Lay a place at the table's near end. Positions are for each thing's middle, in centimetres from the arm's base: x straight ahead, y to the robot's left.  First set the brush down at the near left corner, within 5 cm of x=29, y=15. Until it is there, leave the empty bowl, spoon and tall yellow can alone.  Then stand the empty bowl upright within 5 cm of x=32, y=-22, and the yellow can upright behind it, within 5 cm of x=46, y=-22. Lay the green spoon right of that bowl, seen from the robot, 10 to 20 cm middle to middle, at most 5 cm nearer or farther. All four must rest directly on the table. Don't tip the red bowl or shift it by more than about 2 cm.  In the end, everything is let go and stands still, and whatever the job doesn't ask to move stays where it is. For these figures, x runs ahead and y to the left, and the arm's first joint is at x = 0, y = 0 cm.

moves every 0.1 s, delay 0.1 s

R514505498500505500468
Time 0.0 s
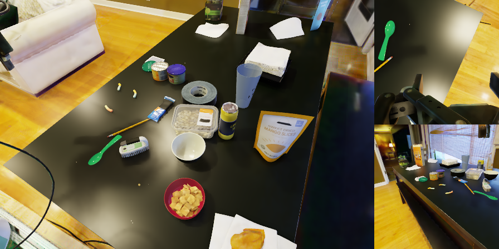C548 R368578370498600492401499510088e365472262

R528509496501510500468
R541513494501515500471
R547517494501517499482
R548519493501518499492
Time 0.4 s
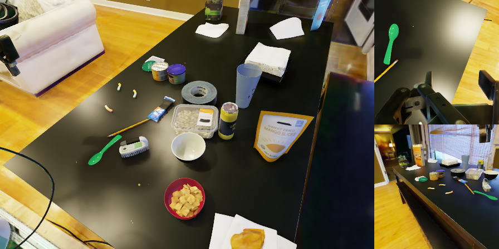C548 R375580369496600493402498519060e364472262

R547520493501518498500
R547521493501517497500
R547522494501517497500
R546523494501517497500
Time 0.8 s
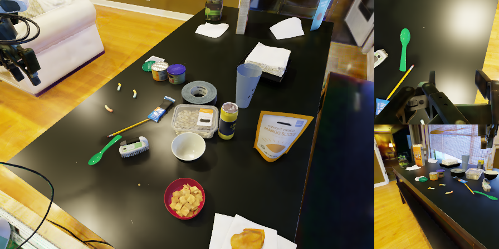C548 R389586367495600494407497535056e365471264

R546524494501518497500
R546525494500518497500
R546525494500518497500
R545526494500517498500
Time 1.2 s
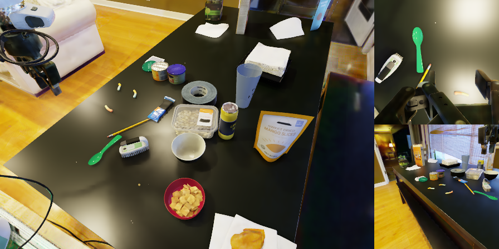C548 R402593365495600497414498551056e367471269

R545527494500517498500
R545527494500517498500
R545528494500518497500
R544529494499518497500
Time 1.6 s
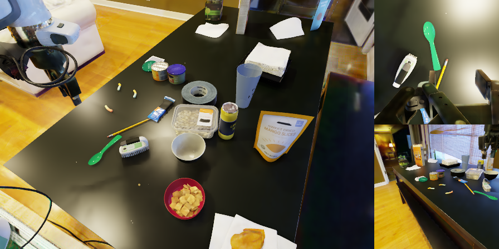C548 R414600363496600499424498565056e371470276

R544529495499517497500
R543529496499517498500
R544529497499517498500
R545529498499517498500
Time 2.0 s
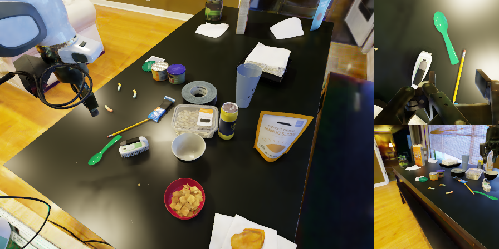C548 R426609361497600500437498578056e377471283

R545531499499517498500
R541531499499516498500
R536529500499514498500
R531525501499512498500
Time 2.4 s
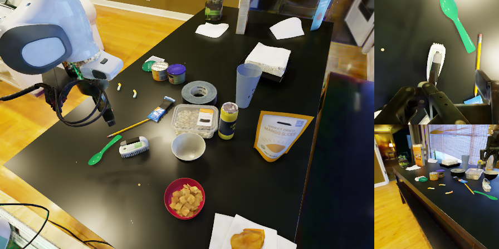C548 R437617359498600501451498587056e384472291

R524517502499509498500
R519514502499507498500
R516512502499506498500
R514511502499506499500
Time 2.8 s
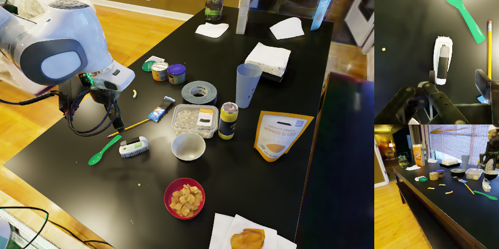C548 R442623359498600501459499591056e390475297

R513511501499505499500
R512510501499505499500
R512510501499504499500
R511509501499504499500
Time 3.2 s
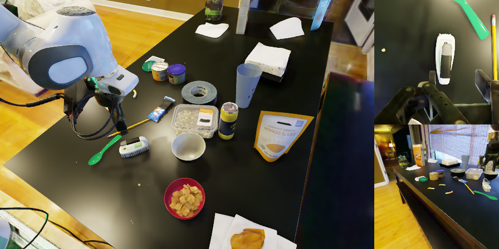C548 R444626359499600500463499593056e392476299

R511508501500504499500
R509506502500503498500
R508503502
R506501502
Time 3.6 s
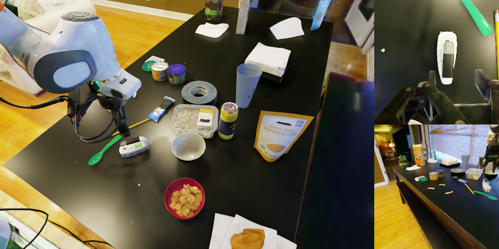C548 R446628359499600500465499594056e394477301

R505500502
R505500502
R505500501
R505500501
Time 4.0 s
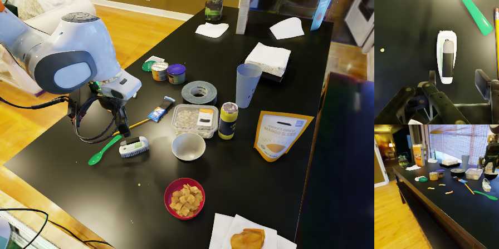C548 R446628359500600501466499594056e394477301

R503500501
hold
hold
hold
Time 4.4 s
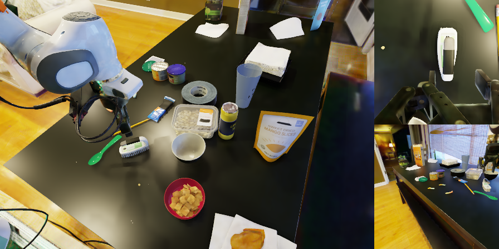C548 R447628359500600500467500594056e395477302

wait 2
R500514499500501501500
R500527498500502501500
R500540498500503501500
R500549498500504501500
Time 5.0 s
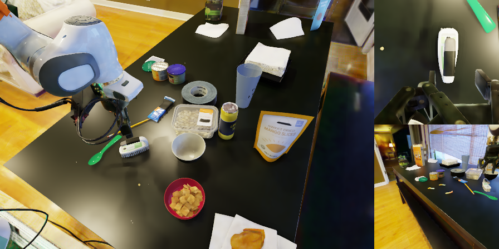C548 R447631359501600500467500594056e396479304

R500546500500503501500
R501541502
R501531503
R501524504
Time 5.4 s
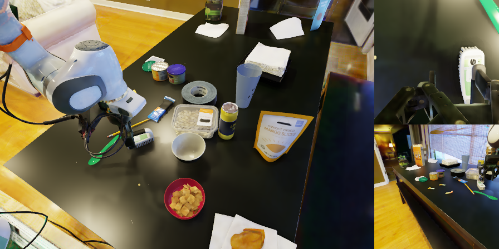C548 R447643358501600499468501595056e402484311

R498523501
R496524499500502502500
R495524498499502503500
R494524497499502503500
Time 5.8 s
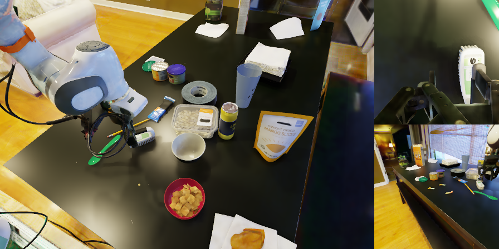C548 R449644359502600501468500595056e403485312

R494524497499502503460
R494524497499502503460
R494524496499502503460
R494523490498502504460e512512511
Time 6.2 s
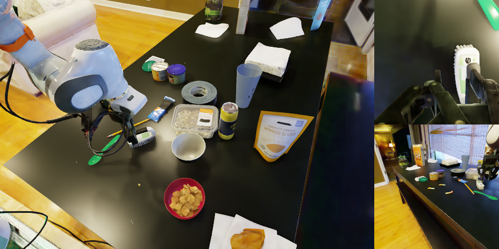C548 R448643362503600502468499595038e403485312

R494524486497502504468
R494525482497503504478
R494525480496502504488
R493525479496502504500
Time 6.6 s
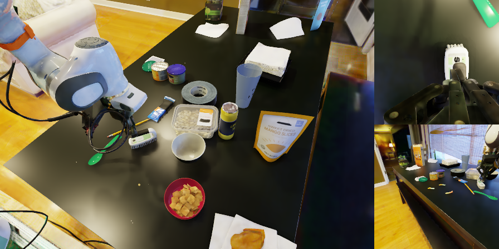C548 R449642364503600503468498595001e402485313

R490515480496502504500
R487505480496502504500
R482493479496502504500
R477482479496502504500
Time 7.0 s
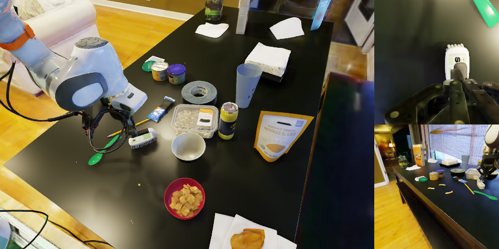C548 R449642363504600503468498595000e402485312

R477482480497502504500
R480484484498501504500
R486486488499501503500
R490489490
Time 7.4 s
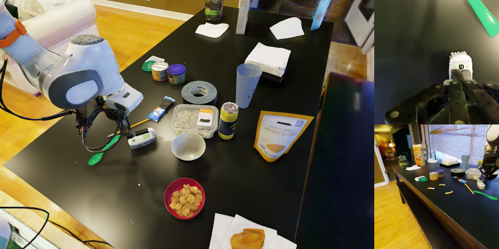C548 R445640360501600500469500595000e400483311

R491491492
R491492492
R493492493
R495493496
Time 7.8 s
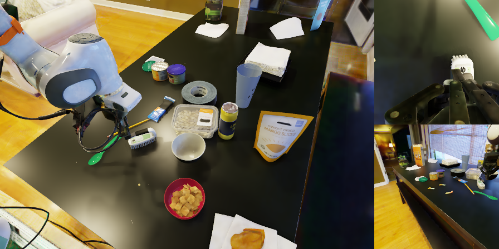C548 R444639359500600499469501595000e399482309

R497495498
R499498500
hold
R501502501
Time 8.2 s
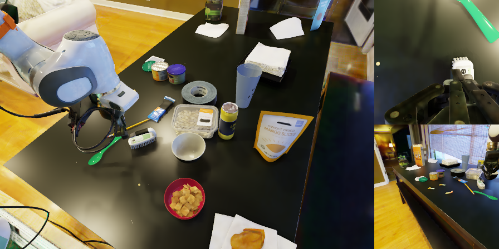C548 R443637358500600500470500596000e397480307

R501503501
R501503501
R501503501
R501503501
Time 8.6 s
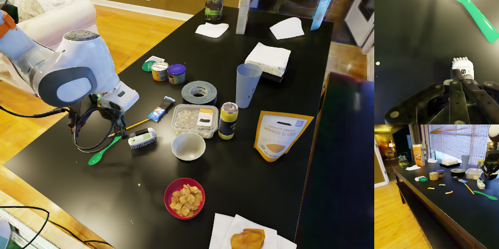C548 R443637358499600500470500595000e397480307

R501503501
R501503501
R501503501
R514491514500497500540
R528478528500494500540
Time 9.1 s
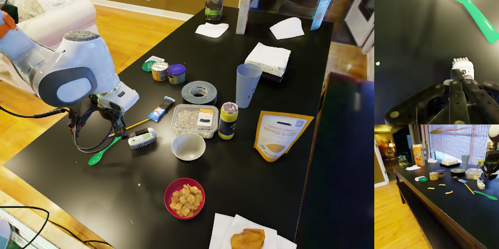C548 R443637358499600500469500595002e397480307

R534469534500492500540
R535464534500492499540
R525475522500494499533
R514487511499496499524
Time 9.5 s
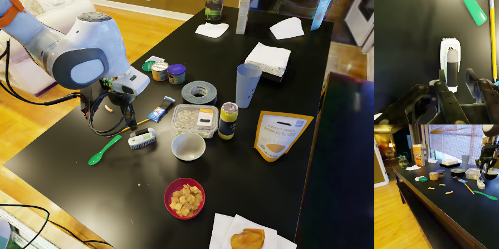C548 R451630367499600501463499593037e397481307

R506495503499498500514
R503498499499498500505
R503499499
R503499499
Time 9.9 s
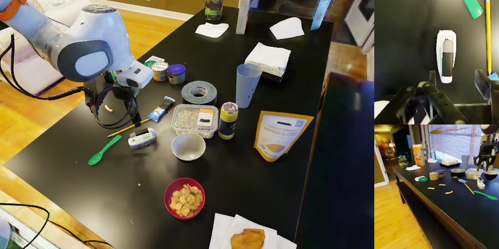C548 R452628369499600501461499592056e398481307

R503499500
R502499500
R502499500
R502499500
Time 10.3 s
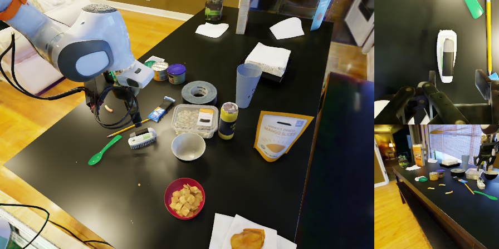C548 R453628369499600501461499592056e398481307

R502499500
hold
hold
hold
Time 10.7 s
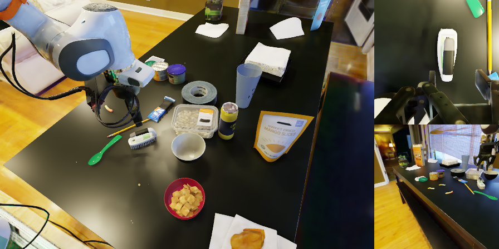C548 R453628369499600500460500592056e398481307

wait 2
R500515499500502500500
R501529499500504500500
R501542499500505499500
R502551502501505499500
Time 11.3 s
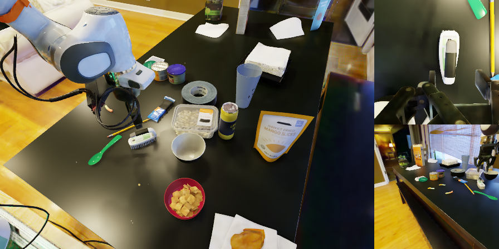C548 R453631368499600499461500592056e399482309

R502549503501504499500
R503543505501503499500
R504533506502503499500
R505525507502503499500
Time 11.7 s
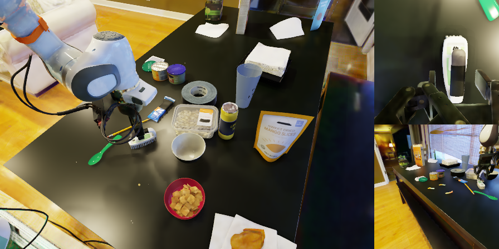C548 R452644367499600498462502593056e405488315

R504516506502502499500
R504510505502502499500
R503505505503502499500
R502502505503502499500
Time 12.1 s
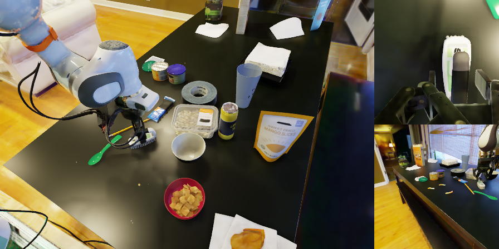C548 R453649367499600498462502593056e407491319

R502501504503502499460
R502501503502502499460
R502501503502502499460
R501502502502502499460
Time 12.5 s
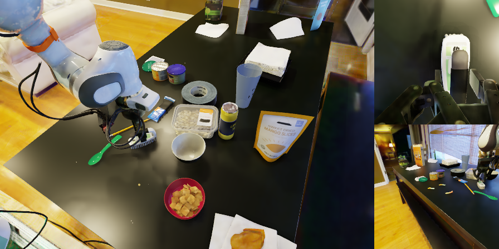C548 R453649368499600498463501593037e408492319

R500502501501502499468
R499501500501501500478
R498501500500500500484
R498501499500499500484
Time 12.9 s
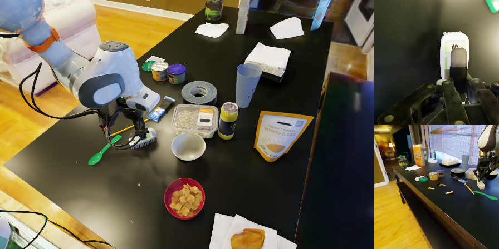C548 R454649368500600500465500594017e408492319

R495492499500499500484
R492482499
R487470498
R483458497
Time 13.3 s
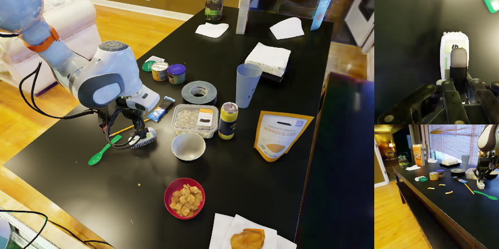C548 R453649369500600500465500593017e407491318

R485461495
R488467492
R492477490
R495485489
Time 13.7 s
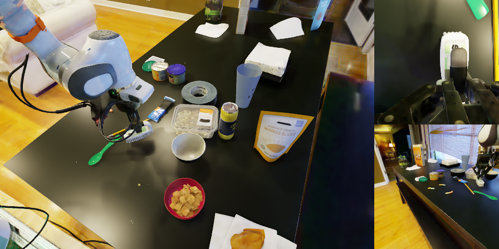C548 R451642370501600502463499593017e403487315

R496488490
R497489491
R497489494
R498491496
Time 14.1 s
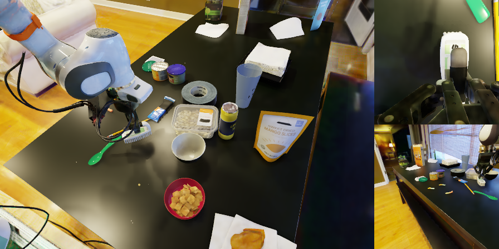C548 R450640369500600501464499593017e402486314

R499494498
R500498499
hold
R501503500
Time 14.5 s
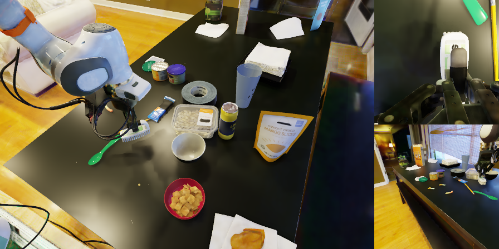C548 R449638368499600500465499594017e401484312

R501503500
R502503501
R502502501
R502502501
R502502501
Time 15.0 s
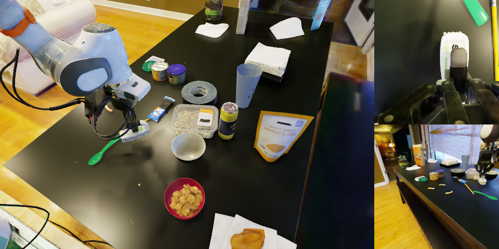C548 R449638368499600500464500593017e400484312

R502502501
R502502501
R490494500500496500490
R479486499500492500490
R465483497500489500490
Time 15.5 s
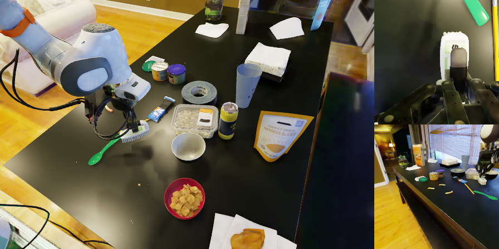C548 R449638368500600500463500593017e400484312

R453481495500487500490
R447480493501486500490
R445482491501486500490
R445484490502486500490
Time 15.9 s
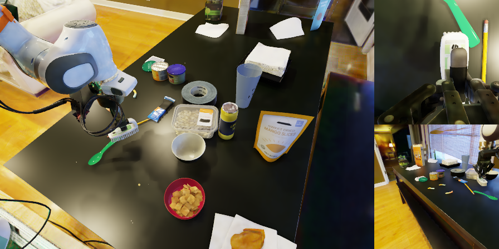C548 R437635368500600498452501588017e395481310

R447486490502485500490
R448489490502485499490
R449490491503485499490
R450491491503485499490
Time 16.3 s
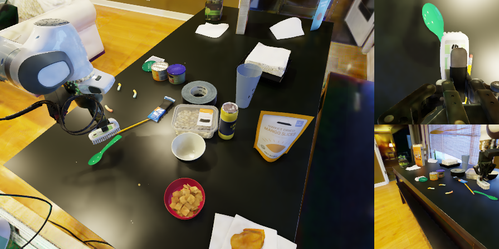C548 R422634365499600497441502581017e389477305

R450492492503485499490
R450493492503485499490
R451494492503485499490
R451495492503485499490
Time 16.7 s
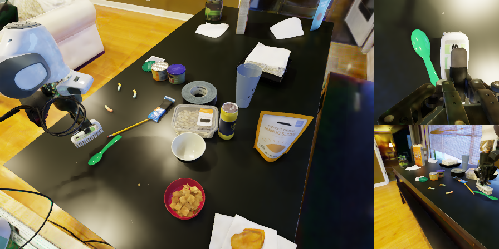C548 R407634363499600498430501572017e384476303

R451496493502486499490
R452497493502486499490
R452498494503486499490
R452500494503487499490
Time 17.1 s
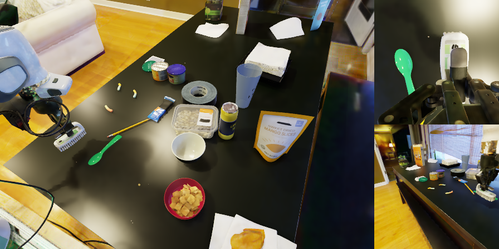C548 R392635361499600497420501561017e380475302

R452501494503487500490
R453504494502487500490
R456507495502488500490
R468506497502491500490
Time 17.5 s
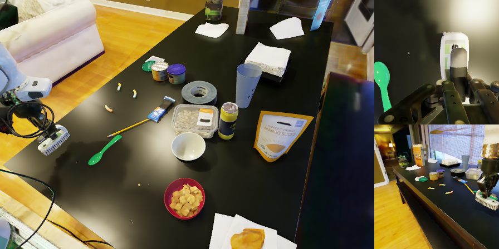C548 R378636359500600498413501549017e377475303

R476513498502493500490
R482518500502495500490
R486521500502496501490
R490522501
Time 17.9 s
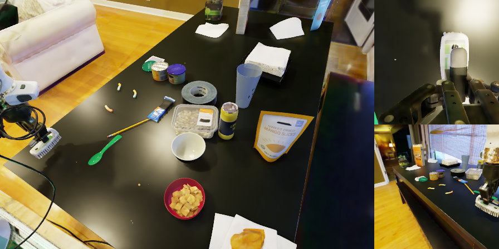C548 R370639358501600499409502542017e376476306

R493520504
R496517506
R498513508
R498512508
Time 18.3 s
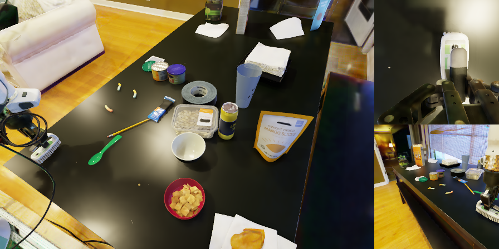C548 R369644356500600499409501540017e376479313

R498511508
R498511507
R498510506
R498509506
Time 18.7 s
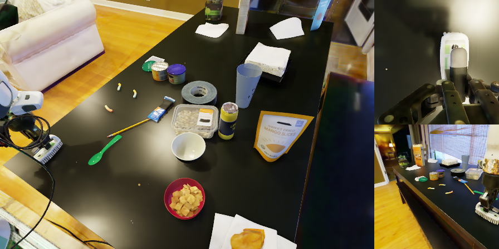C548 R369647357500600499409501540017e376481316

R498506506
R498504507
R498502507501500500540
R498501507501500500540
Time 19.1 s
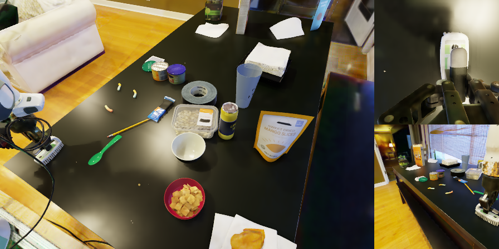C548 R369649357500600499409501540017e375482319

R498501506501500500540
R499502505501500500531
R499502504501500501522
R499502503501500501512
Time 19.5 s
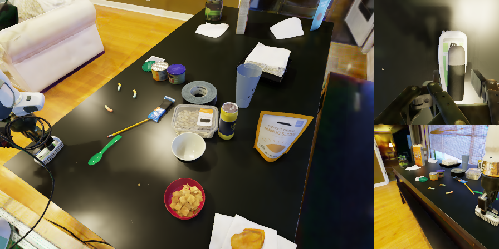C548 R368649358501600499409501540051e375482319

hold
hold
hold
hold
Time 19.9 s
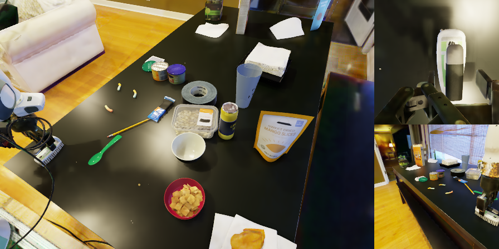C548 R368649358500600500409500540058e375483320

hold
hold
hold
hold
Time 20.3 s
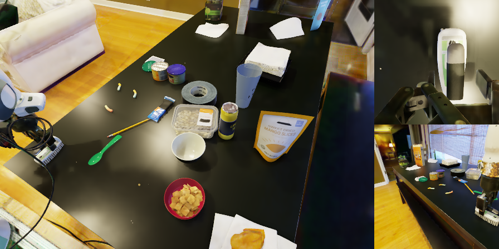C548 R368649358500600500409500541058e375483320

hold
hold
hold
hold
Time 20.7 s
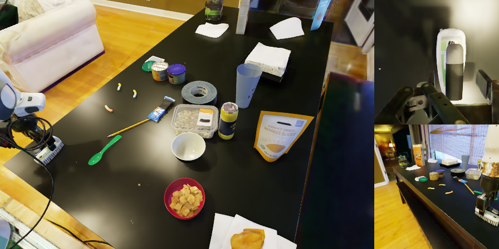C548 R368649358500600500409500541058e375482319

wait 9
R501484499
R501469499
R512460499499501498500
R525455497499501496500
R538460495499501495482
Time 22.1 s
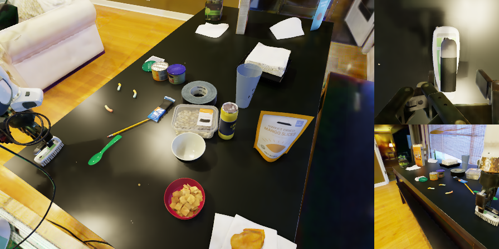C548 R368644360499600500408499540058e378480314

R544468492498501495482
R546475491498501495486
R546480492497501496500
R547484494497502496500
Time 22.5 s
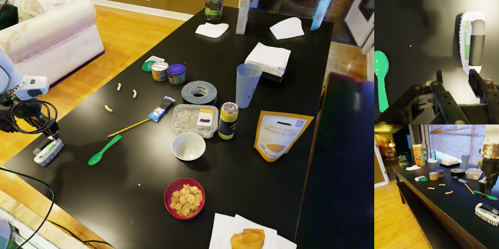C548 R381636360503600499408504540040e378474302

R547485495497502496500
R548486498498501496500
R550487500498500496500
R551488501498500496500
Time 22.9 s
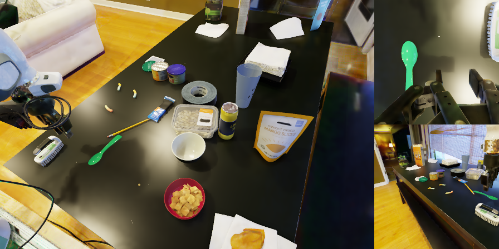C548 R395632358507600498409507541040e379473297

R551489501497500496500
R551490501497500496500
R550491501497500496500
R551492501497500496500
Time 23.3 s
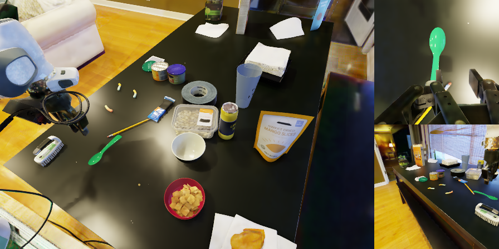C548 R410630358510599496409511541040e382473296

R551494501497500496500
R551495502496500496500
R551498502496500496500
R551500503496500497500
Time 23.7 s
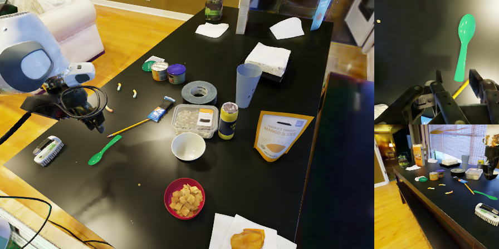C548 R425627358515599495410515541040e385473295

R551501503496500497500
R552503503496500497500
R552503503496500497500
R552504504496500497500
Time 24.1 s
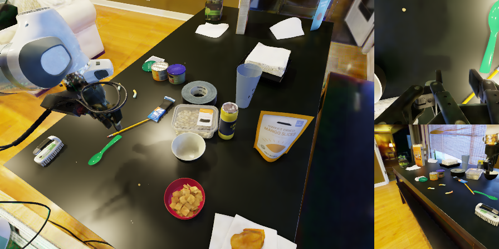C548 R439625358518598494411519541040e388475297

R553505504496500497500
R553505504496499497500
R553506504496499496500
R553508503496500496500
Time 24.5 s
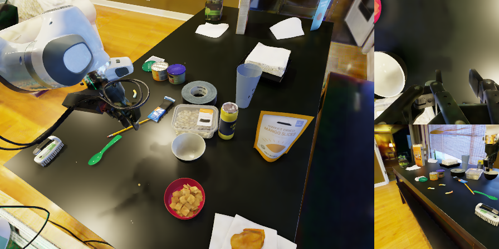C548 R454625358522597492411523540040e393477300

R551509503496500497500
R546510503496500497500
R539509504496500498500
R532511504496500498500
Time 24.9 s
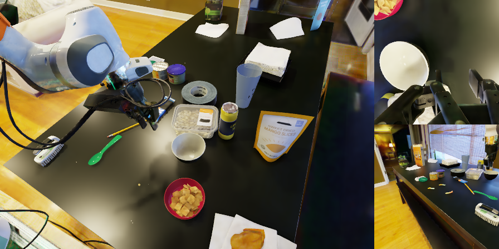C548 R468625357525596491412527540040e399479303

R526511504497499498500
R522511504497499499500
R519510503
R517509503498500499500
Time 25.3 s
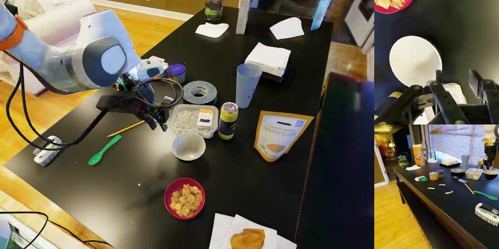C548 R474627357527596489413529539040e402482306

R516509503
R514508504
R511507504
R510508504
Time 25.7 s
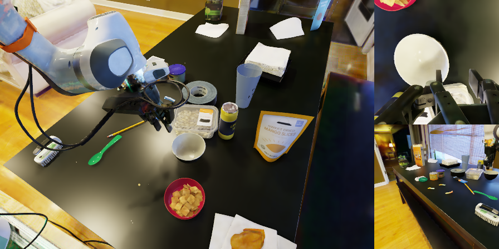C548 R478628357527596489413529540040e404483307

R509510504498499499500
R507509504
R506508504
R504506505
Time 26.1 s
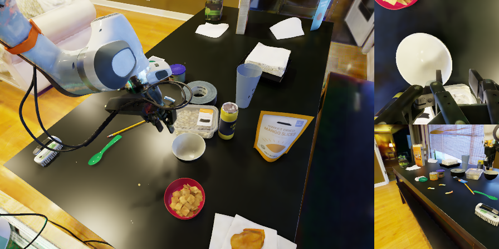C548 R479629357527595488413530539040e405484308

R504505505
R504504505
R503504505
R502504504
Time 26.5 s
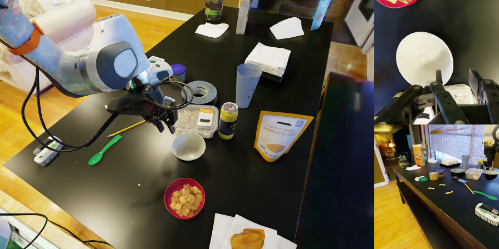C548 R480630357528595488413530538040e405485309

R500502502
R500501501
hold
hold
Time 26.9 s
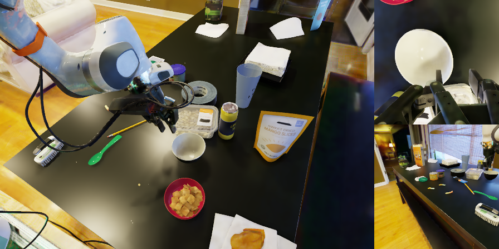C548 R481631358528595487413531537040e406486310

hold
hold
hold
hold
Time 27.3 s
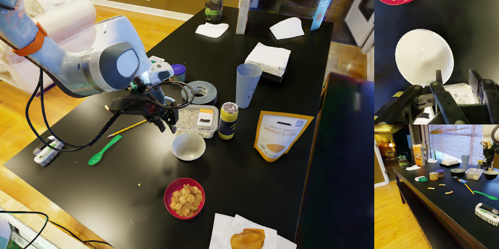C548 R481631358528595487413531538040e406486311

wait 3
R502509498
R505520497
R509530496
R512538497
R514540498
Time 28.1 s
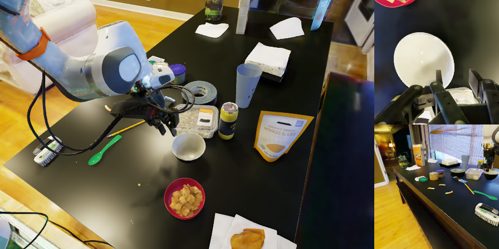C548 R481634357528595486413531538040e408488312

R514538500
R513532501
R512526502
R510518503
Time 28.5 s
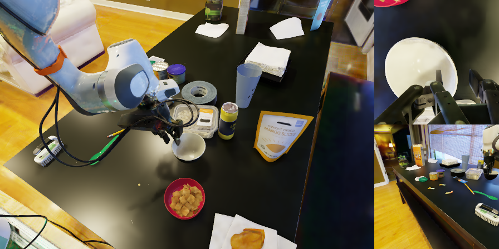C548 R484644355527595486413531538040e412493317

R508513503
R506508503
R505505503
R504504503501500499460
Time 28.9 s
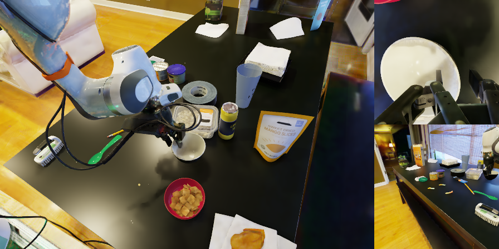C548 R485647355528595486413531538040e414496319

R503503503501500499460
R502503502501500500463
R501503501501500500474
R501502501501500500484
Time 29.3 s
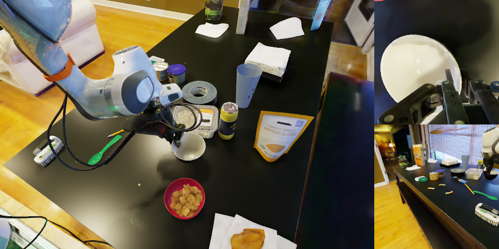C548 R486648356528595487413531539012e414496319

R501501500500500500494
R499501500500500500495
R499501499500500500495
R498492497500500500495
R498482494
R497470489
R496458484
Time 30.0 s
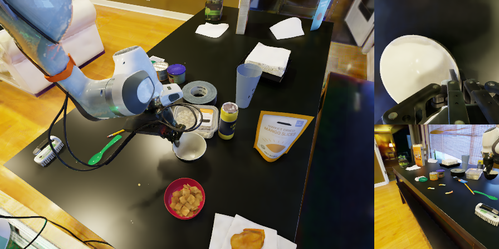C548 R486647356528595487413531539005e414496319

R495459484
R493465484
R491475487
R491482489
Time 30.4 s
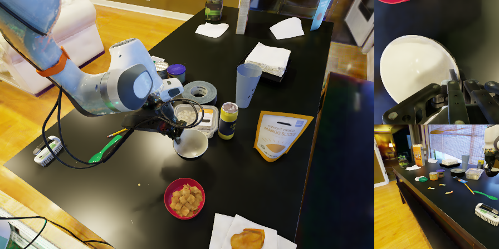C548 R487641355530595489414532540005e412493315

R491486491
R493486492
R494486494
R496488496
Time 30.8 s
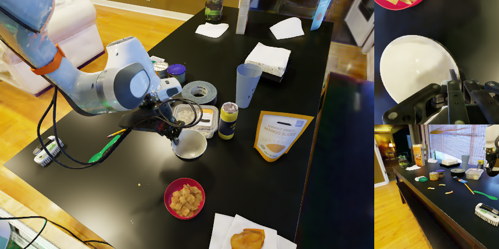C548 R486639353529595487413532539005e411491314

R497492499
R498497500
R499501501
R500504502
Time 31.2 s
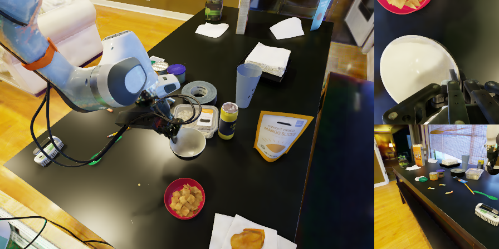C548 R485636352529595487413532538005e410488311

R501504502
R502504502
R502503501
R502503501
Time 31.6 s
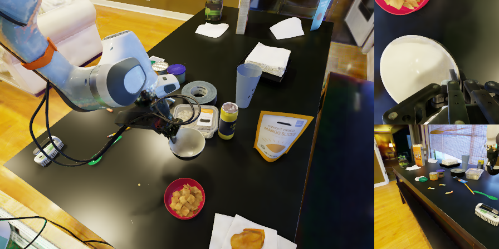C548 R484636352528595487413531539005e409488311

R502503501
R502503501
R502503501
R503502502
R503501502
R503500502
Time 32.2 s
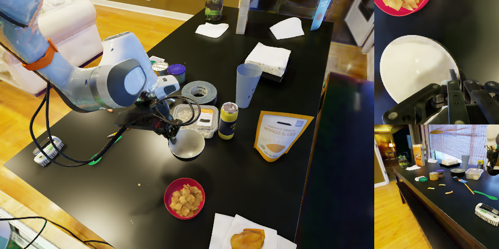C548 R484637352528595487413531539005e410489312

R503500502
R502500501
hold
hold
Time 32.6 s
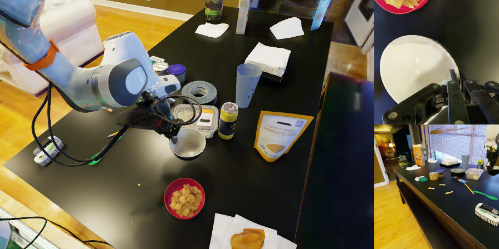C548 R485637352528595487413531539005e410489312

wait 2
R490490497
R481481494
R467478490
R454476485
R445477481
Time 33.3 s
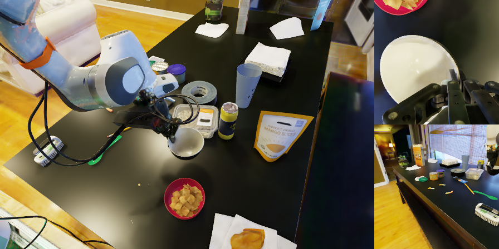C548 R482636352528595488413531538005e408487311

R441480478
R440484477
R441487476
R443491477
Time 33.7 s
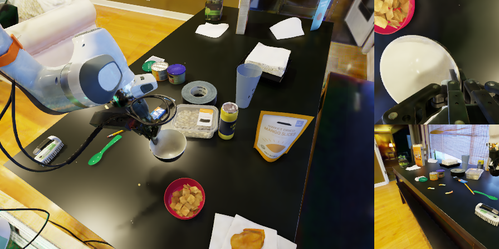C548 R468633348527595487413530538005e401482306

R444493478
R444495479
R446500480
R447505482
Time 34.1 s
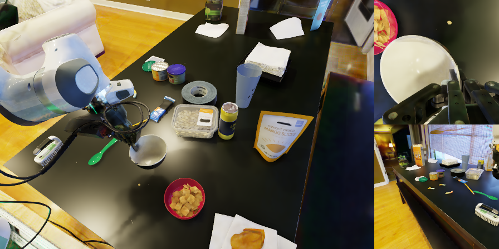C548 R454634343527595486413531538005e396478302

R451507483
R463505487
R474508491
R483511494
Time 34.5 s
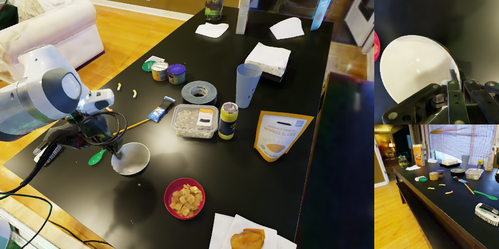C548 R442638338527595486413531538005e395478302

R488511496
R491515496
R493515498
R496515500
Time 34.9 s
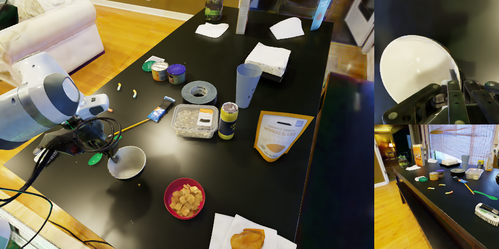C548 R439641337528595486413531538005e396479304

R498512502
R498511502
R498511502
R498510502
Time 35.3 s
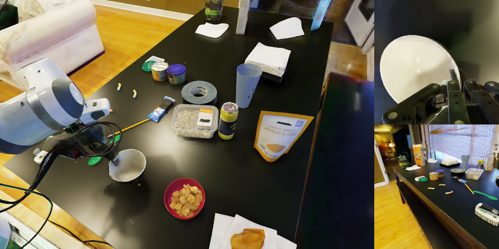C548 R438644337528595486413531539005e398481307

R498509501
R498508501
R498505501
R498503501
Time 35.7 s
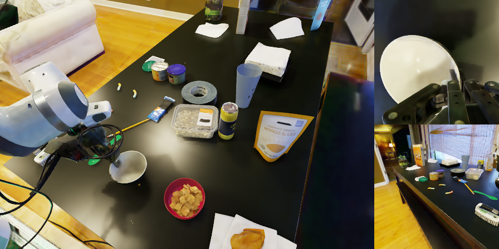C548 R439647337528595486413531539005e399482310

R497501501
R497500501
R497500501501500500539
R497500500501500500539
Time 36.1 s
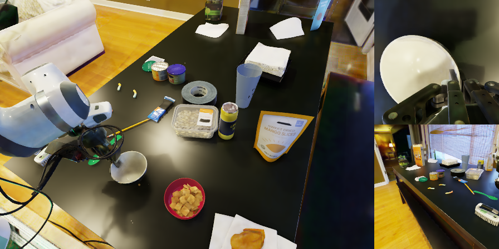C548 R439647337528595487413531539006e399483311

R498500500501500500537
R498500499501500500527
R498500499500500500517
R499500499500500500508
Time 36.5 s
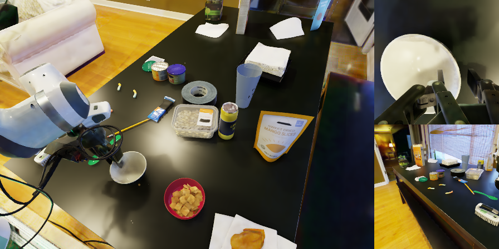C548 R438647337528595488413531539040e399483311

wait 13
R496486502
R492472504500500501500
R485462512502501505492
R481455519503501507492
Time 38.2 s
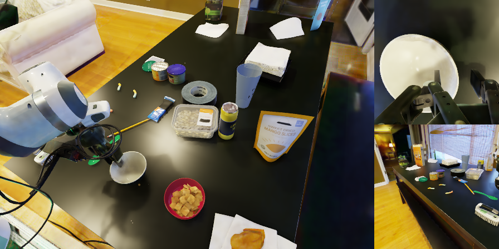C548 R437645338527596488413529540043e398482309

R478460526504501509494
R477468529504501511500
R477476531504501511500
R479486531504501511500
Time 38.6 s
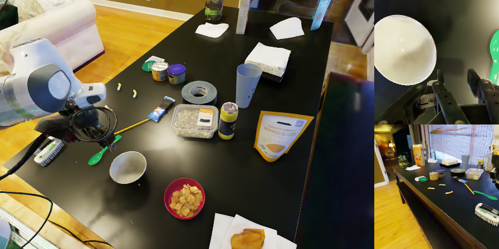C548 R431636348518598493412519544036e391477302

R482493528503501510500
R487497524502501509500
R492498522502500507500
R495500519501500506500
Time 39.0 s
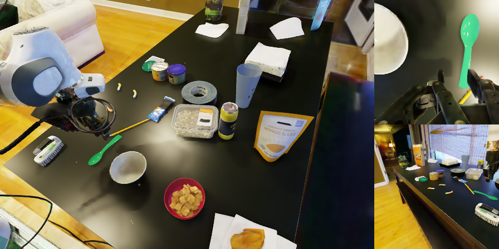C548 R425634357509600497412509547036e389476301

R497502516501500506500
R498503512500500505500
R499505510500500505500
R499506509499500504500
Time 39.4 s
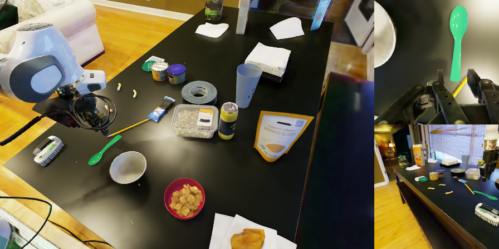C548 R423633361505600500412505548036e389476303

R498507509500499505500
R498508510500499505500
R498508510500499505500
R500506509500500504500
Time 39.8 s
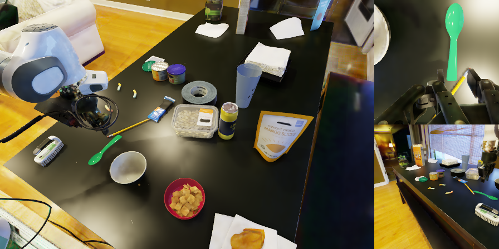C548 R422635363503600500412502548036e390477304

R500505507500500503500
R501503505
R501502504
R501502504
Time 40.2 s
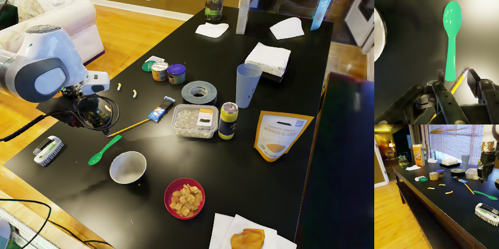C548 R422636364502600500412502548036e390478305

R501502504
R501502504
R500502502
hold
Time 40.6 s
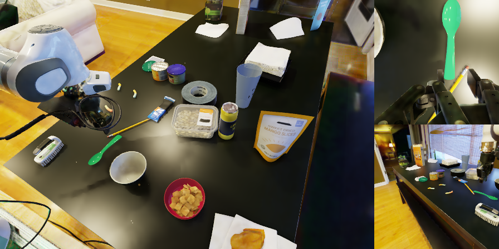C548 R422636365501600501412500548036e391478306

hold
hold
hold
hold
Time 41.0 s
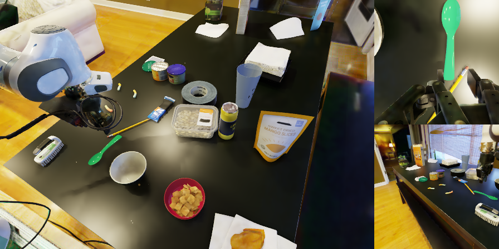C548 R422636365500600500412500548036e392479307

R500513501
R500527502
R500541503500502500500
R501551505
R503550505
R503545505
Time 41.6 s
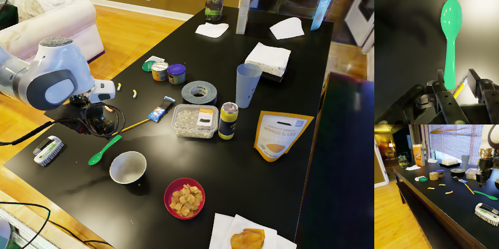C548 R421645365498600499412499548036e396483313

R503535506
R503527506501501497500
R503517505501501497500
R503511504501501497500
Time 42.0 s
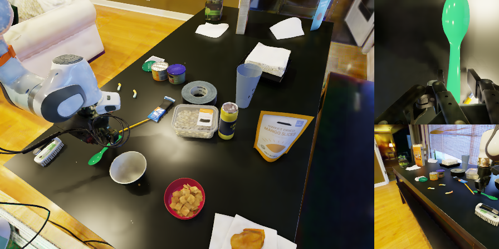C548 R421656365497600499413498549036e401490322

R503505504501501497500
R503502503502501497500
R503501503502501497500
R502501502501501498500
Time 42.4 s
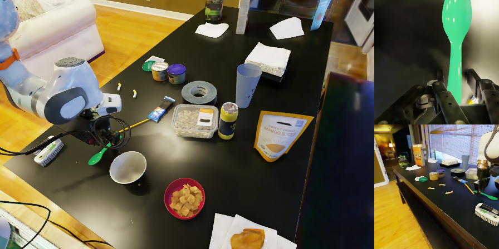C548 R422658366498600499413499549036e401492324

R502501501
hold
R501501501501501498464
R500500500501500499464
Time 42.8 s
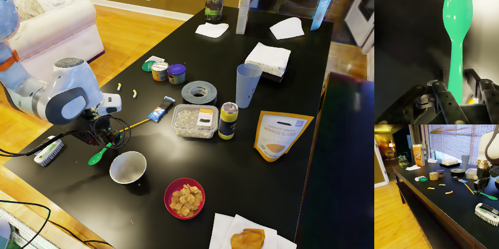C548 R422658366499600499413500549035e401492324

R499500499500500500467
R498500498500500500478
R498500498500500500482
R498500498500500500482
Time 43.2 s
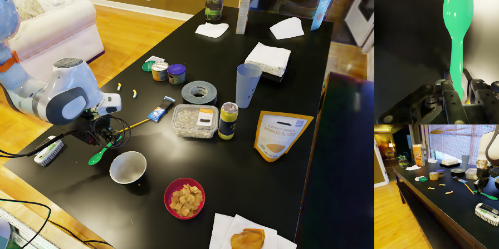C548 R423658366500600500413500550018e401492324

R498500498500500500482
R498500498
R498500498
R498500498
R498500498
R501490496
R503480495
R508468493
R514457493
R514460494
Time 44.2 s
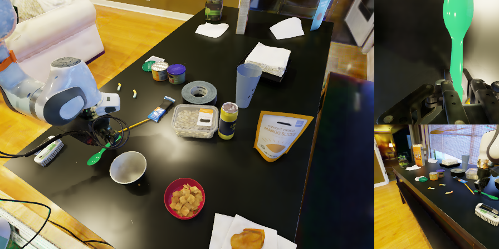C548 R423656365500600500413500550018e400491323

R510468495
R505478496
R501486497
R501490498499497501490
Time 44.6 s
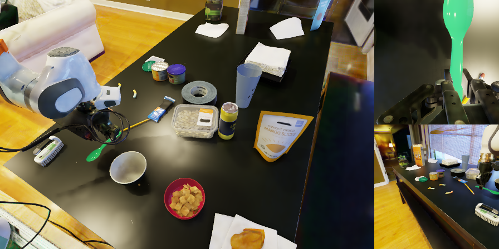C548 R425649365501600501414501552018e399486317

R502491499499497501490
R504491500
R504492500
R503495501
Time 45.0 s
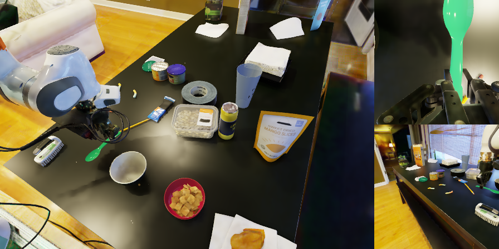C548 R425648364500600500413500550018e398485316

R501498501
hold
R498502500
R499503500
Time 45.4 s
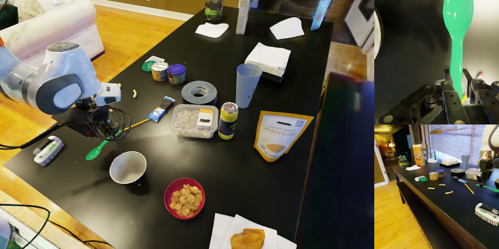C548 R426646364500600500413500549018e398484314

R499502500
R499502500
R500502500
R500502500
R500502501
R500502501
R505489498
R510476496
R522468490
R532463485
R537463481
R539469479
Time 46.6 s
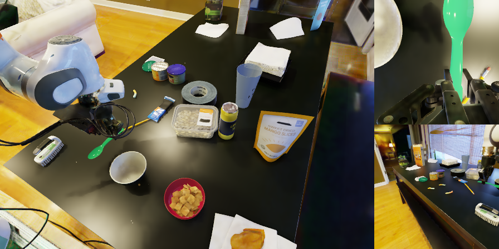C548 R432640361501600499413501549018e397481309

R539475479
R539480479
R541485480501501501490
R543488480
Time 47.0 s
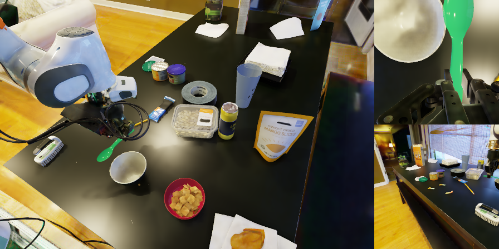C548 R444634354501600499413501549018e397479302

R545490481
R546493481
R546497482
R546501482
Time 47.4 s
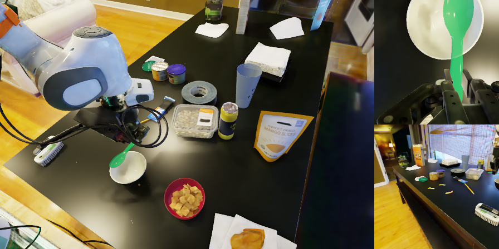C548 R456631348501600500413501550018e400479299

R547508482
R547514483
R547517484
R545524485
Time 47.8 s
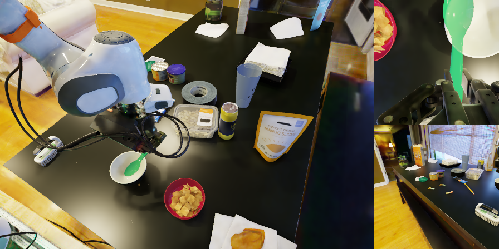C548 R469632341501600500413501550018e405480298

R543530487
R534539492
R526543497
R519538501
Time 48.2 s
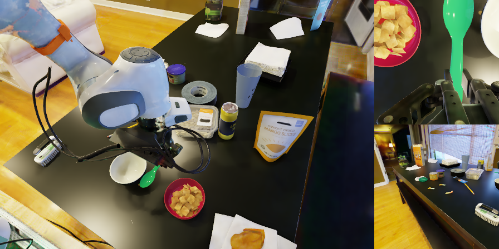C548 R478639335500600499413500550018e413485300

R514534504
R511529505
R510521506
R510519505
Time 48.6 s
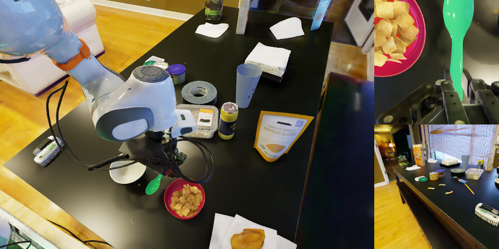C548 R480648335499600498413500550018e420491303

R509517505
R509516505
R508514505
R508514505
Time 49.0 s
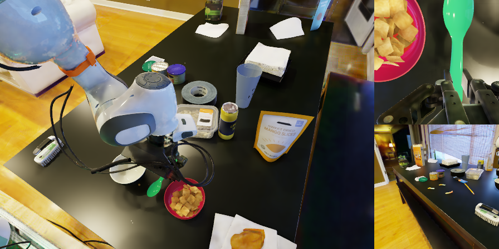C548 R480652335499600498413500550018e422494305

R508514505
R508513505
R508512505
R508511505
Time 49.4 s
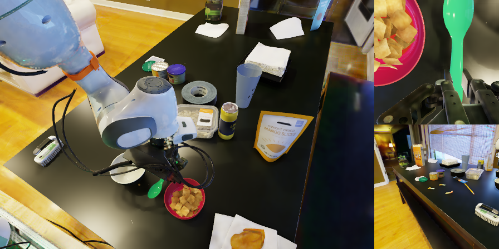C548 R480654335499600498413500550018e424496306

R508509505
R508507505
R507506505502501499518
R507505505502501499518
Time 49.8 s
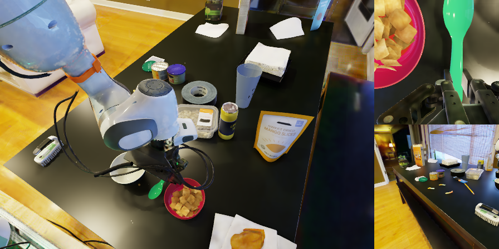C548 R481656335499600498413500550018e425497306

R506504504502501499518
R504503502501501499510
R502502501
hold
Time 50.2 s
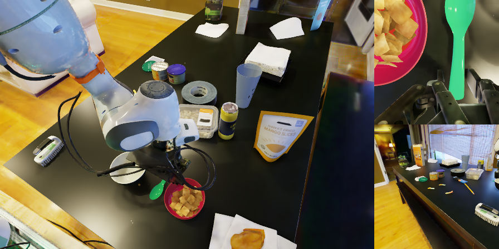C548 R482657336500600500414500550037e425498307

hold
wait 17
R502484500500501500500
R504470502500503500500
R515455511500507501540
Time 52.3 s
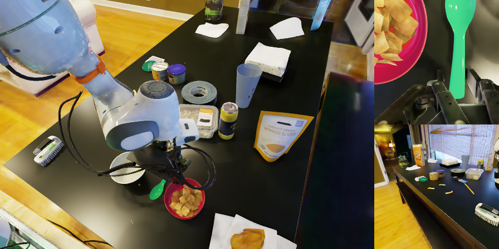C548 R483656337501600500414500551037e425498307

R523445518499510502540
R532442526499512502540
R539444531499513501539
R543450533499514502529
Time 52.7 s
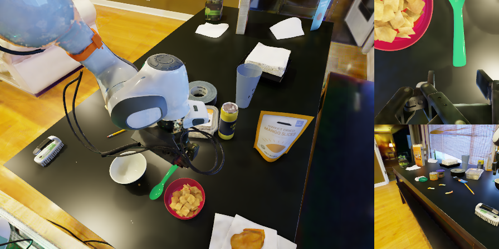C548 R490641342501600501419500559064e420492305

R545456534499514502520
R548460534499515502510
R550463534499515502500
R553468536498515502500
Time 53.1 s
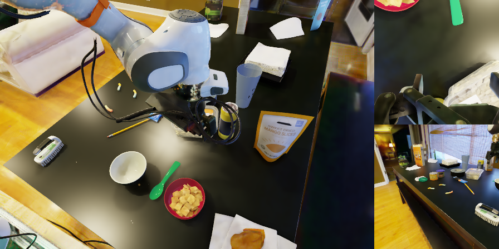C548 R502625353502600502428500570088e418491306

R556472537498514502500
R554481535498513502500
R550488531498511502500
R544495526498510502500
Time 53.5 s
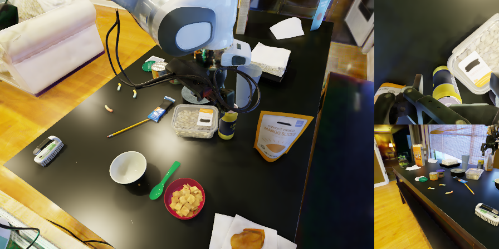C548 R515612364502600502438499579088e420495309

R535500519498508502500
R531504516497506502500
R527505513497505502500
R525506511498505502500
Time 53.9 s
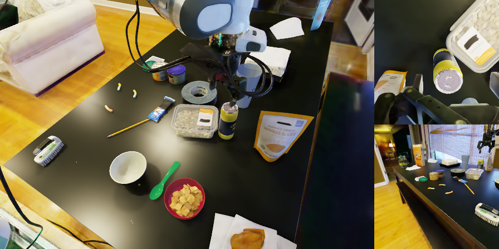C548 R524608371501600502444499583088e425502313

R523507509498505502500
R520508506498504501500
R518508504498503501500
R514509501498503501500
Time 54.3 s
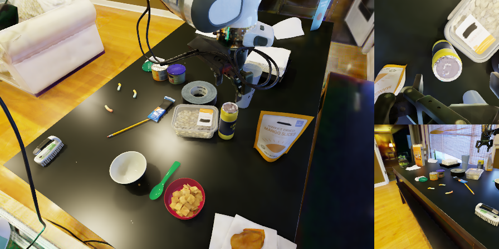C548 R528607374501600502447499585088e428507315

R513511500498503502500
R512513500498503502500
R512516500498503502500
R510515499498503501500
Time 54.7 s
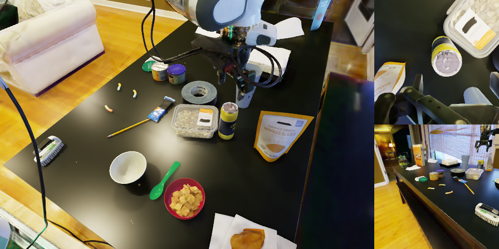C548 R530608376501600502449499586088e429509316

R509513497498502501500
R507511496
R507509495
R506509495
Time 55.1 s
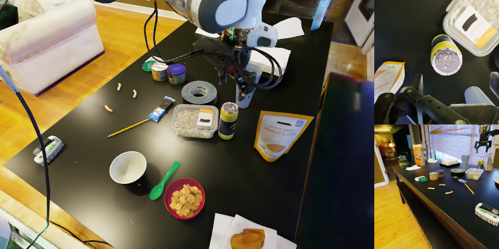C548 R531609377501600502449499586088e430511317

R506509495
R505509495
R504507497
R502503498
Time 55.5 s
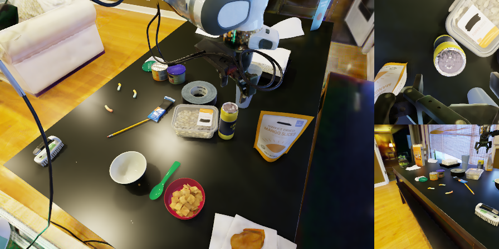C548 R532611376500600500450500587088e431513317

R501500499
R500498499
R500497499
R499498499
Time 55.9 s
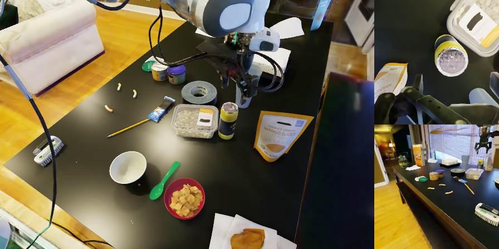C548 R533612376500600500450500587088e432514317

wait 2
R498500500
R498500500
R498500500
R498500500
R497514500
R496528499
R496541499
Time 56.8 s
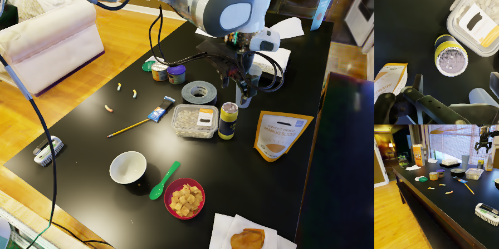C548 R532612375500600500450500587088e432515317

R499549500
R502547501
R503541501
R505531502
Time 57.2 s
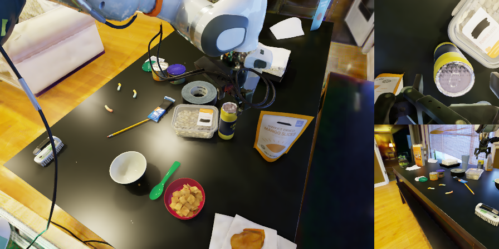C548 R530625375498600499450500587088e433518318

R505523502
R505515503
R505509503
R505505503
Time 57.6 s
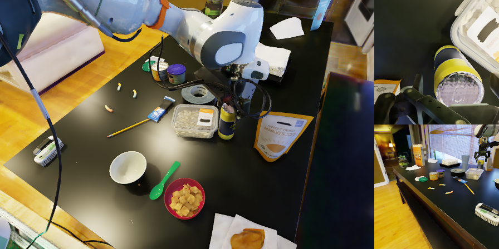C548 R530631374498600498450501587088e435522319

R505504503
R505503503502500498460
R505503503502500498460
R504503502501500499460
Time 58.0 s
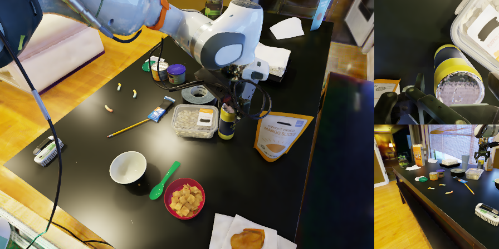C548 R531632375499600499450500587080e435522319

R502503501501500500460
R501502501500500500460
R501501501500500500460
R501501501500500500460
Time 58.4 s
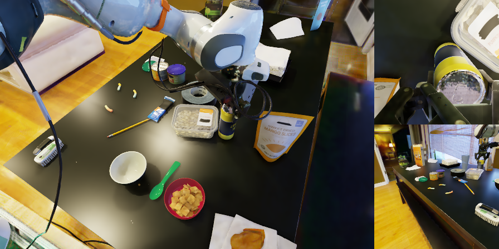C548 R531632375500600499450500587059e435522319

R501501501500500500460
R503491503
R506482504
R510470507
R513458509
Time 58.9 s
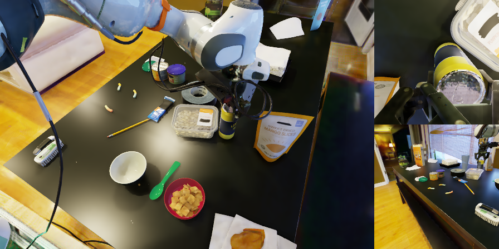C548 R532631376500600500450500587059e435522319

R510462507
R507472504
R503483501
R500490499
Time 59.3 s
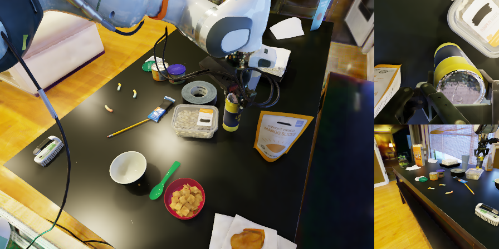C548 R535624378501600501450500587059e435523319

R499492498
R499491499
R500490499
R501492499
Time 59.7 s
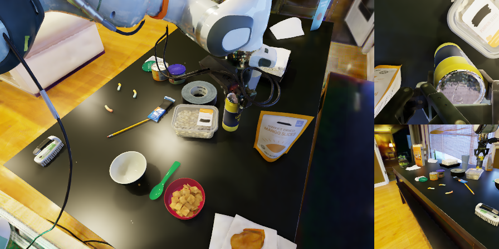C548 R535623378500600500450500587059e435523319

R501495499
R500498498
R500500498
R499501498
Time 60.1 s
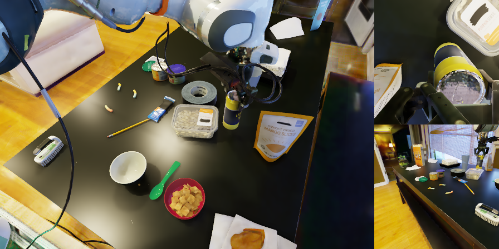C548 R535621378499600500450500587059e435522319

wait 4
R493487498
R487474496
R469463492
R451455487
R441458483
R437465481
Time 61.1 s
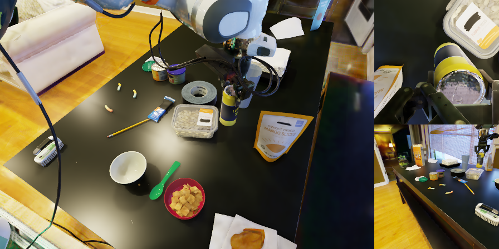C548 R530614377499600500451500587059e431515318

R437474479
R438483477
R439488477
R440489477
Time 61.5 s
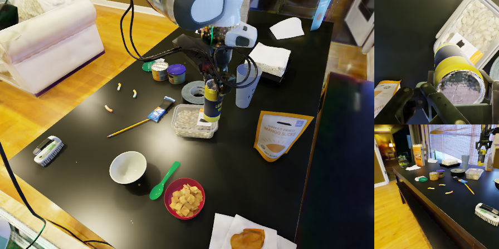C548 R515607374498600500451499587059e421499314

R440491478
R441492480500499497490
R442493480500499497490
R443497481501499497490
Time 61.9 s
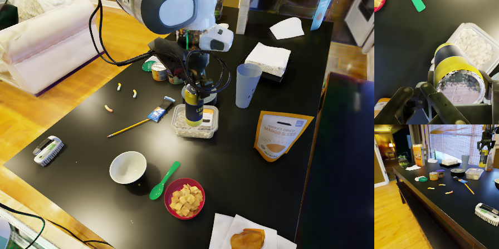C548 R500607370497600499451499587059e413489309

R444500482501499497490
R445502482501499497490
R447507483501499497490
R449512485501498496490
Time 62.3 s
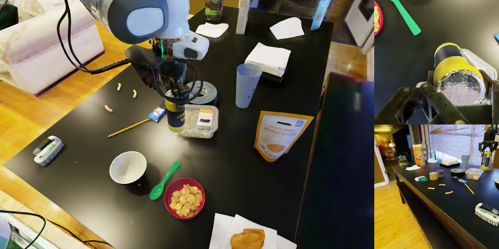C548 R485609365497600499452499588059e405483305

R452515486501498496490
R458522489501498496490
R465525491501498497490
R477518494501499497490
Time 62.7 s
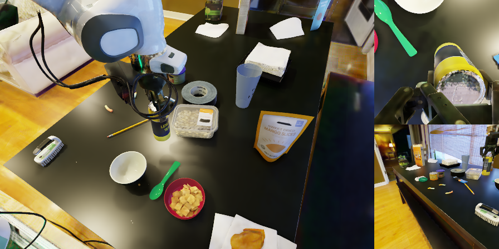C548 R473616361497600499451499587059e401480303

R486518497501499497490
R493517500501499497490
R497519502501499497490
R498515504501498497490
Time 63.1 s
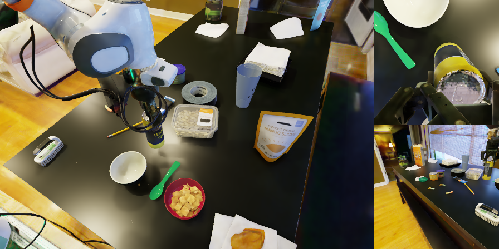C548 R468623359498600499452500587059e401480303

R499514505501498497490
R500513505501498498490
R500511505
R500509505
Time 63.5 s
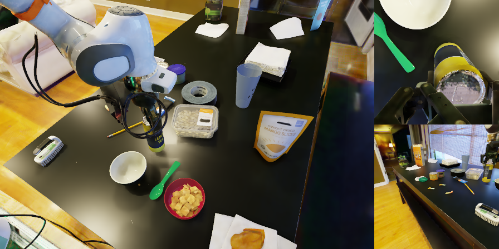C548 R468627359498600499451500587059e403482305

R500508506
R501508506502499498490
R501508506502499498490
R501507506
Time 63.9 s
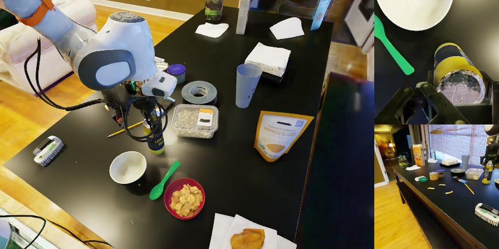C548 R467630358498600498451501587059e404483307

R500506506
R500504506
R500502507
R500501507502499498529
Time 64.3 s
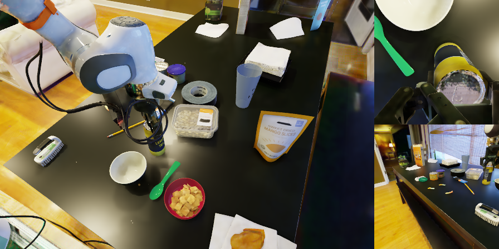C548 R467632358498600498451501587059e405484308

R500501506502499498529
R500501506502499498529
R499501505501499499521
R498501504501499499511
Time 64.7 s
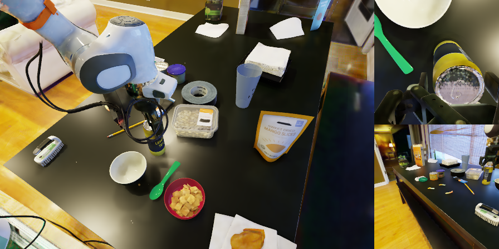C548 R468632359499600499451500587082e405484308

R499502501
R499502499
R499502498
R500502498
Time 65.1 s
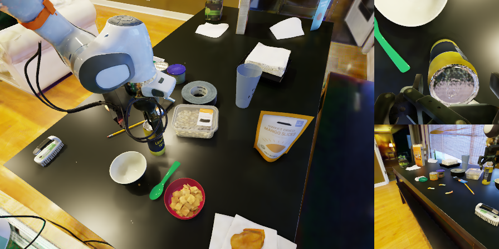C548 R468632360500600500450500587088e405484308

hold
hold
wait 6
R500485500
R500471500
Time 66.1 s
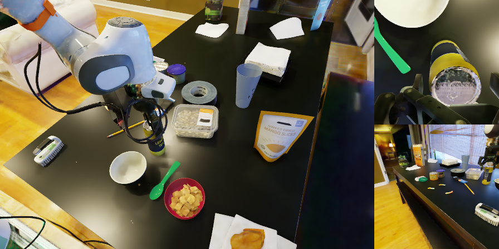C548 R467632360500600500450500587088e404484307

R500449500
R499430498
R498417497
R496412495
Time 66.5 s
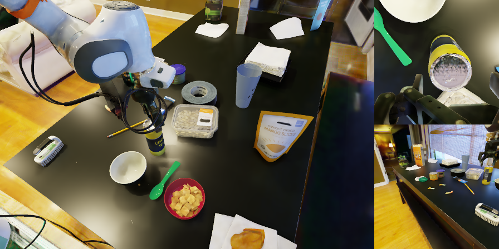C548 R469622361501600501450500587088e400480303

R495420494
R494431493
R494455494
R495475494
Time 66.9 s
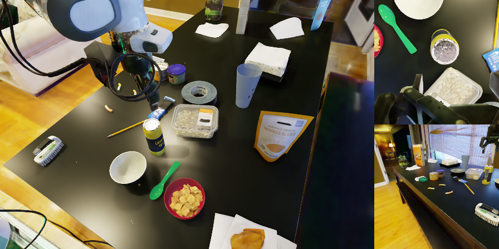C548 R469600361502600501450500587088e391474293

R495489495
R496496496
R496496496
R497496496
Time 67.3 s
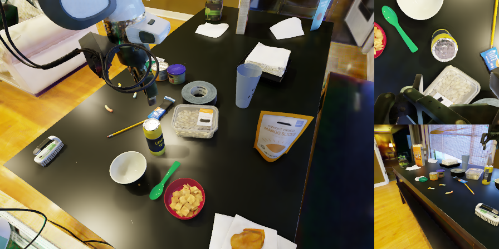C548 R468597361502600501450500587088e389473291

R497496497
R498495499
R499495501
R499496502
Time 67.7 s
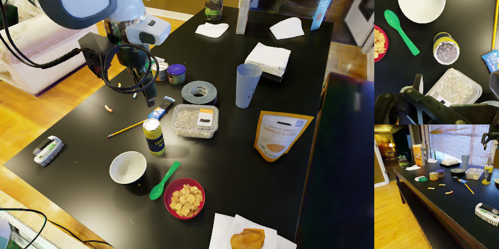C548 R468596360500600500451500587088e389473291

R499498502
hold
hold
hold
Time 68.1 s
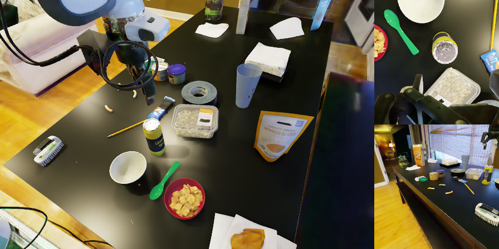C548 R468595360500600500450500587088e389473291

hold
hold
hold
hold
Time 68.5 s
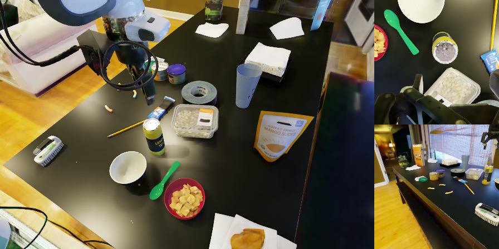C548 R468595360500600500450500587088e389473291

hold
hold
hold
hold
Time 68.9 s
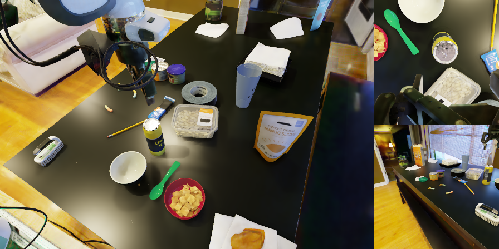C548 R468595360500600500450500587088e389473291

hold
hold
hold
hold
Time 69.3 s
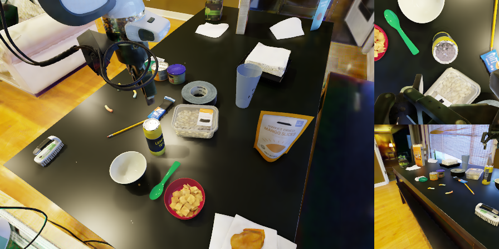C548 R468595360500600500450500587088e389473291

done
